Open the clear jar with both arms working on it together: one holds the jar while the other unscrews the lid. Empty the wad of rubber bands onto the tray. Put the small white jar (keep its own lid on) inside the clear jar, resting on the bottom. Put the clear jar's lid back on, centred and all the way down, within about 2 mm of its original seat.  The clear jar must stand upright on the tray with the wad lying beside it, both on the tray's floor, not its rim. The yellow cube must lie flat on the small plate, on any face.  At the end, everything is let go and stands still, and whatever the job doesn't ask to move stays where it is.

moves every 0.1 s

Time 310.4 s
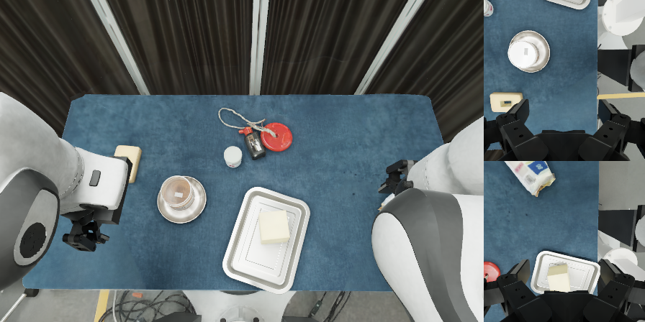C568 R566637278500600499494499400085e560551161 L441638279499600496493496400085e435551164

R496504502496508504500 L500512507
R491507503493517507500 L501525515
R483515506485532513500 L502548528501499500500
R478521510479543518500 L502570538
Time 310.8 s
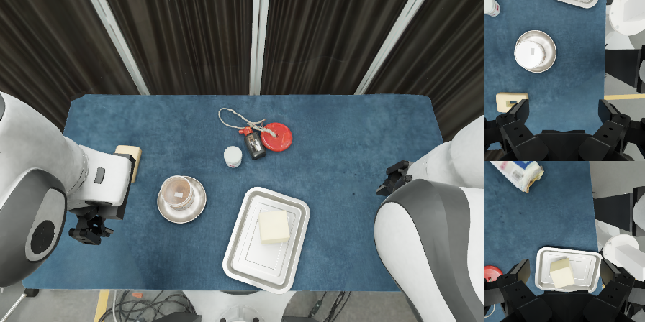C568 R562639277491599495476493403085e560549164 L442643284499600501493500400085e436549169

R475527515471551521500 L503586544498498500500
R473531519466556522500 L503594547497498499500
R472533521461557521500 L503595547497498499500
R471534522457556521500 L503593546497497499500
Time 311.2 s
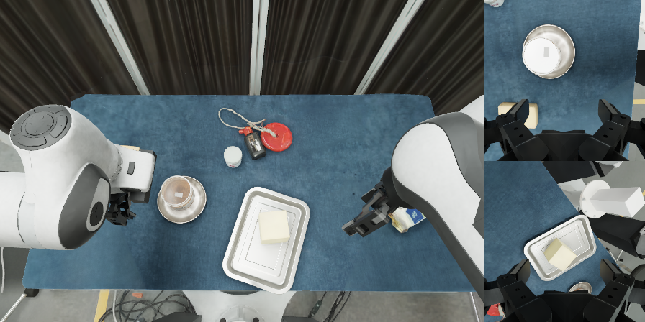C568 R554646280462590479435458437085e561544183 L443667296500600502493502400085e437544193

R470534522454554520500 L502585540497497500500
R470533522452553519500 L502577536497497500500
R471532522449550518500 L501566528
R471532521448548518500 L500557521
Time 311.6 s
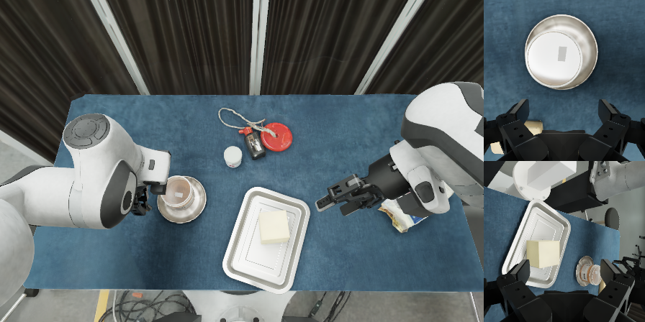C568 R545655284435571472427431495085e564543205 L443686304500600501495501400085e438545219

R471532521445544519500 L500544514
R471532520444542519500 L499534509
R472532520442538520500 L499521506
R473532520442535521500 L498512505
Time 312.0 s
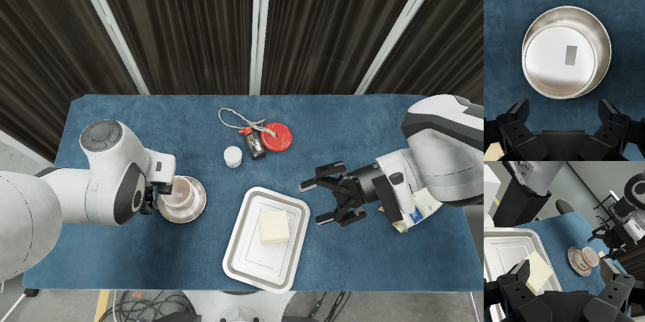C568 R535664289410538477458440568085e570550228 L444697307500600499495499400085e438549231

R476530520445530521500 L498506504
R479528519448526520500 L498504504
R483524517456521518500 L498505503
R486519516462517516500 L498505502
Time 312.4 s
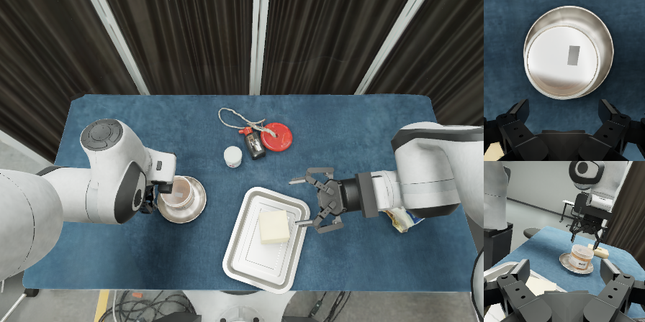C568 R528673293401512491488477597085e574560244 L444697308500600500496500400085e438549231

R490513513471513513500 L498505502
R492508512478509510500 L498505502
R495503510486506507500 L499504502
R497500508492504505500 L500503501
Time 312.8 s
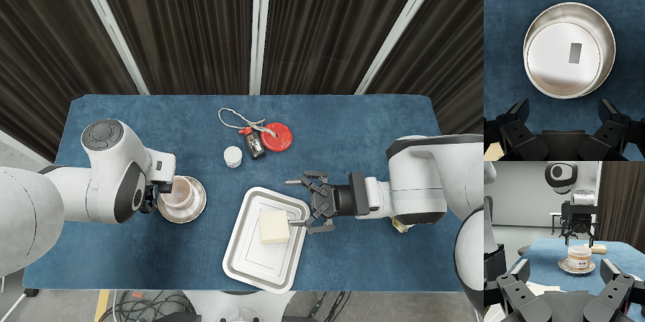C568 R526676294400503498498497600085e575565249 L443699308500600499496499400085e438550233

R499498507496503504500
R499498507497502503500
R499498506497502503500
R499498506498502503500
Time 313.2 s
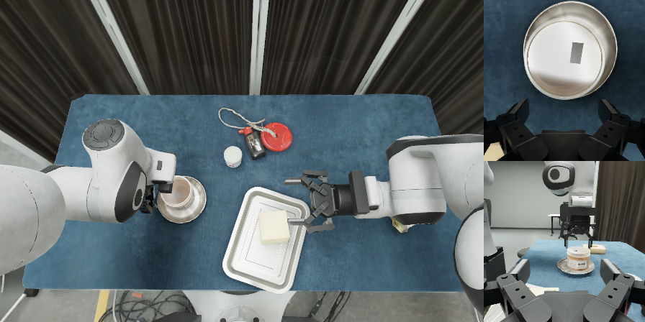C568 R525676295400502499499499600085e576565250 L443699308500600499496499400085e438550233

R499499505498501503500
R500501503
R500502502
R500502501
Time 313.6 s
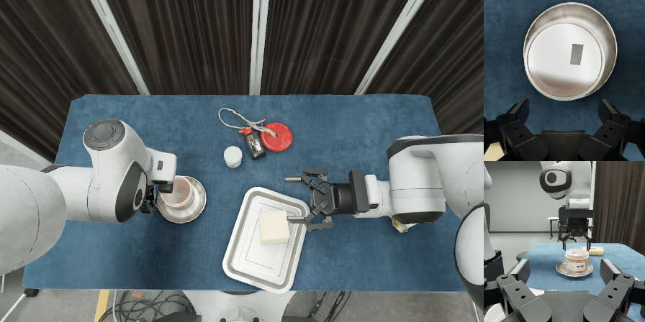C568 R525675296400500499499500600085e576566250 L443699308500600499496499400085e438550233

hold
hold
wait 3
L508498499
L517498498
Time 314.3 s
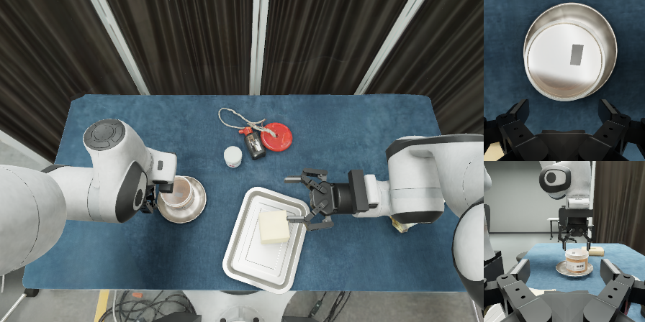C568 R525676296400500499499501600085e576567251 L444699308500600499496499400085e439550233

L524498497
L528498497
L529498497
L529498498
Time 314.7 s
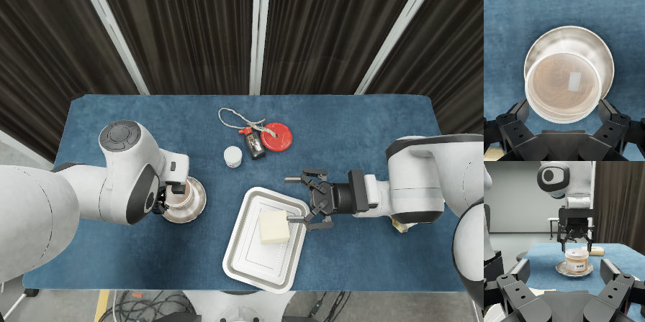C568 R525676296400500499499501600085e576567251 L452699307500600499496499400085e440550233

L525498499
L522499499
L515499499
L509500499
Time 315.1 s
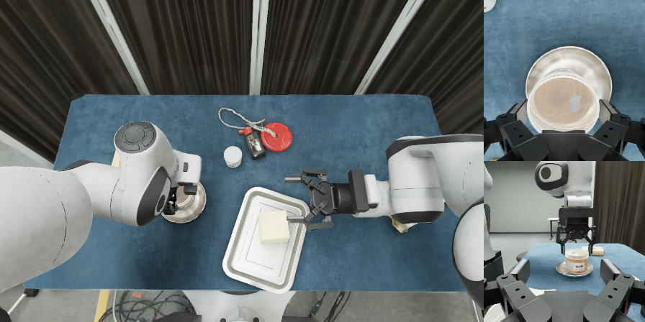C568 R525676296400500499499501600085e576567251 L457699307500600500496500400085e442550233

L504500500500500500487
L502500500500500500487
L502500500500500500489
L502501499500500500491
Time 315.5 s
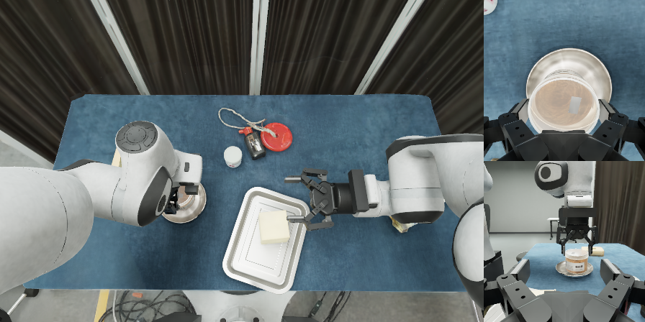C568 R525676296400500499499500600085e576567251 L458699307500600500496500400082e442550233

L505488499500501500491
L508475498500501500491
L526460494500502500490
L543446490500503500490
R500501498 L562444486500504500490
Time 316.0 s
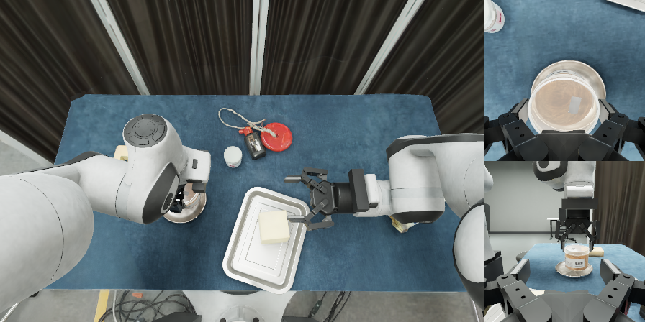C568 R525676296400500499499500600085e576567251 L465691307499600500493500400082e443548227

R500501498 L575447482500504499490
L580454480500504499490
L580461479499504499490
L574467481499504499490
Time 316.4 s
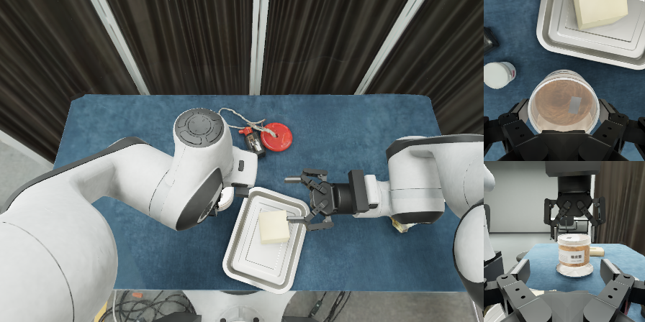C568 R525676296400500499499500600085e576567251 L486679302499600502488501401082e445545217

L569470484498504498490
L558474487498503498490
L549476490498503498490
L537482492498502499490
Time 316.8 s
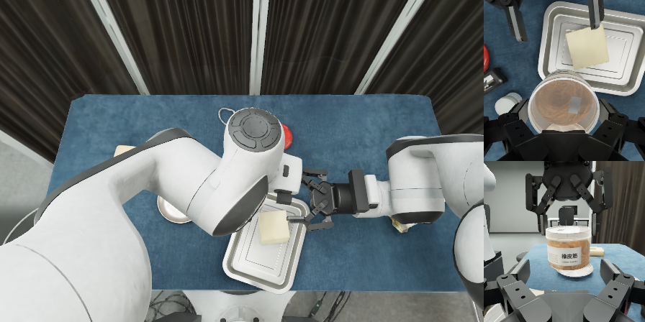C568 R525676296400500499499500600085e576566251 L507670297499600503483502401082e448545215

L528486494497501499490
L517492496497500499490
L510496498497499499490
L505499498497499499490
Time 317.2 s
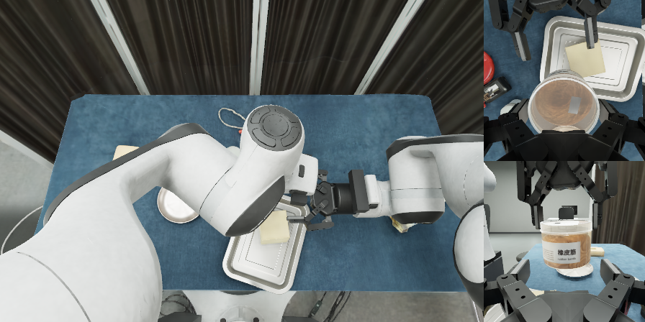C568 R525676296400500499499500600085e576566251 L512667297499600503482502402082e449545214

L504501498497499499490
L504501498497500499490
L504501498497500499490
L504501499
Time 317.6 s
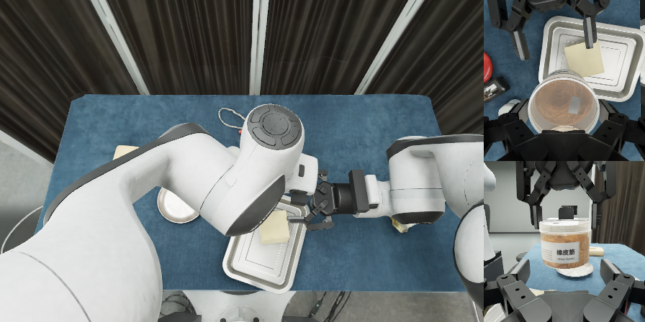C568 R525676296400500500500500600085e576566251 L512667296499600502483502401082e449545214

L504501500
L503501500
L502500500
hold
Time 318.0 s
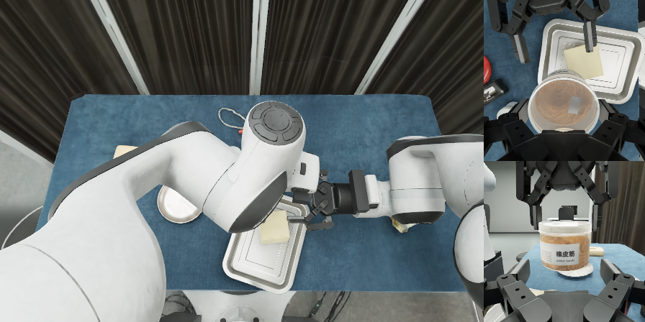C568 R525676296400500500500500600085e576566251 L513667296500600500483500401082e449545215

hold
hold
hold
hold
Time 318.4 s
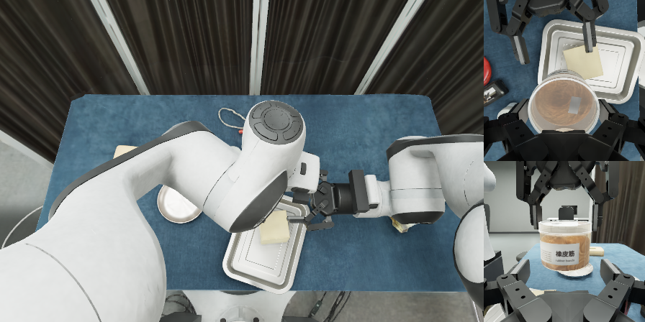C568 R525676296400500499499500600085e576566251 L513667296500600500482500402082e449545215

R491500500
R482500500
R474500501
R467499503
R464498504
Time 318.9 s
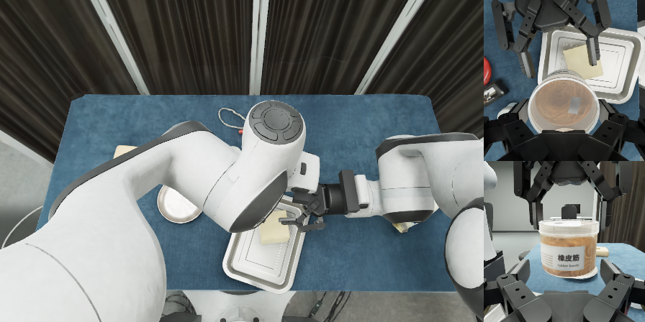C568 R519676295400501497497501600085e574566251 L513667296500600500482500402082e449545215

R464498505501503501500
R470498505501503501500
R476498505501503501500
R485497504501503501500
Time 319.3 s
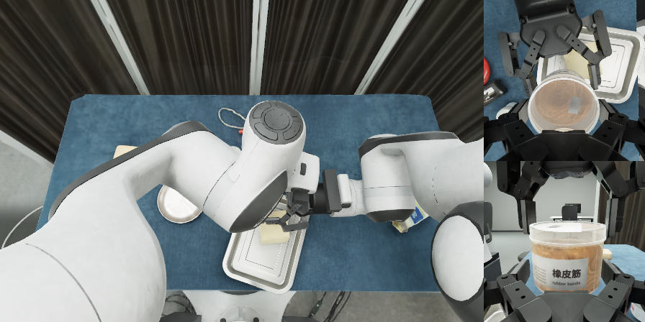C568 R511676295400501497497501600085e570566251 L513668296499600499482499402082e449545215

R491497504500503501500
R495497504500504501500
R497497504500504501500
R497497504500503501500
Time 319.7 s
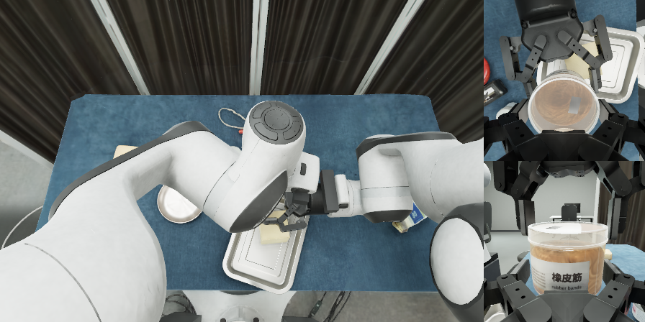C568 R510676295400501497497501600085e570565251 L513668296500600499482499402082e449545215

R497498504501503501500
R497498504
R498499504
R499499503
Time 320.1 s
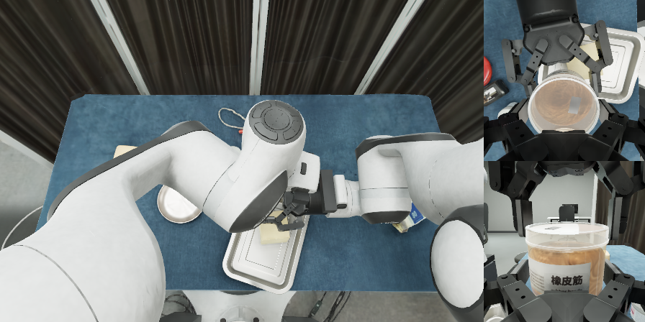C568 R509676296400501499499500600085e570565250 L513667296500600500482500402082e449545215

R501500502
R502500501
hold
hold
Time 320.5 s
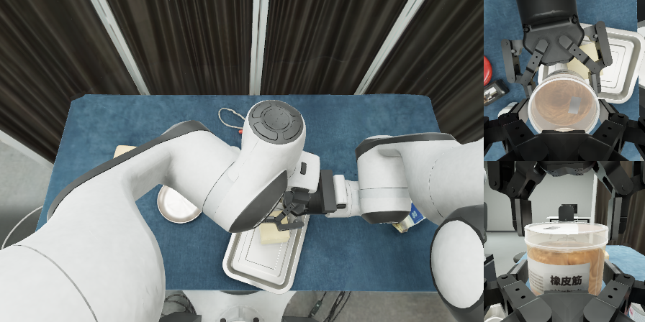C568 R509676296400501500500500600085e570565250 L513667296500600500483500402082e449545215

hold
hold
hold
hold
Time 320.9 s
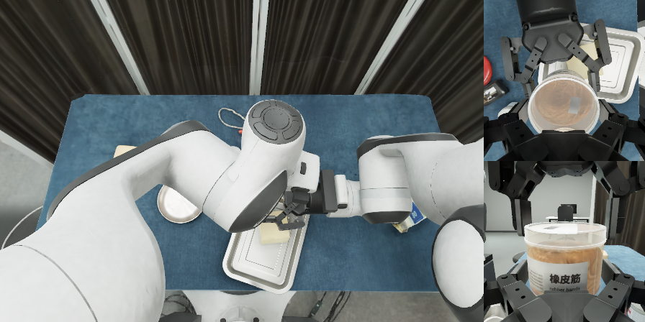C568 R509676296400501500500500600085e570565250 L513667296500600500483500402082e449545215

hold
R500500500500500501483 L500501500
R501500500500500501483 L500500500
R501500500500500501485
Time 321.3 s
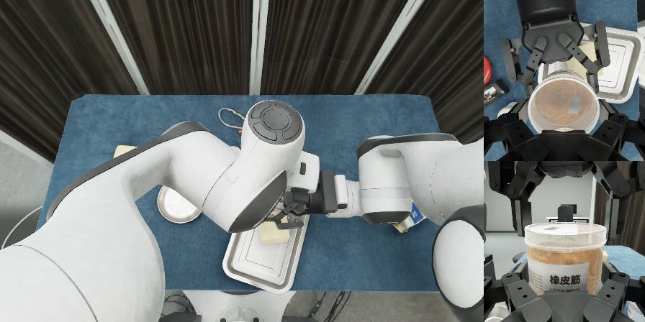C568 R509676296400501500500500600078e570565250 L513667296500600500483500402082e449545215

R501500500500500501490
R501500500500500501490 L501499500500492500490
R501500500500500501490 L501499501500484500490
L501499501500467500490
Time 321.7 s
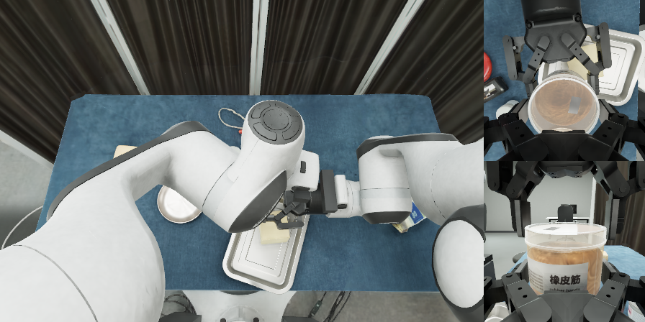C568 R509676296400501500500500600078e570565250 L513667296500600500491500400082e449545215

L500499501500454500490
L500499502500443500490
L500499502500437500490
L499499502500434500490
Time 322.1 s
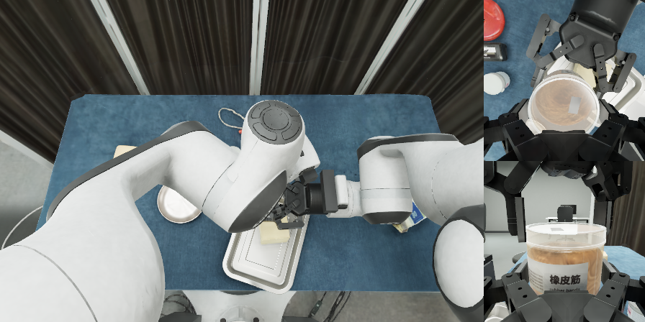C568 R509676296400500500500499600078e570565250 L513667297500600500545500411082e449545215

L499499502500433500490
L499498502499439500490
L498497502499445500490
L498494501499455500490
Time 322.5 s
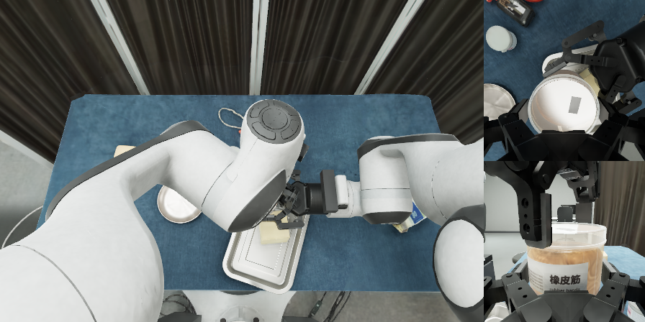C568 R509675296400500500500499600078e570565250 L513667297501600500588500452082e449545215

L498491501499462500490
L498487501499471501490
L498483501499478501490
L498482501499485501490
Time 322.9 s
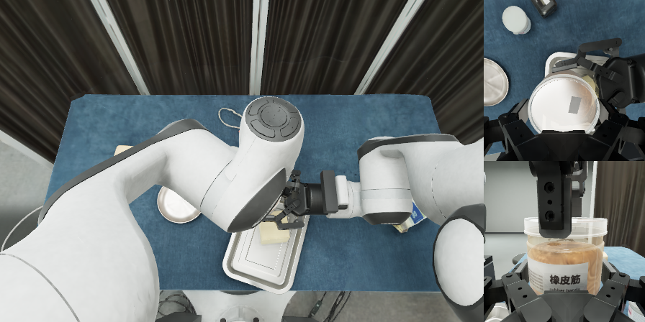C568 R509676296400500501501500600078e570565251 L512664297501600501598499479082e448545213

L499481501499489501490
L500486501499493501490
L501492500498495501490
L502496499498496501490
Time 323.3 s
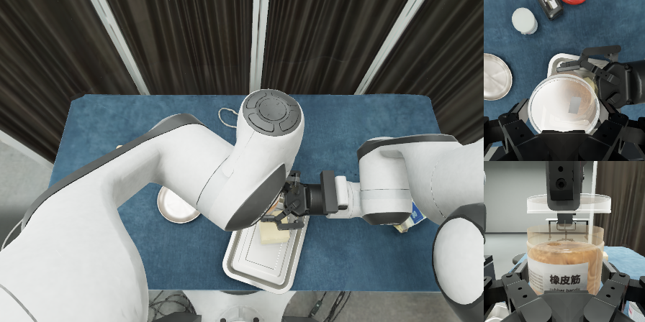C568 R509676296400499501501500600078e570565251 L512660297501600502599499484082e447544211

L502499499498497501490
L502499499498497501490
L502499499498497501490
L502499500
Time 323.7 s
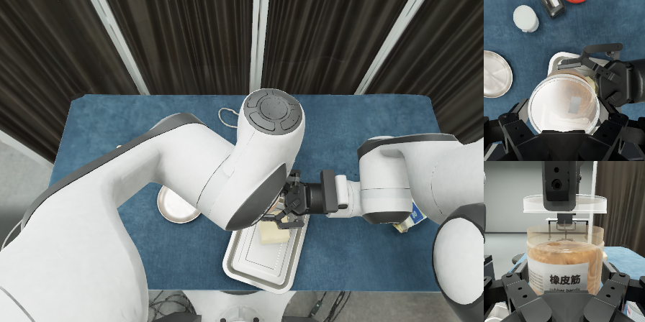C568 R509676296400500501501499600078e570565251 L512660297500600501599500485082e447544211

L503499501
L502500501
L502502501
L501503501
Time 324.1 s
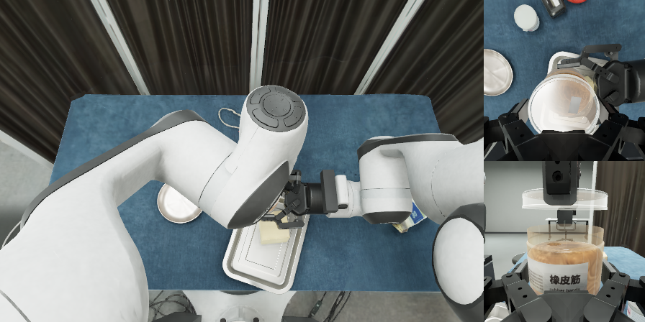C568 R509676296400500501501499600078e570565251 L512659297500600500599500487082e447544211

L501503501
L501503501
L501503501
L501502501
hold
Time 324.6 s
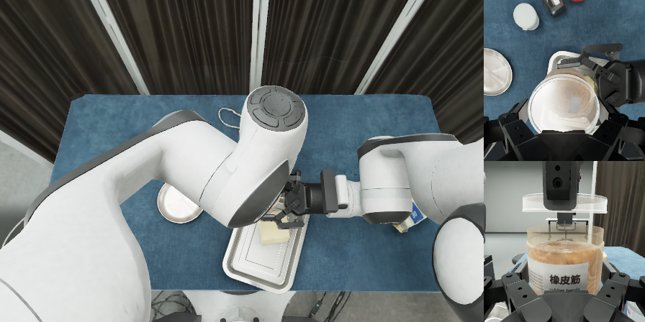C568 R509676296400500501501499600078e570565251 L512660297500600500599500487082e448544212

hold
hold
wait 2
L495499497500509500490
L490500494500518500490
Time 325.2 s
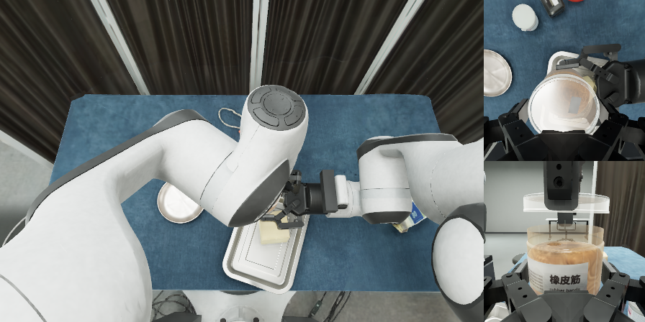C568 R509676296400500500500500600078e570565251 L512660297500600500599500483082e448544212

L480500488500534500490
L470500482500546500490
L461498477501554500490
L455496474502558499490
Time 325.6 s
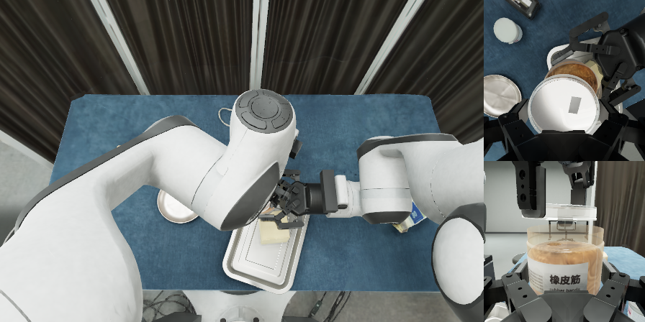C568 R509676296400500500500500600078e570565251 L507662295499600497581499442082e446544209

L454494471502559499490
L455494470503560498490
L458497468503560498490
L460501468503560498490
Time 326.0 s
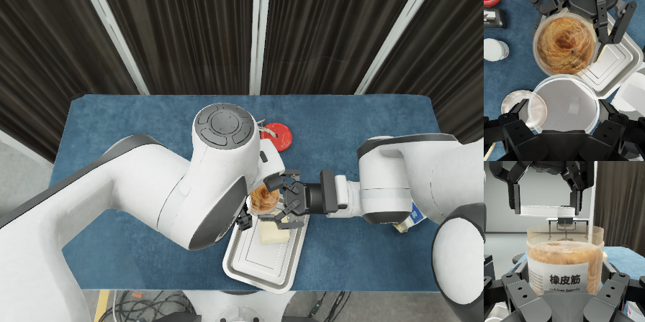C568 R509676296400500500500500600078e570565251 L495662289499600498533498405082e441543201

L461507468502560498490
L461512469502561498490
L461522470502561498490
L461531470503561498490
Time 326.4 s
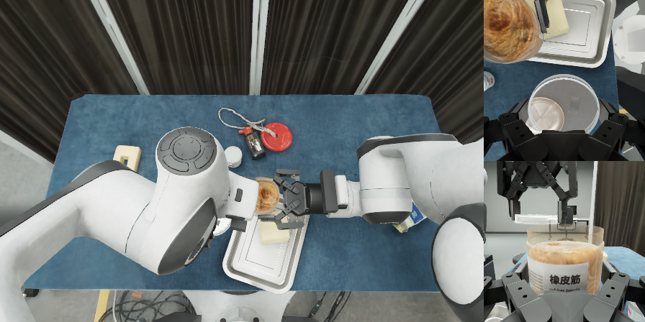C568 R509676296400500500500500600078e570565251 L485666283500600497472497404082e436543195

L464548473503554499490
L469563475503547499490
L479574480502532500490
L488582486501520501490
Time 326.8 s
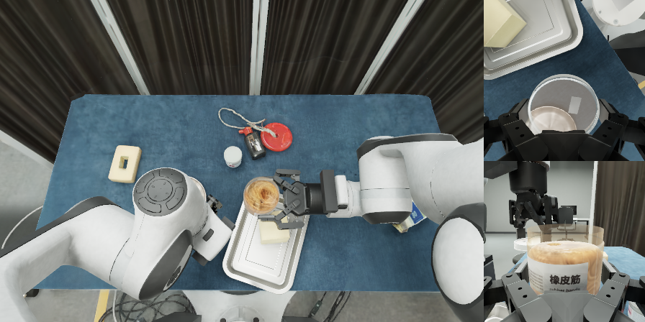C568 R509676296400500500500500600078e570565251 L477682277502600501436501423082e436543199

L495580491500511502490
L498577495499508502490
L499567498499506502490
L499557500499505501490
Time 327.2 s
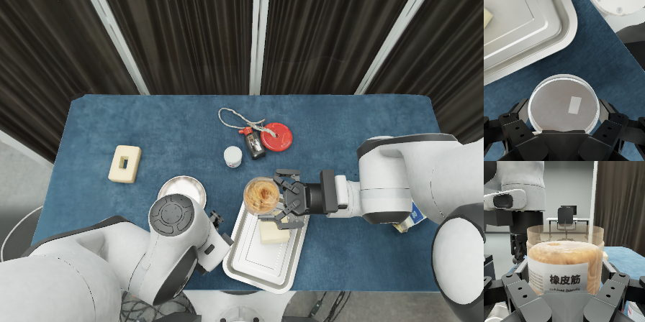C568 R509676296400500500500500600078e570565251 L475703275500600501432501427082e447546220

L500542502499503501490
L502531503
L503518503
L503508502501503500490
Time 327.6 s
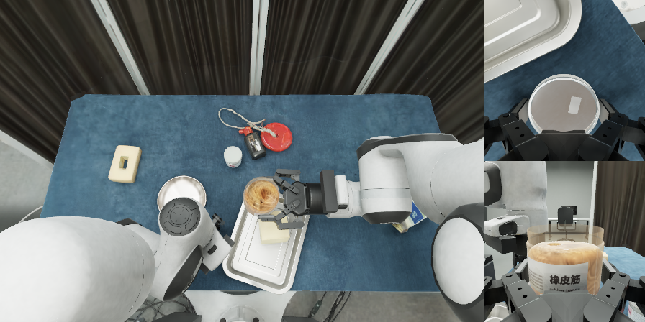C568 R509676296400500500500500600078e570565251 L475712275499600499432499427082e454551232

L502502501501503499490
L501500501501503499490
L501500501501503499490
L501500501501503499490
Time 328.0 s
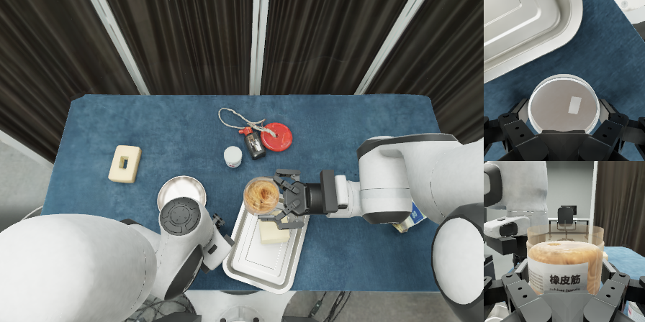C568 R509676296400500500500500600078e570565251 L475713275500600499431499427082e454552232

L501500501501503500490
R516500500 L501500501502503500514
R532500500 L501500500502503500500
R558499501 L500486499502503500500
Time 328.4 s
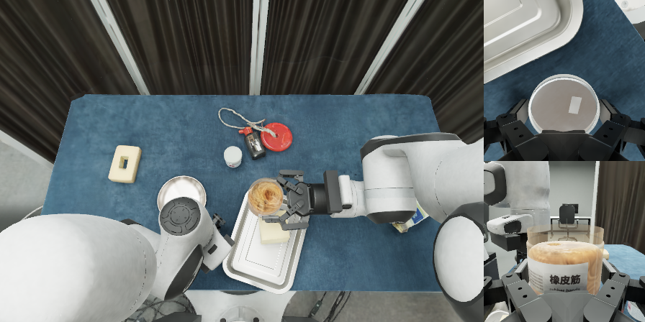C568 R513676295400501498498500600078e572565251 L476713275500600499431499427085e453551231

R578498503 L499473497
R589497504 L511453500501495500500
R592498505499502502490 L522435501501488500500
R580500504499502503490 L546435505501475499500
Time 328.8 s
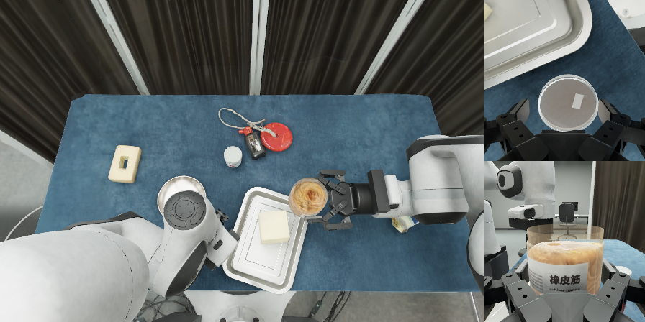C568 R540675295400503499499500600078e580567250 L480704277500600499437499422085e451548225

R567501504500501503490 L563442509502466499500
R547502504500500503490 L572461509501461500500
R532502503500499503490 L575479509500460501500
R516501503500499503490 L568493510499463502500
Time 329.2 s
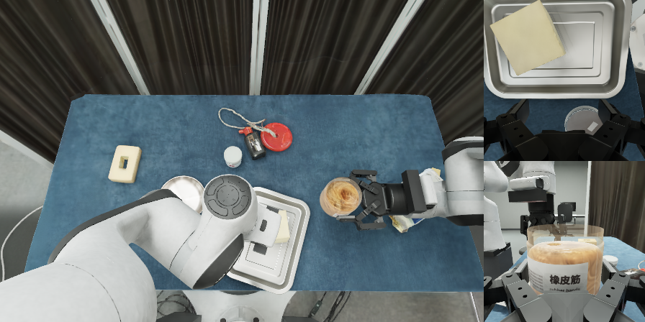C568 R556676296400502500500501600078e587570250 L502690280502600501472502404085e450546216

R506499502 L561501512498466502500
R501498502 L549506512498472503500
R500498501e497503504 L540507512498476503500
R500497501e497503504 L529506510499482503500
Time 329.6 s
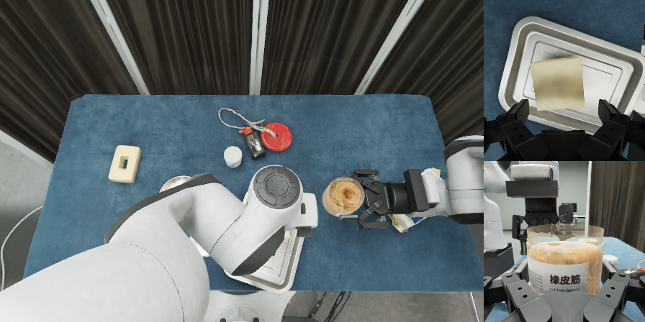C568 R557676296400501499500501600078e588571251 L518690283502600500502500400085e457548221

R500498501 L521503508500486503500
R499500502 L511501505500492503500
R498500502 L503500502500496502500
R499501502
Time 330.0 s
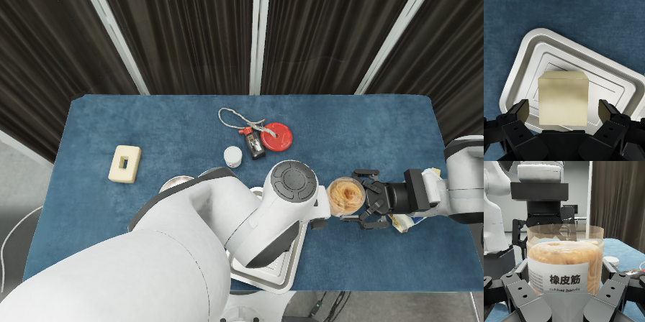C568 R557676296400500499499501600078e587572252 L523691284502600499511499401085e460550224

R499500502 L497499500
R500500502 L497499500
R500499502 L496499500
R500499502 L497499500
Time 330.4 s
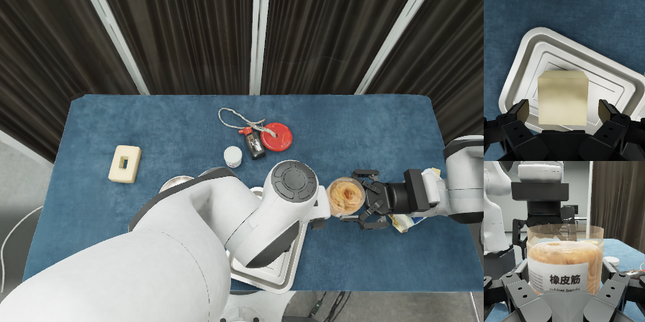C568 R557676296400500499499501600078e587572252 L522691284501600499511499401085e460550224

R499499502 L497499501
L498499501
L499499501
hold
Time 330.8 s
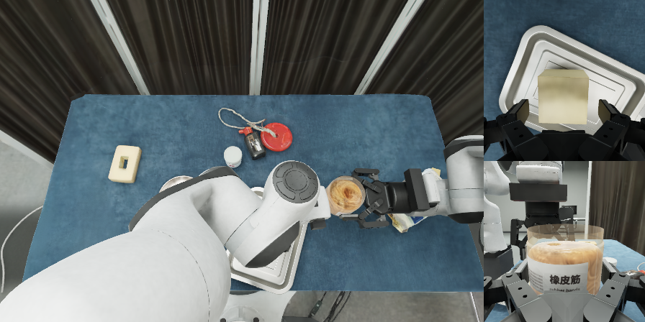C568 R557676297400500500500500600078e587572252 L522691284500600499511499401085e460550224

hold
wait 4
L499508499500503500500
L498518499500505500500
L498530501500505500500
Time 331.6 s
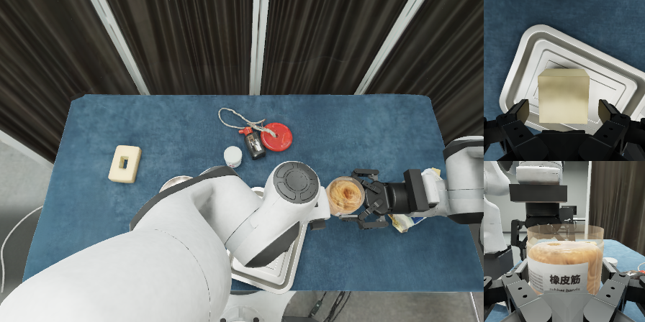C568 R557676296400500500500500600078e587572252 L522692284500600500510500400085e461551225

L500540502500504500500
L501541503500504499500
L502537503500503499500
L503526504
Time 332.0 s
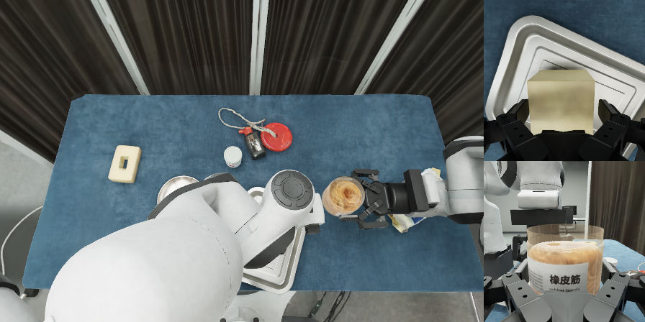C568 R557676296400500500500500600078e587572252 L521701283499600499508499400085e465554230

L504515505
L504507506
L504503505501502499500
L503502505501502499460
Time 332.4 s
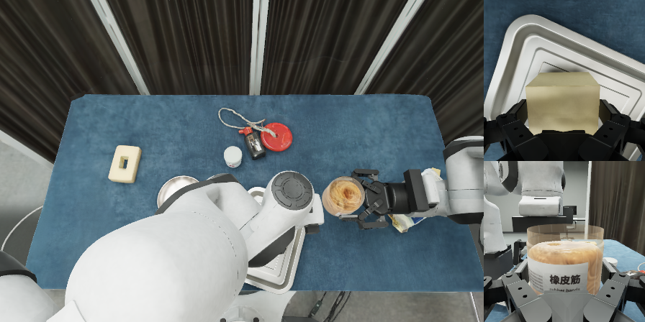C568 R557676296400500500500500600078e587572252 L522703284499600499508499400084e466555231

L502503503501502499460
L501504502501501499460
L501505501500501499460
L500505500500500500460
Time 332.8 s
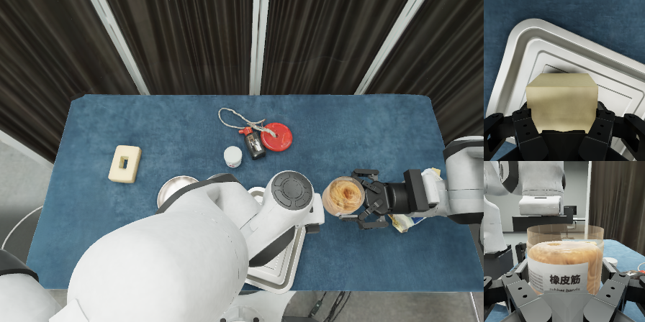C568 R557676296400500500500500600078e587572252 L522703285500600500506500400062e466555231

L500504499500500500460
L499491499500500500460
L499477499
L484461504
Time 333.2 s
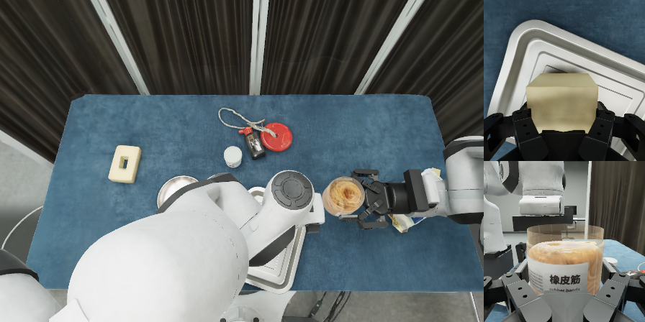C568 R557676296400500500500500600078e587572252 L522703286500600501506501400062e466555231

L467445508
L442447514
L422454516
L408469514
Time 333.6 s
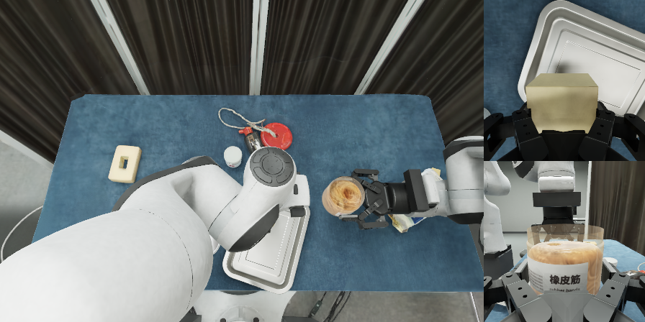C568 R557676296400500500500500600078e587572252 L509691294499600502504502400062e457550226

L404482510498498499490
L408489508498498499490
L413491508498498498490
L423495509499498498490
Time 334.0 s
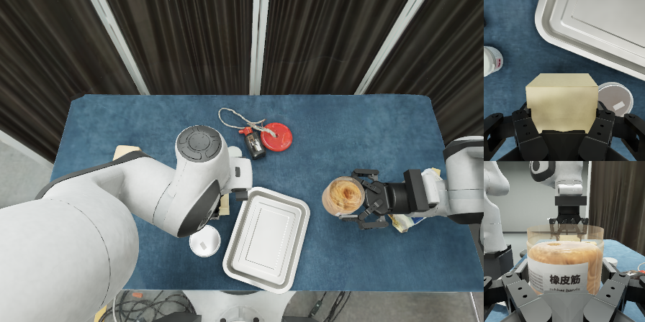C568 R557676296400500500500500600078e587572252 L481690301498600501505501400062e448547224

L429498509499498497490
L443507506500498497490
L453516503500498497490
L470524499500498498490
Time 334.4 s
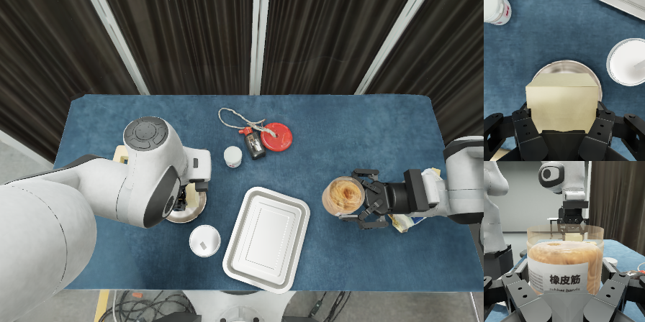C568 R557676296400500500500500600078e587572252 L462692306498600501505501400062e445548226

L482531497
L493530496
L498526495
L501516496
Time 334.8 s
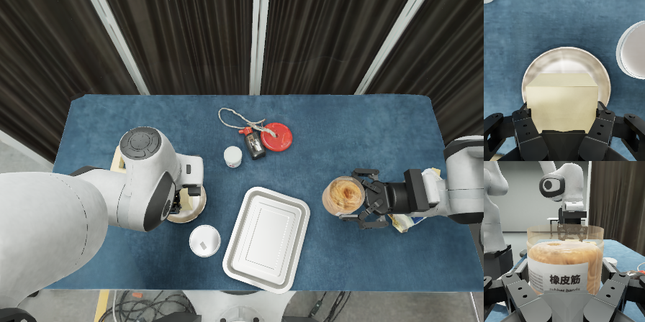C568 R557676296400500500500500600078e587572252 L457701306498600501505501400062e446550233

L503507497499498498490
L504500498499498497490
L505497499499498497490
L504497498499498497490
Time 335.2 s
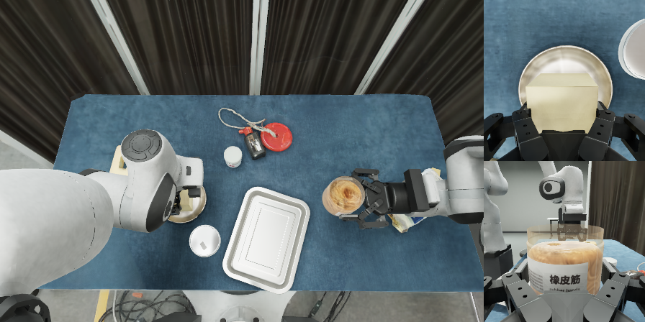C568 R557676296400500500500500600078e587572252 L457702306498600501505501400062e447551234

L504497498
L503497498
L502497498
L501497498
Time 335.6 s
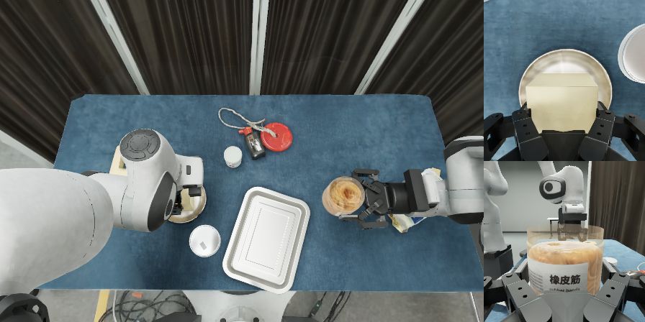C568 R557676296400500500500500600078e587572252 L458702306500600500507500400062e447551235

L500497498
L500497498
L500497498
L500497498
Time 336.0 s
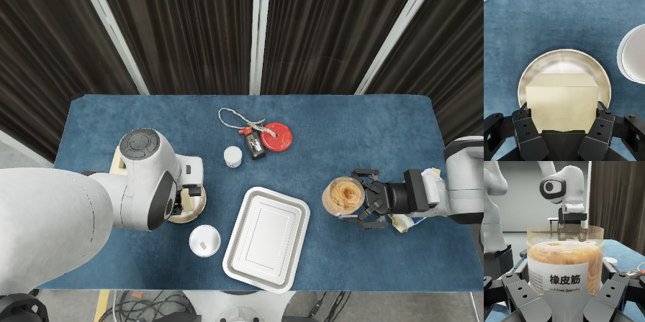C568 R557676296400500500500500600078e587572252 L458702305500600500507500400062e447551235

L500497499
L500498499
L500498499
hold
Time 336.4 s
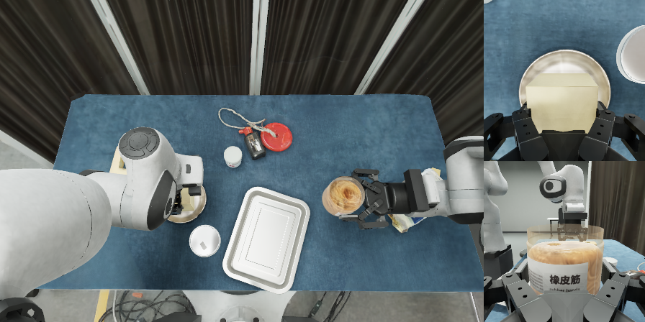C568 R557676296400500500500500600078e587572252 L458702306500600500507500400062e446551234

L500500498
L499501498
L499501498
L499501498
L499501498
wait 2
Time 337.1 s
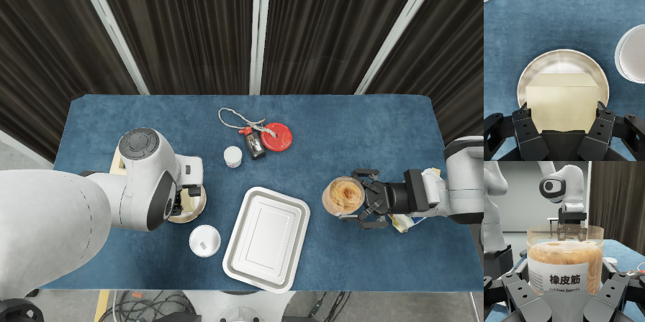C568 R557676296400500500500500600078e587572252 L458702305500600499507499400062e446551234

hold
hold
hold
R490502498506499497490 L500499501501500500523
R479504495511497495490 L500499501501500500523
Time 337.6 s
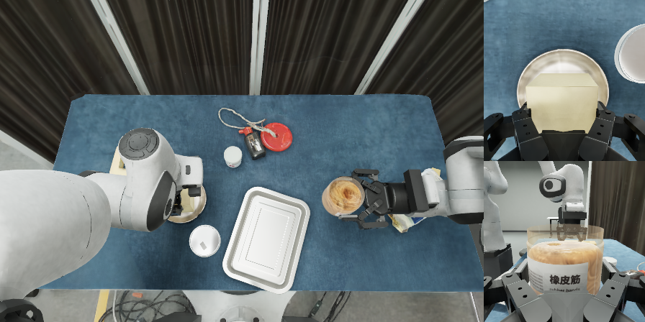C568 R556676296400501500500498600078e586571252 L458702305500600499507499400065e446551234

R457507489522494490490 L500499501501500500523
R439509484531492486490 L500500500500500501516
R422510480538490482490 L500487500
R414509477542489480490 L500475500
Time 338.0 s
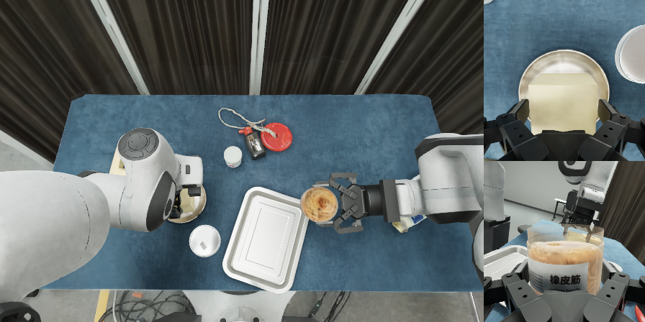C568 R540681293401516496491469595078e578565248 L458701305501600500507500400085e446550232

R412508475544488479490 L511461509500501501500
R414507474545488479490 L521450517
R426509477548486481490 L540460533500501501500
R438511479550483482490 L554475546499502502500
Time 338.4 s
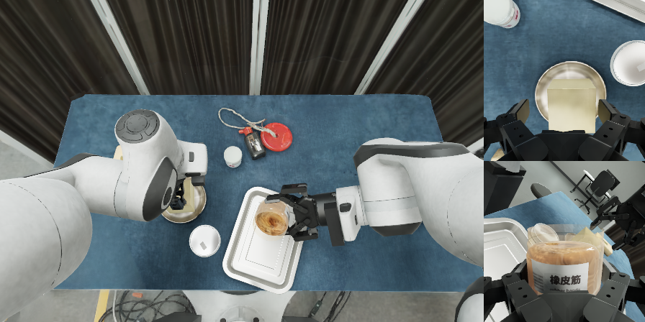C568 R517685287407536496473438574078e565555237 L463690308502600501505501400085e444547226

R460516487552478484490 L563495555499502502500
R477520494553474486490 L568512560498502503500
R489521499552471489490 L564529560497501503500
R494520501551470492490 L559539558496501504500
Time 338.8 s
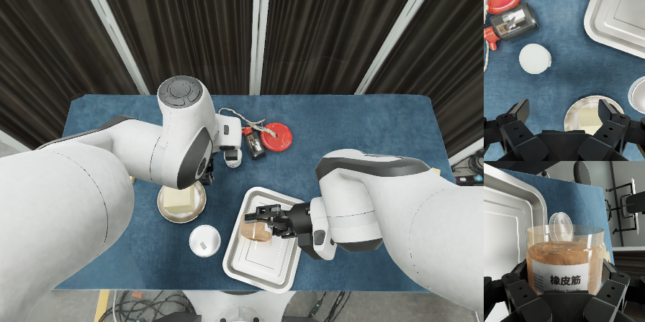C568 R507691282416555498446418516078e558551231 L483684324503600503500503400085e450552233

R493514497547471496490 L545548548496500503500
R490509493544471499490 L535551538497500503500
R489505490537474500490 L522546526497499503500
R489501490532477500490 L514539517498498502500
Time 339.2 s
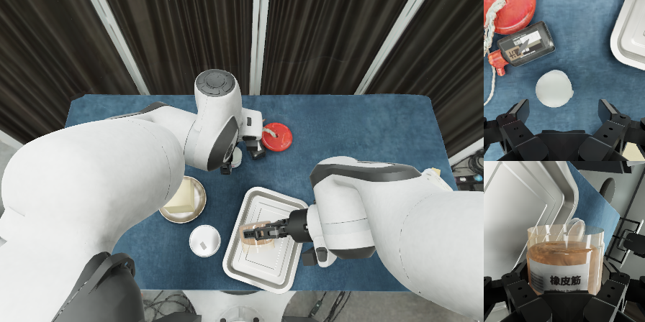C568 R507695279418558500446423466078e557551230 L492696332501600500498500400085e458560246

R490497492529480500490 L510526513
R490494493527481501490 L508516510
R492490493527481501490 L507510508
R493487493527481501490 L507507507
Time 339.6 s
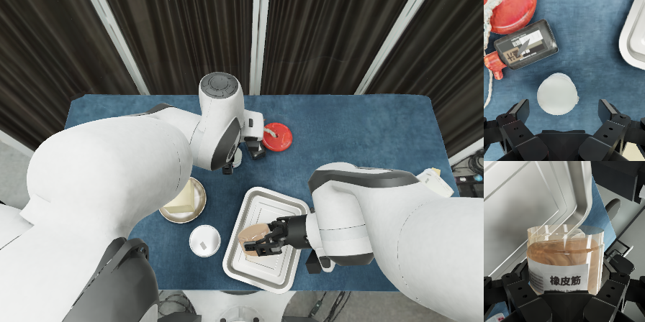C568 R507695276419558499454434440078e557550229 L492699333500600500498500400085e459563248

R494485493527481501490 L507508506
R494484494527481501490 L506508505
R494485495523484501490 L505508504
R494487497519486501490 L502507503
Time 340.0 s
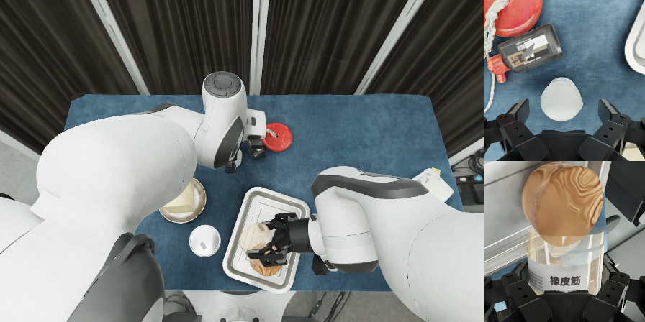C568 R507692274419558500467454417078e557548224 L494701335501600500500500400085e460564250

R493490498513491501490 L500504501
R493493499508494501490 L499500500
R493495500504496501490 L499497499
R492496501503497501490 L498496499
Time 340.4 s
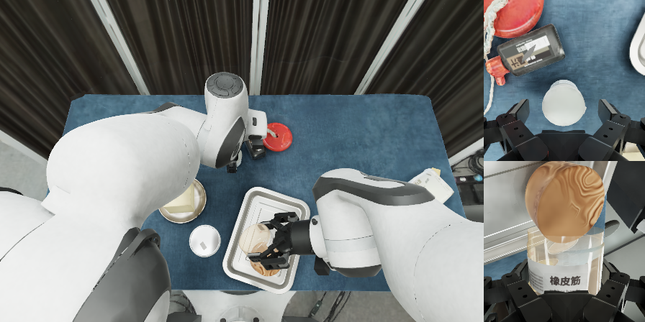C568 R508691273419558501471460413078e558547222 L494702335500600500501500400085e461566251

R492497502502497501490 L498496498
R492497502502497501490 L498497498
R493497502502498501490 L498497498
R494497503 L498497498
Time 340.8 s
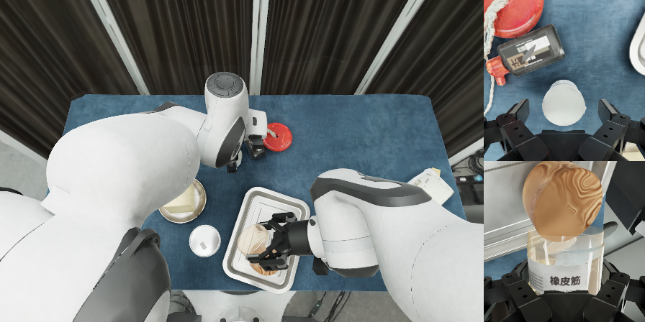C568 R506690273419558500473461412078e557547222 L494702335500600500500500400085e461566251

R496497504 L498496498
R498498504 L498496498
R499499503 L498497498
L498498498
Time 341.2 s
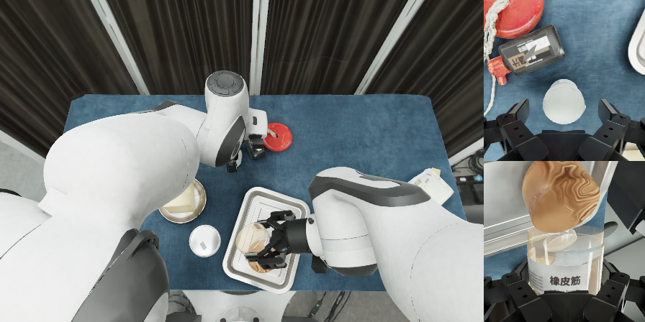C568 R506690274419558500473462411078e557547221 L494701336500600500500500400085e461565250

L498500498
L498501498
L498501498
L498501498
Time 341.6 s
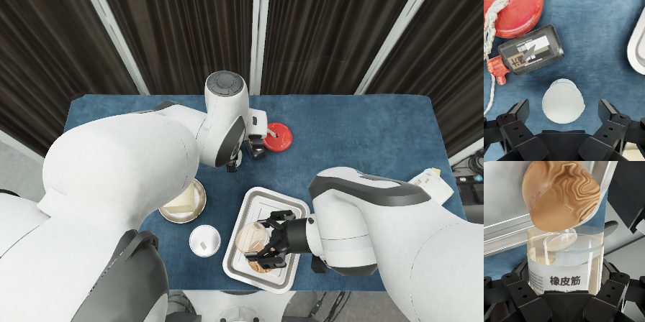C568 R505690274418558500473462412078e557547221 L494701335500600500500500400085e461565250

hold
hold
hold
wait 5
R500491503495503501490
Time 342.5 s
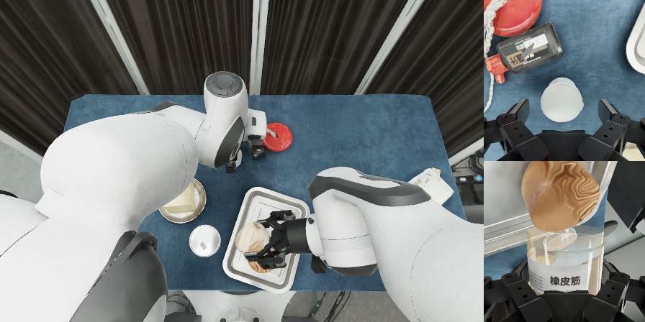C568 R505689274418558500473462412078e557547221 L494701335500600500500500400085e460565250

R498481506490506502490
R498468511477513505490 L501501501500500500460
R498456515466518507490 L501501501500500500460
R504460515453521509490 L501501501500500500460
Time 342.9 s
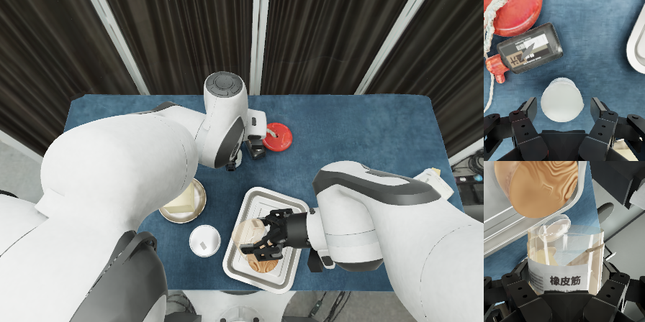C568 R503684276415553500467445423078e558547220 L494701335500600500500500400066e460565250

R510470513445523511490 L501501501500500500460
R514482510439522511490 L501501500500500500460
R516493508435521511490 L500502500500500500460
R515502508432519511490 L500486500500500500460
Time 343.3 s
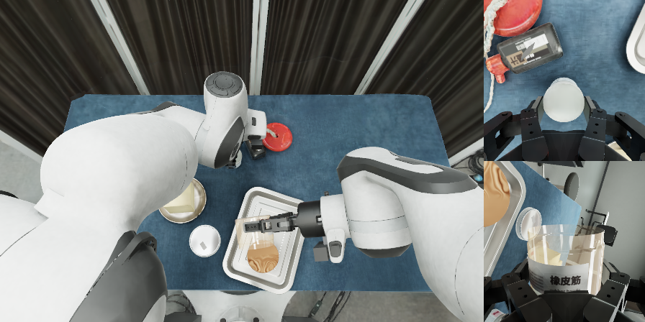C568 R506673280407536497465408483078e561547222 L494701335500600500500500400048e460564250

R514507510431517511490 L501470501500500500460
R513510510430515511490 L501441500
R513511510429513511490 L500415499
R513511510430510510490 L501397494
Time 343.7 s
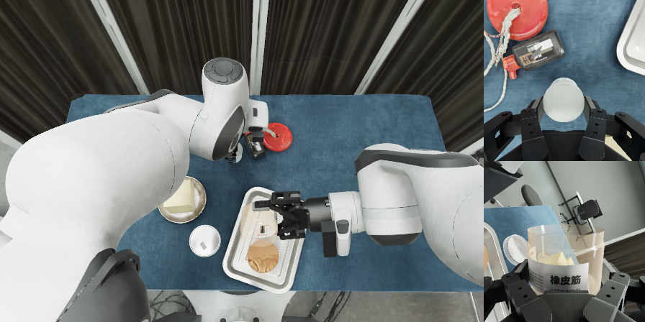C568 R508672284402520497482417552078e564552233 L494688336500600500500500400048e457560244

R514511509431509510490 L503389490
R513511508436506510490 L511397472
R512510507441504509490 L519409457
R510509506450502508490 L530435436
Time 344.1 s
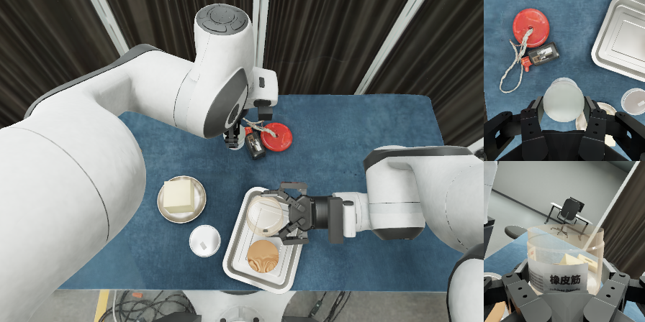C568 R512674287400507500497462592078e568558243 L497657330500600501501501400048e451550228

R509509505457501507490 L537456420
R507508503466500505490 L540478411
R505506502473500504490 L538489408
R504505501482499502490 L530495418
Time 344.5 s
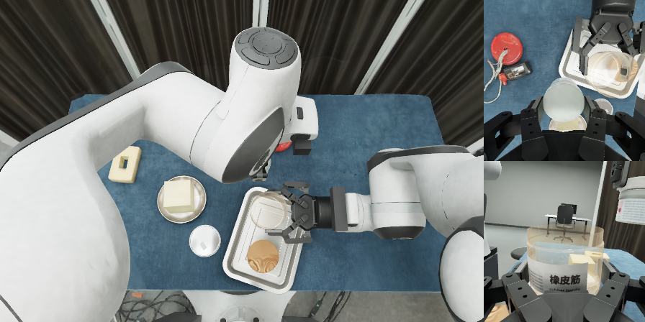C568 R513675288400501501501490599078e569562247 L510649309500600500501500400048e447545215

R502504501488498502490 L524495430
R501503501492498501490 L516496450
R501503501494498501490 L511497464
R501504501495498500490 L505497479
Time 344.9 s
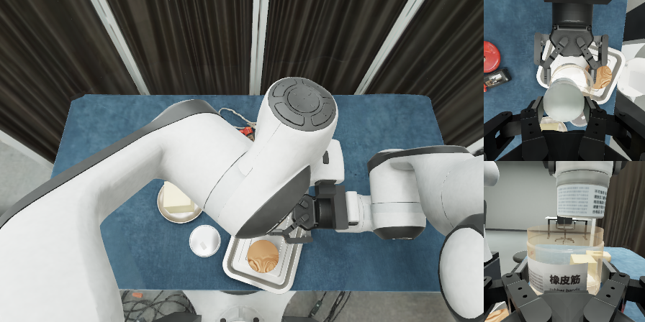C568 R514675288400500502502496600078e570562248 L517649291499600500500500400048e443543206

R501504501495498500490 L502498489
R501504500496498500490 L502497495
R501503499498498500490 L502497496
R501502498 L502497497
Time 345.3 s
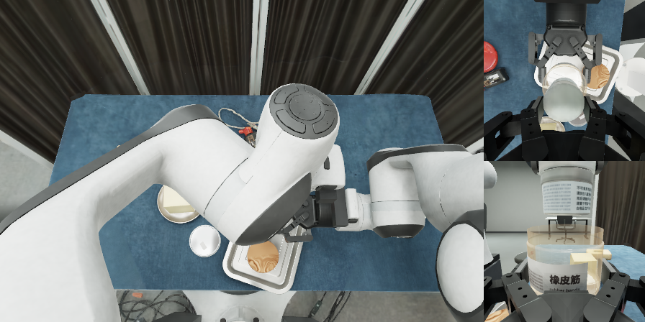C568 R514676289400500501501500600078e570563248 L516649289498600500500500400048e443543205

R501501497 L502497497
R501500497 L502497496
R501499497 L502497496
R500498498 L502498496
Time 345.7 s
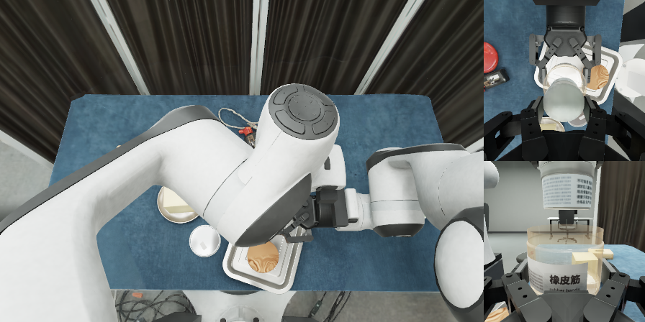C568 R514676289400500500500500600078e570564249 L517648289499600500500500400048e443543205

L501499498
hold
hold
hold
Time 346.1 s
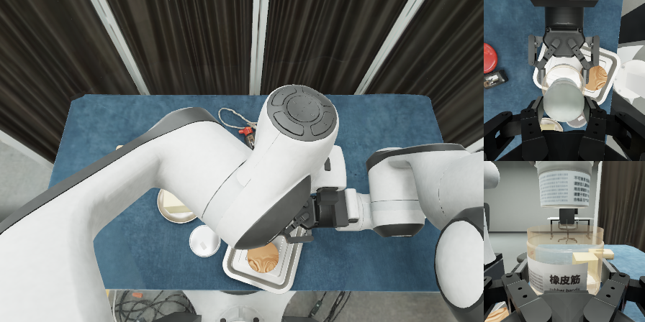C568 R514676288400500500500500600078e570564249 L517648288500600500501500400048e442543204

hold
hold
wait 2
L500512500
L499523501
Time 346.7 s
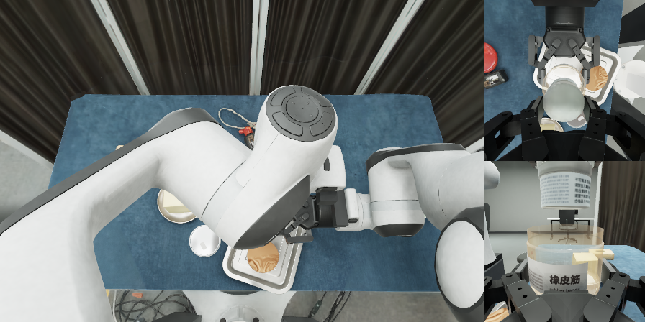C568 R514676288400500500500500600078e570564249 L517649288500600500501500400048e443543204

L499535501
L500543502
L502541503
L503536504
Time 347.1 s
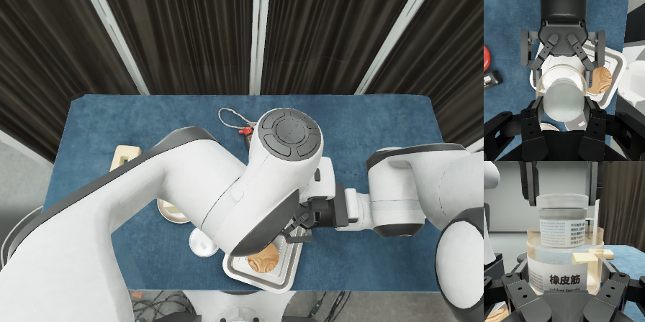C568 R514676288400500500500500600078e570564249 L516658288501600501501501400048e444543206

L504524504
L504514504
L503507504500501501514
L503503504500501501511
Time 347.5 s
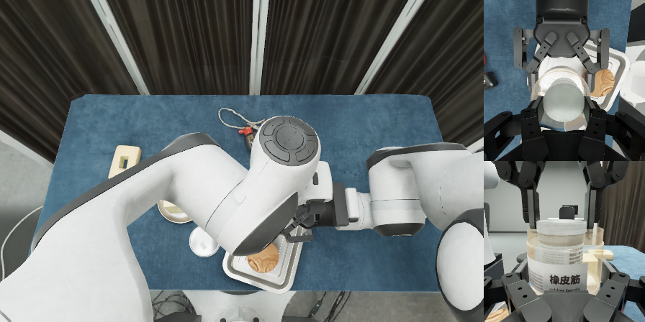C568 R514675289400500500500499600078e570563249 L516663288501600500501500400051e446544209

L502503504500501501511
L502503504500501501505
L495497504500504501500
L488490503500507501500
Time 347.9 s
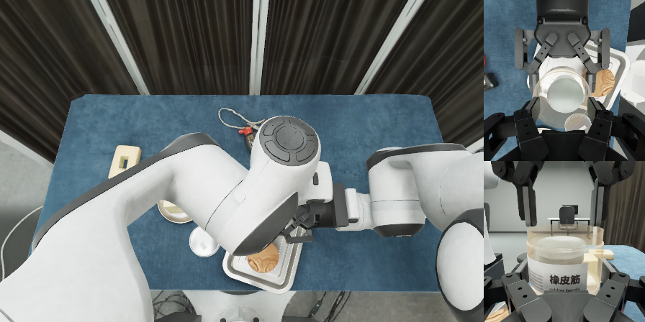C568 R514676288400500500500500600078e570563249 L516663288501600500499500400059e446544209

L465506501500516501525
L443522498500524501525
L423539493500530501524
L412549489501532500511
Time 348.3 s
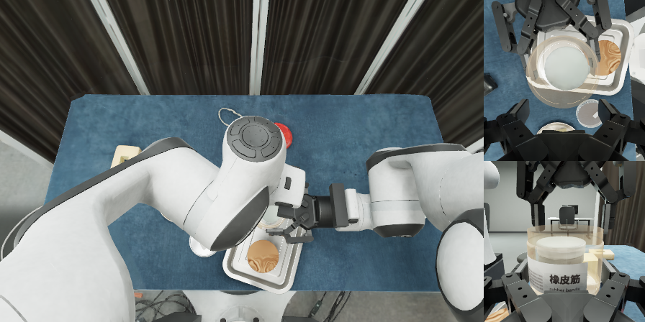C568 R514676288400500500500500600078e570563249 L503670290500600499475499403085e444544210

L411553485501533500500
L414553484501533500500
L426553484501530500500
L436555487501526500500
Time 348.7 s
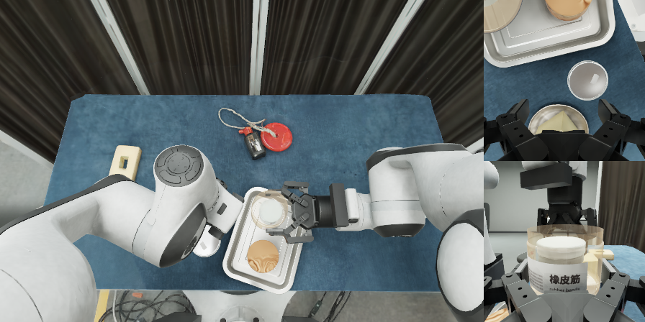C568 R514676288400500500500500600078e570563249 L478686288501600500445500416085e442544213

L452558490501521501500
L463561493500517502500
L476558495500511502500
L484554497499507501500
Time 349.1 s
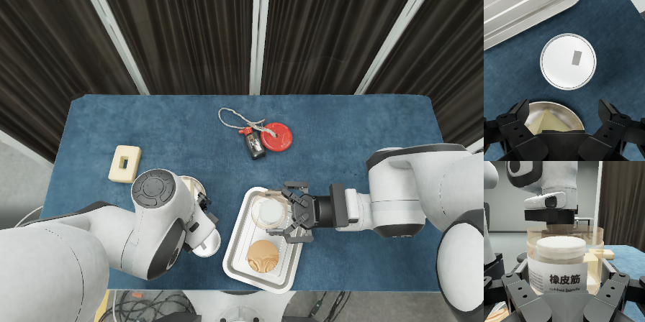C568 R514676288400500500500500600078e570563249 L468700286501600501432501426085e445546222

L491544498499504501500
L496535499
L500521502
L502510504
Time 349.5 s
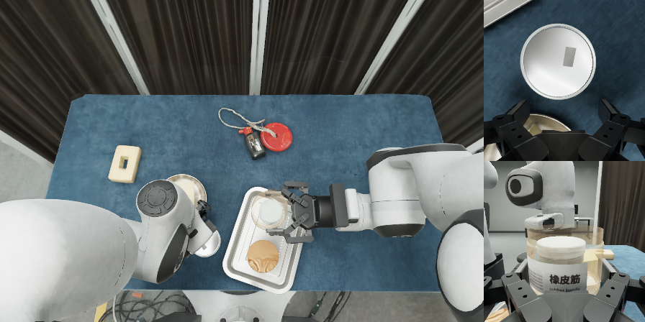C568 R514676288400500500500500600078e570563249 L466712285500600501429500429085e451552234

L500505503
L499503503
L498503502
L498503501
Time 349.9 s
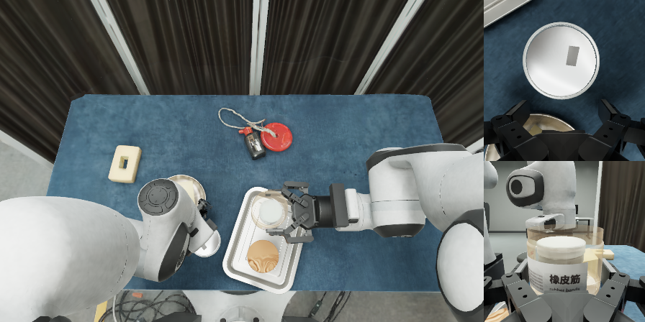C568 R514676288400500500500500600078e570563249 L466712285500600501429501429085e451552234

L498503500
L499503500
L499503499
L499503499
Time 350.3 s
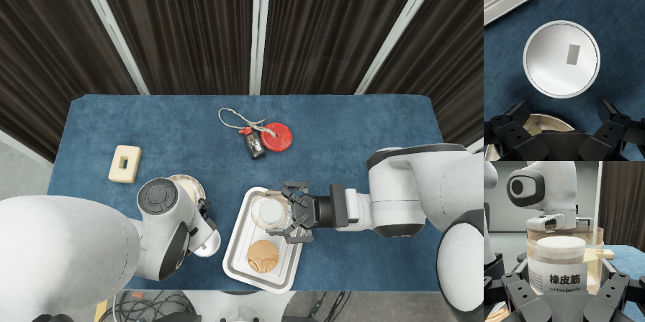C568 R514676288400500500500500600078e570563249 L466712286500600501430501429085e451552235

L499503499
L499502499
hold
hold
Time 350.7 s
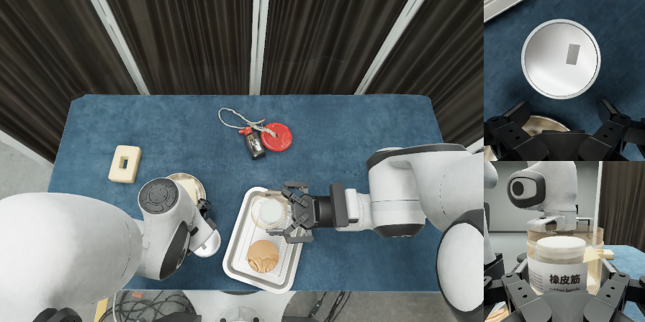C568 R514676288400500500500500600078e570563249 L465713285500600500430500429085e451553236

hold
hold
hold
hold
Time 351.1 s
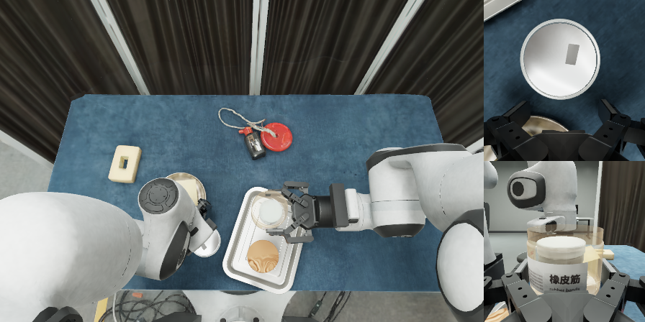C568 R514676288400500500500500600078e570563249 L465713285500600500430500429085e452553236

hold
hold
hold
hold
hold
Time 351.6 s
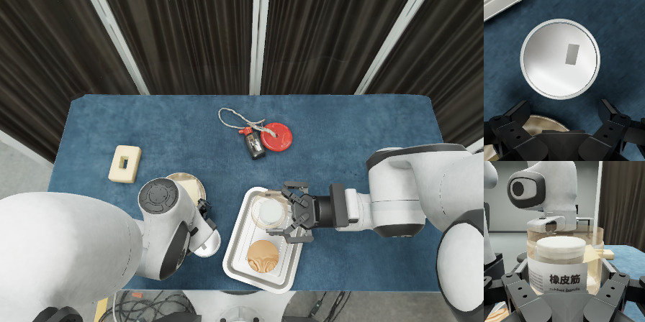C568 R514676288400500500500500600078e570563249 L465713285500600500430500429085e452553236

hold
hold
hold
L507497495
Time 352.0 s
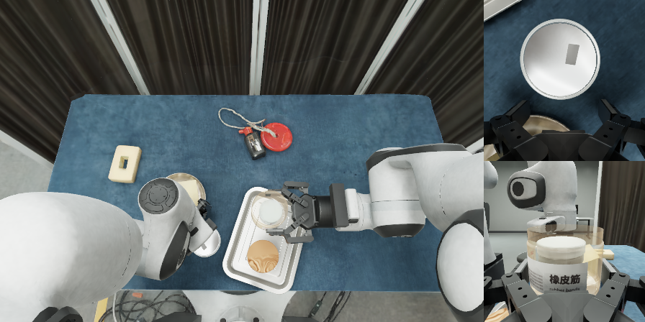C568 R514676288400500500500500600078e570563249 L465713285500600500430500429085e452553236

L514495490
L520494485
L525493481
L526493478
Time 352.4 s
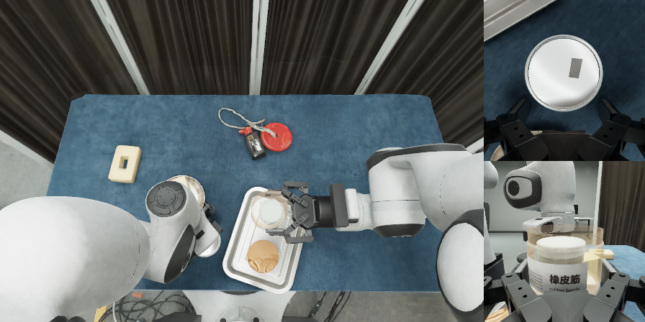C568 R514676288400500500500500600078e570563249 L470713283499600499429499430085e453553235

L525492476
L521492477
L518492478
L512492483
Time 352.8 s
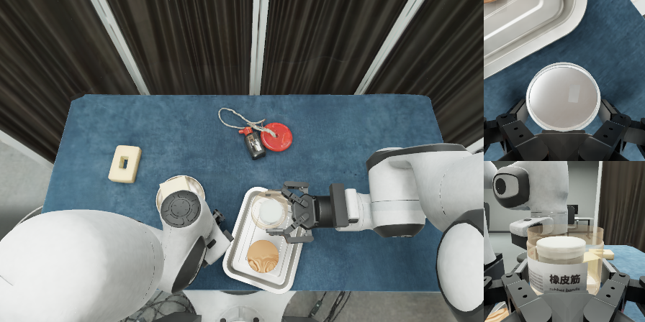C568 R514676288400500500500500600078e570563249 L475713278499600499429498430085e456552233

L508492488
L505492492502498499487
L503492494502498499487
L503492494502498499489
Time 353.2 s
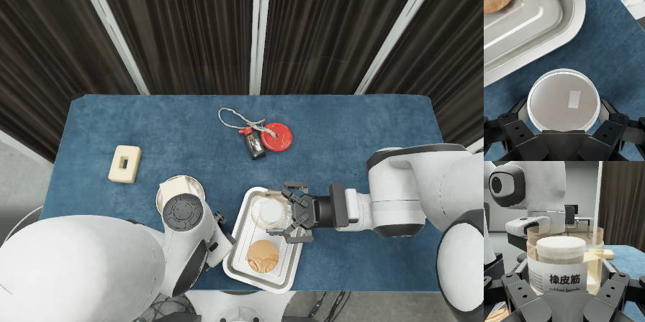C568 R514676288400500500500500600078e570563249 L476713277499600499429499430082e456552231

L503494494502498499490
L504479495502499499490
L503464496501499499490
L502437498
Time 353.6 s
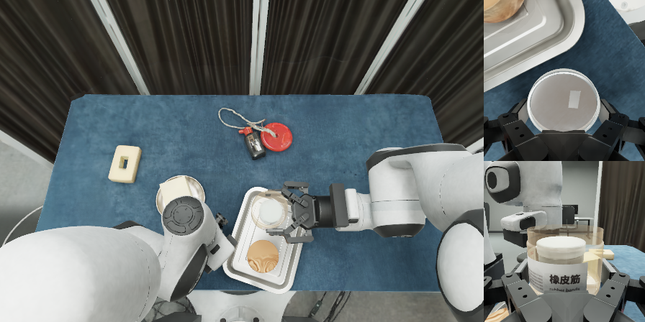C568 R514676288400500500500500600078e570563249 L477709276500600499430499429082e452549226

L499415499
L501399501501493499490
L504392501502486499490
L513404504503470500490
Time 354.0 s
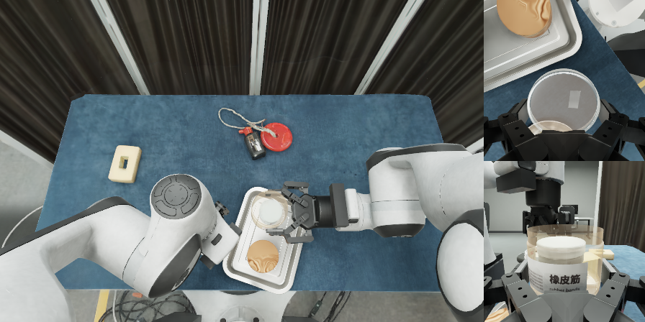C568 R514676288400500500500500600078e570563249 L480682276501600498437499422082e436543203

L520419509503457501490
L527443514502447502490
L531462518500442502490
L535478520498440501490
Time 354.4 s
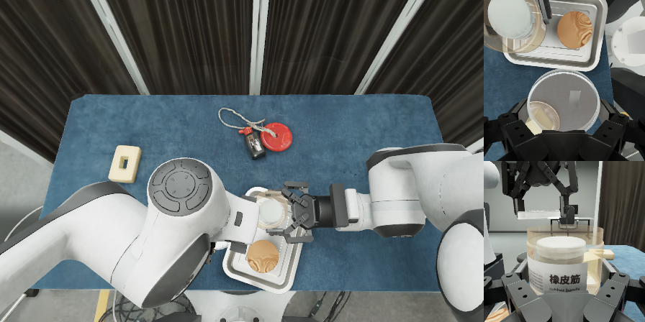C568 R514676288400500500500500600078e570563249 L487663277502600503478503402082e428544188

L536487521497439501490
L537494522496439501490
L539498523495439501490
L540501524495438500490
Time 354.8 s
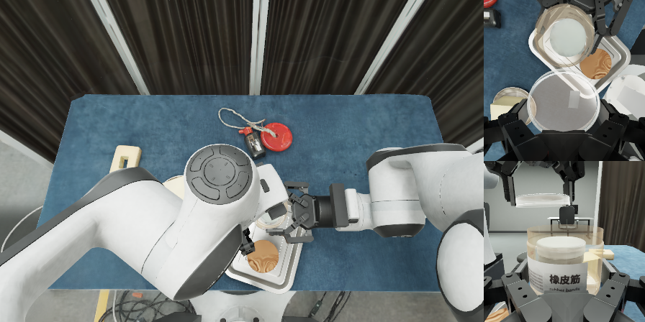C568 R514676288400500500500500600078e570563249 L499658280501600504548503413082e435543191

L541503525496438500490
L540503524496441500490
L539504523496443499490
L534505521496451499490
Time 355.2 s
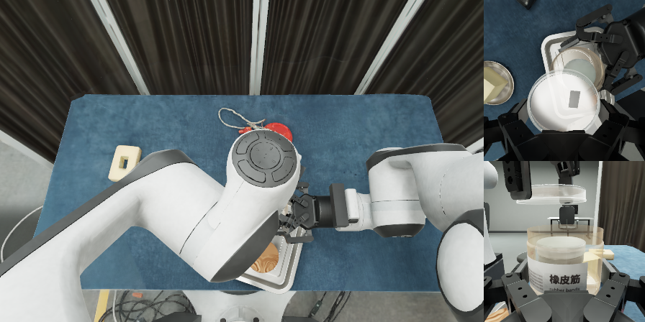C568 R514676288400500500500500600078e570563249 L510658284500600503590501457082e442543198

L530507520496458500490
L522512517496470500490
L515516515496480500490
L509514514497489501490
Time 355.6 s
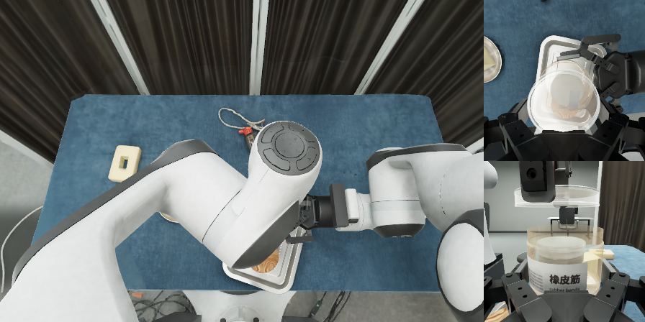C568 R514676288400500500500500600078e570563249 L516660285501600501599499487082e446543203

L505511513498494501490
L504507513
L504504513
L504503512
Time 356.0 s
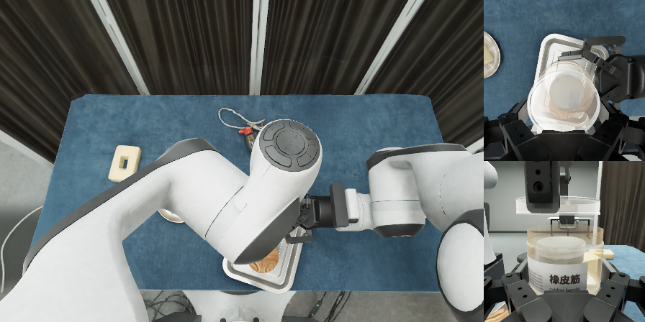C568 R514676288400500500500500600078e570563249 L516661286501600500600499491082e447544205

L504504512
L503504511
L502505509
L502504505
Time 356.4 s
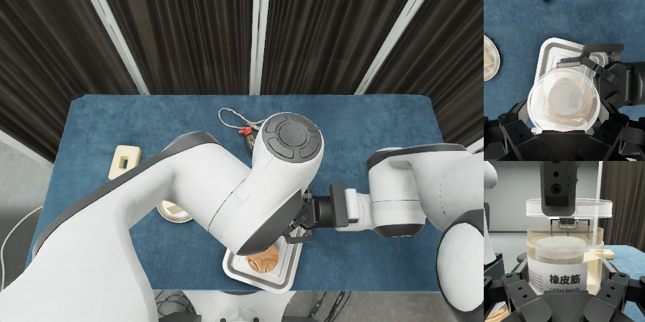C568 R514676288400500500500500600078e570563249 L517662288500600500600500491082e448544208

L501502502
hold
L499498498
L498497498
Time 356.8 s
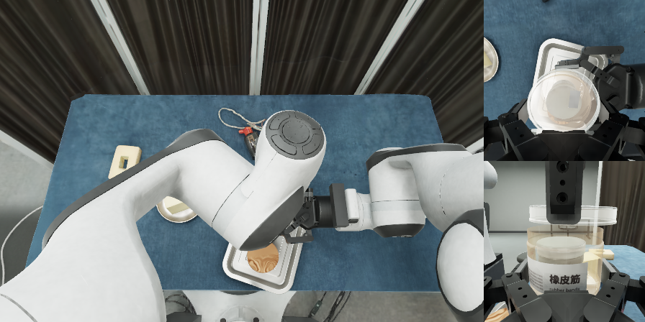C568 R514676288400500500500500600078e570563249 L517662289500600499600500491082e448544210

L498497498
L498497499
L498497499
L498497498
L498497498
L498498498
L498499498
L497500497
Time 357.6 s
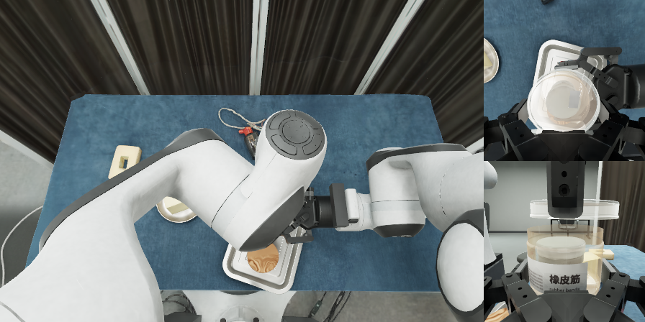C568 R514676288400500500500500600078e570563249 L518662289500600500600500491082e448544209

L497501497
L498501497
L498501498
hold
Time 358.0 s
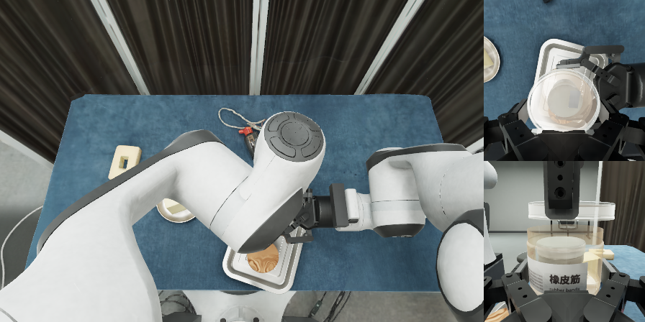C568 R514676288400500500500500600078e570563249 L517662289500600500600500491082e448544208

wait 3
L501500498
L501501496
L501504496500501500490
L501507496
L502511497500503499490
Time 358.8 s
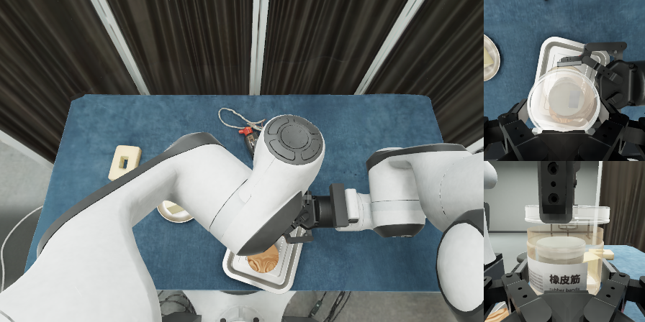C568 R514676288400500500500500600078e570563248 L516663288499600500600501490082e448544208

L502515499500504499490
L502517500500505499490
L503520501500506499490
L504520502500506499490
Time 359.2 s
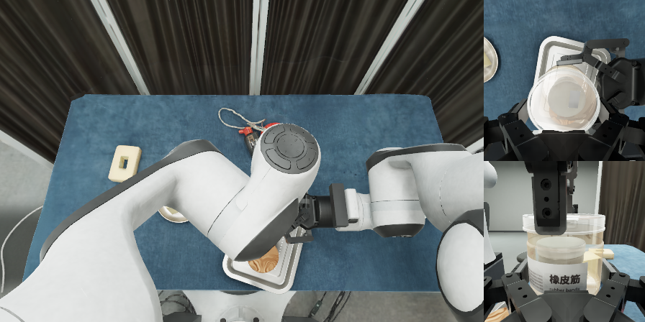C568 R514676288400501500500500600078e570563249 L516665287500600501599500488082e448544208

L503521502499506500490
L502520501498508500490
L502517501498510501490
L503514501498512500490
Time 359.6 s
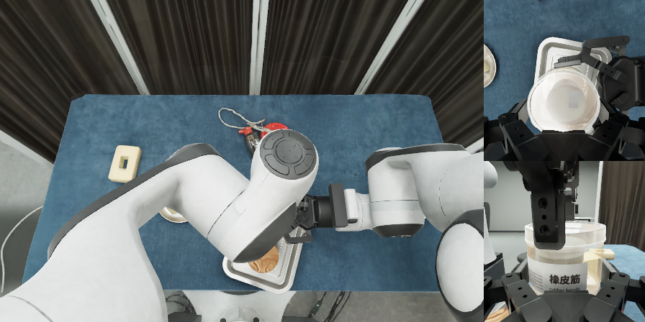C568 R513676288400501499499500600078e570563249 L516667287500600502599500483082e448544209

R502500501 L503511501498512500490
R502499501 L503510501498513500490
L503510501498513500490
L503510501498523500490
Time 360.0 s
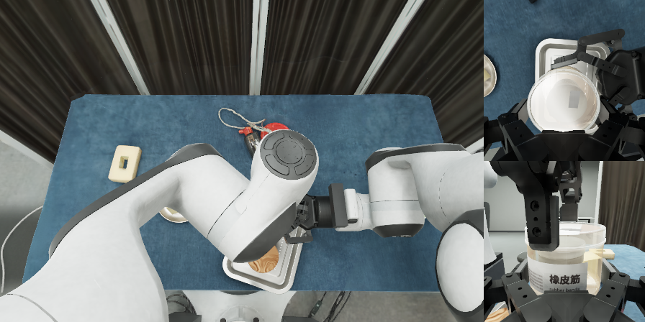C568 R514676288400501500500500600078e570563249 L516668287500600502596501471082e448544210

L502510501498533500490
L502508502498549500490
L501506502498560500490
L501504502498568501490
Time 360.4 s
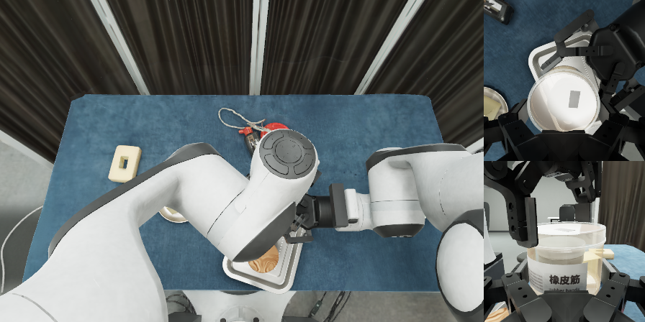C568 R514676288400501500500500600078e570563249 L516667288500600502572501430082e448544210

L501501502498573501490
L501500502498571501490
L501499502498569501490
L501499502498557501490
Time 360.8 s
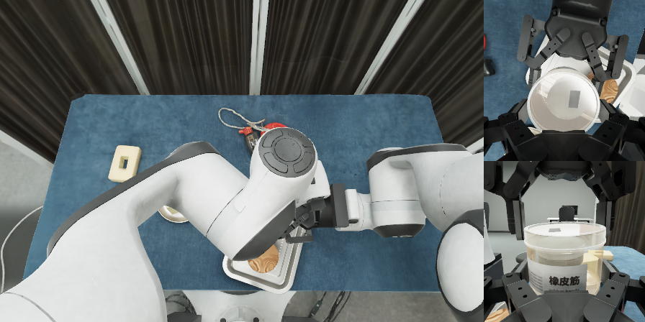C568 R514675288400500500500498600078e570563248 L516667288500600502511502401082e448544210

L501500502498546501490
R500502500 L501499501498530501490
R500503500 L501497501498518500490
R500503500 L501497501498511500490
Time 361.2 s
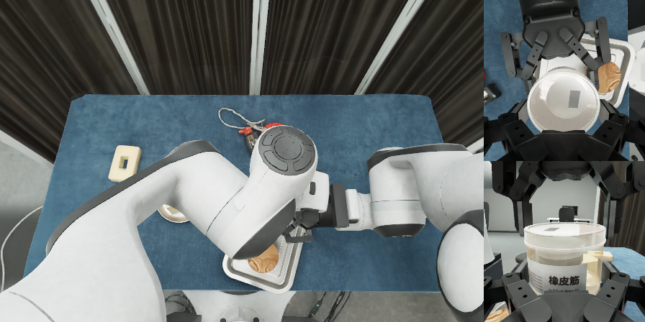C568 R514675288400500500500498600078e570563248 L516667288500600502485502401082e448544210

R500503500 L501497501498508500490
R501503500 L501498501498507500490
R501503500 L501498501498506500490
R501503500 L501498501498506500490
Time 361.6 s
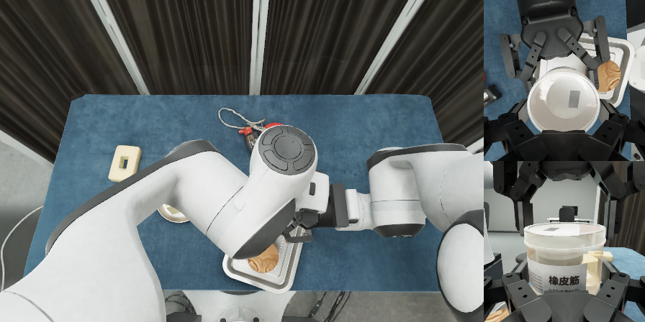C568 R514675288400500500500498600078e570563248 L516667288500600502482502402082e448544210

R501503500 L502498501498505500490
R502504500 L502498501498504500490
R502504500 L503498501498503500490
R502505500 L503499500
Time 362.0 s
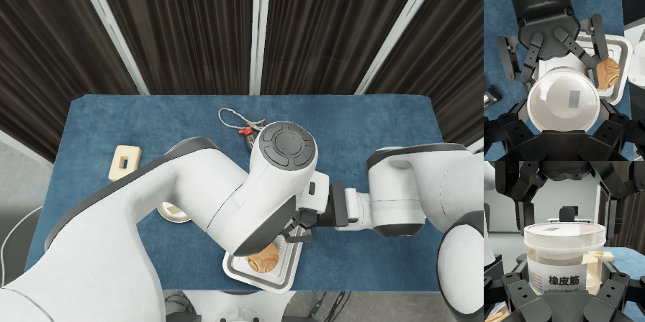C568 R513674288400499500500499600078e570563248 L516666288499600501478500402082e448544210

R502505500 L503499500
R502505500 L503499500
R502505500 L503499500
R502505500 L503499500
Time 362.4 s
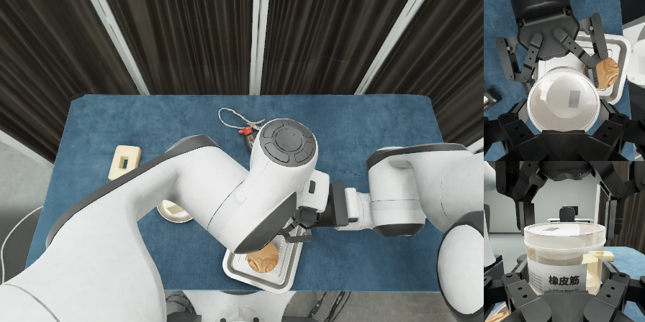C568 R513674288400499500500500600078e570563248 L516666289499600500477500403082e448544211

R502505500 L503499500
R502505500 L503500499
R502505499500500499514 L503500499
R502505499500500499507 L503500499
R515505500500500499507 L503500499
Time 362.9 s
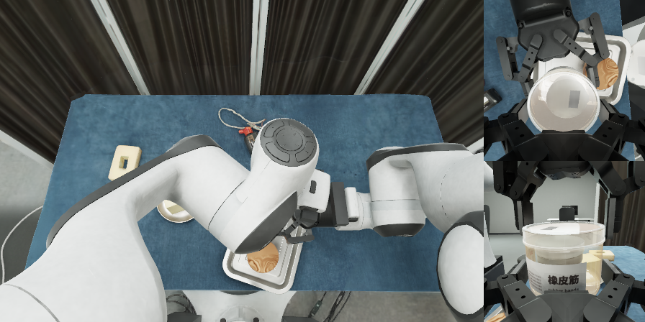C568 R514675289400500500500502600085e570563248 L516666288500600500477500403082e448544211

R526505499
R543503499 L497502501
R556502498503499501500 L494504500
R556500498503498502500 L496512500500490500490
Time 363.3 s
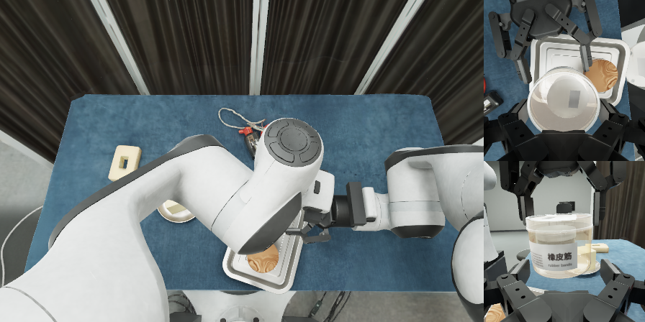C568 R526676289400503502502503600085e574563247 L517665288500600500478500403082e449545211

R551500497503497503500 L498520501500483500490
R536502495503496503500 L503534502501473500490
R524504494503495504500 L507547504501466500490
R510505493503495504500 L509555505501465500490
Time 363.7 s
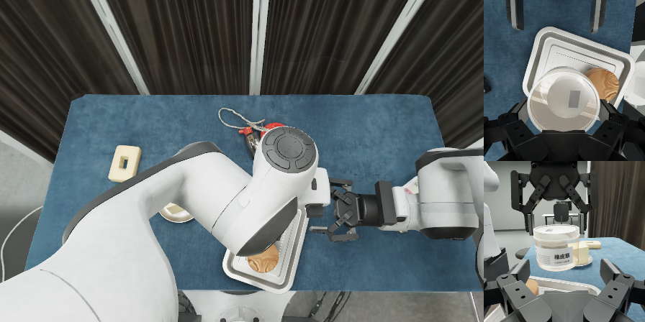C568 R539675290400503504504503600085e579563247 L518672288500600499505499400082e450546215

R502505493503495504500 L510560505501468501490
R498504492503495503500 L510558505501474501490
R498503492503495503500 L509554504501479500490
R498502492504495503500 L508546505502486500490
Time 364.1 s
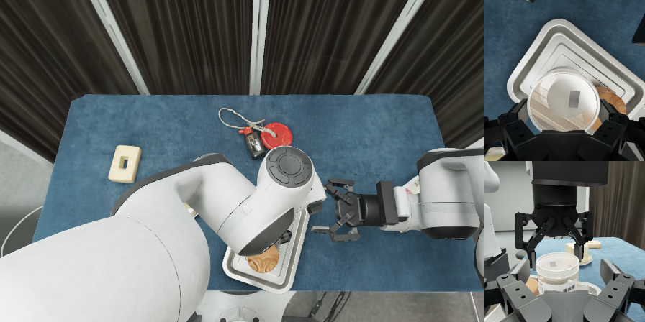C568 R539675290400503504504503600085e579564247 L519687287500600498530498405082e455549225

R498502492504495503500 L506540506502490500490
R498503494504496503500 L505531507502495500490
R498504496504497502500 L505525508502497500490
R499504498503498501500 L505516508
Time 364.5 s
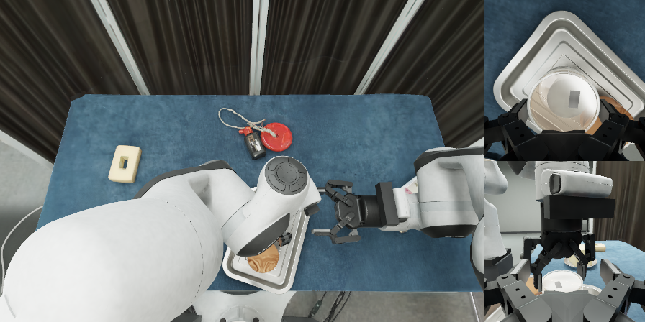C568 R539676289400500500500501600085e580566249 L519697287500600497538497408082e459553232

R499502499 L506509508503500500490
L506505508503500500490
R499498500 L505503507503501500490
R499497500 L505503507503501500490
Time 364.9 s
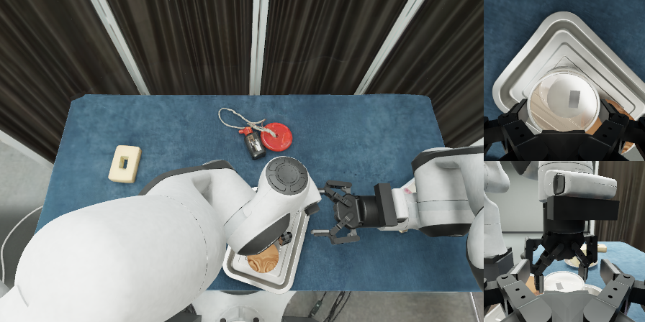C568 R539676288400500499499500600085e580567250 L520698288500600498539498408082e460554233

R499497500 L504504506
R500498500 L503504505
R500498500 L503504503
R500498500 L502503502
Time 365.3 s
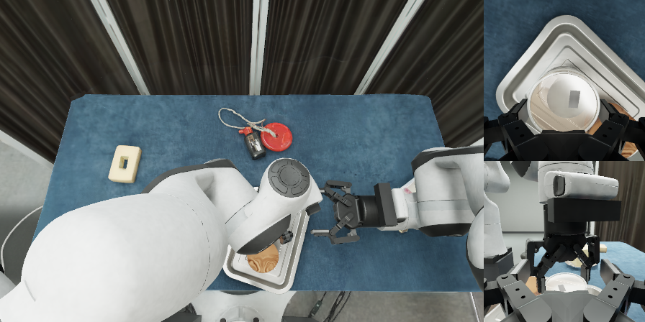C568 R539676288400500499499500600085e580567250 L521699289500600500538500408082e460554234

R500498500 L501502501
R500498500 L500502500
R500498500
R500498500
R500498500
R500498500
hold
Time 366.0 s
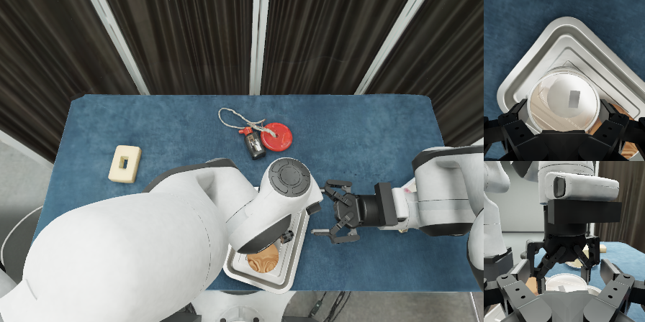C568 R539676289400500499499499600085e580567250 L521699289500600500538500407082e460554234

hold
hold
R499501498
R499501498
hold
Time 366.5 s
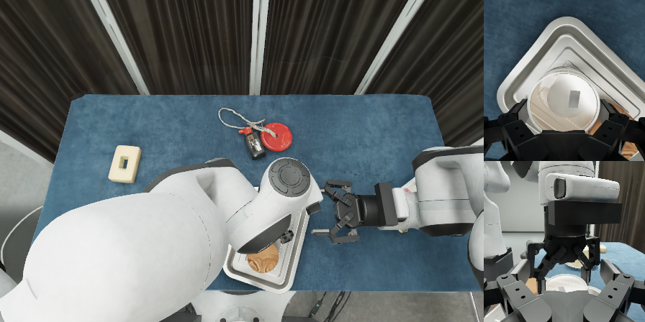C568 R539676289400500499499499600085e580566250 L521699289500600500538500407082e460554234

hold
hold
L500501500500500500514
hold
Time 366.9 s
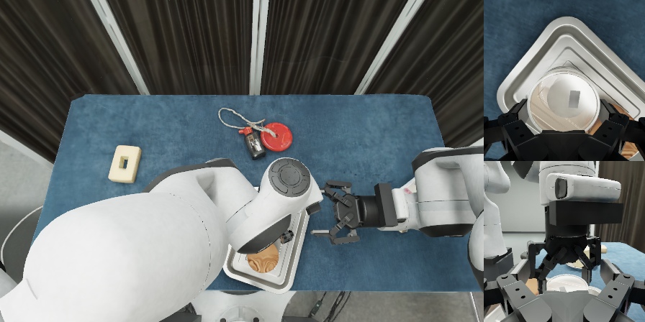C568 R539676288400500499499500600085e580566250 L521699289500600500538500407084e460554234

L500492499
L500483500
L500466500
L500451500
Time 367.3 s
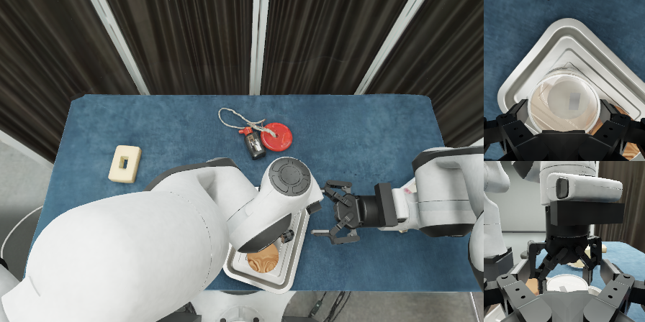C568 R539676288400500499499500600085e580566250 L521698290500600500538500408085e460554233

L498442498
L497437495
L495444493
L494453491
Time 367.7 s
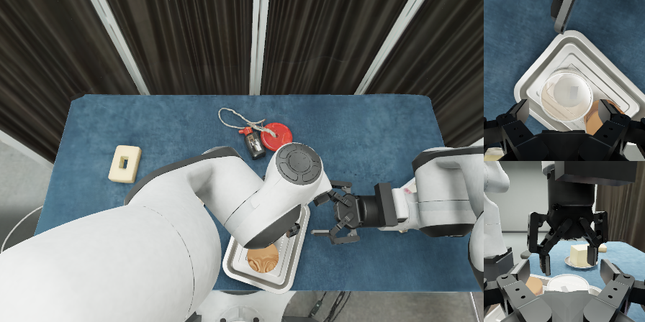C568 R539676288400500499499500600085e580566250 L522686291500600502539502408085e457550227

L493468490
L493478490
L494485490
L494487489497501499500
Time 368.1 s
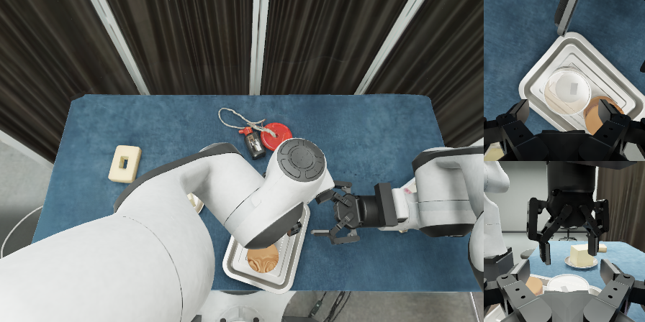C568 R539676288400500499499500600085e580566250 L522682292499600502539502408085e456549224

L494487490
L494487490
L494487492
L495488494
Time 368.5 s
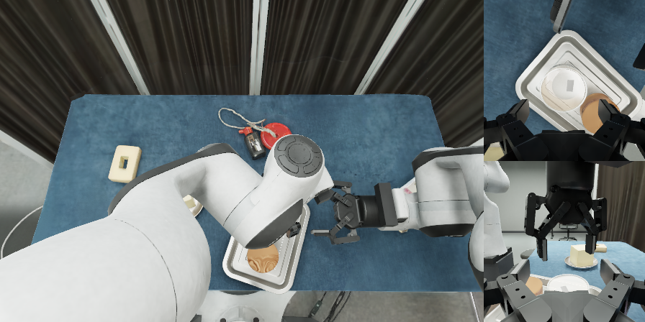C568 R539676288400500499499500600085e580566250 L522680290500600499539499408085e455548223

L496492495
L497496496
L498500498
L500503500
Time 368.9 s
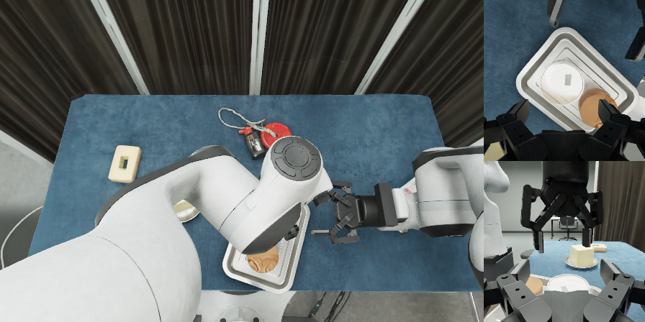C568 R539676288400500499499500600085e580566250 L520678288500600500539500408085e453547220

L501504501
L502503502
L503503503
L503502503
L503502503
L503502503
L503502503
L503502503
L503502503
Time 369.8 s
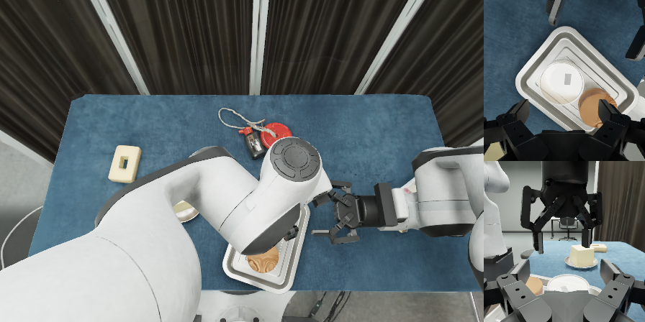C568 R539676288400500499499500600085e580566250 L520678288500600500539500408085e453547220

L502502503
L502501502
L501501502
hold
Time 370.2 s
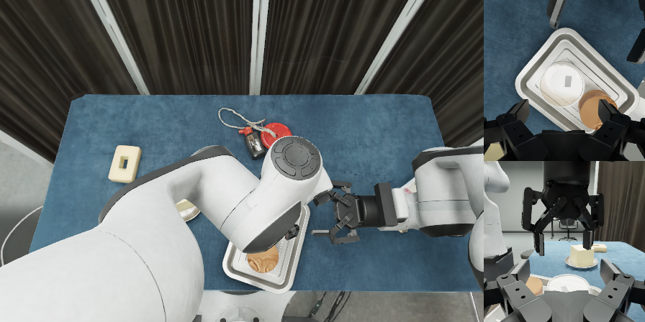C568 R539676288400500499499500600085e580566250 L521679289500600499539499408085e454547221

hold
hold
hold
hold
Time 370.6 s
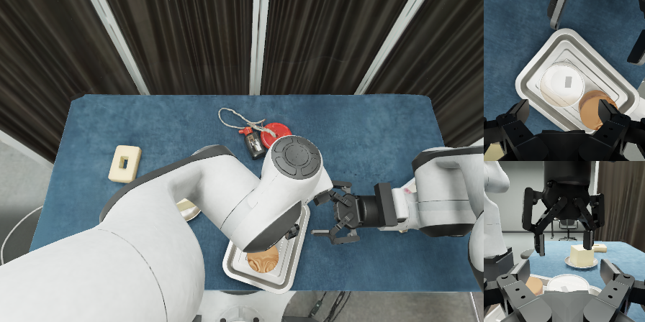C568 R539676288400500499499500600085e580566250 L521679289501600499539499408085e454548221

hold
hold
hold
hold
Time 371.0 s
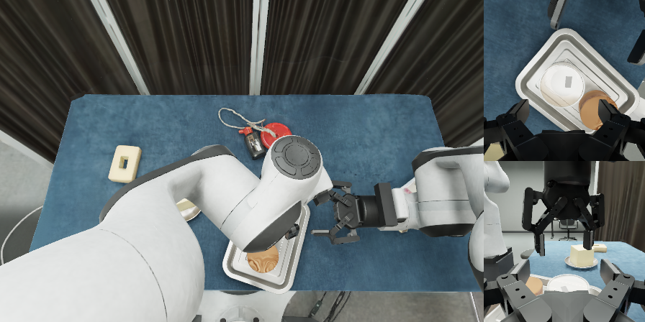C568 R539676288400500499499500600085e580566250 L521679289501600499539499408085e454548221

done
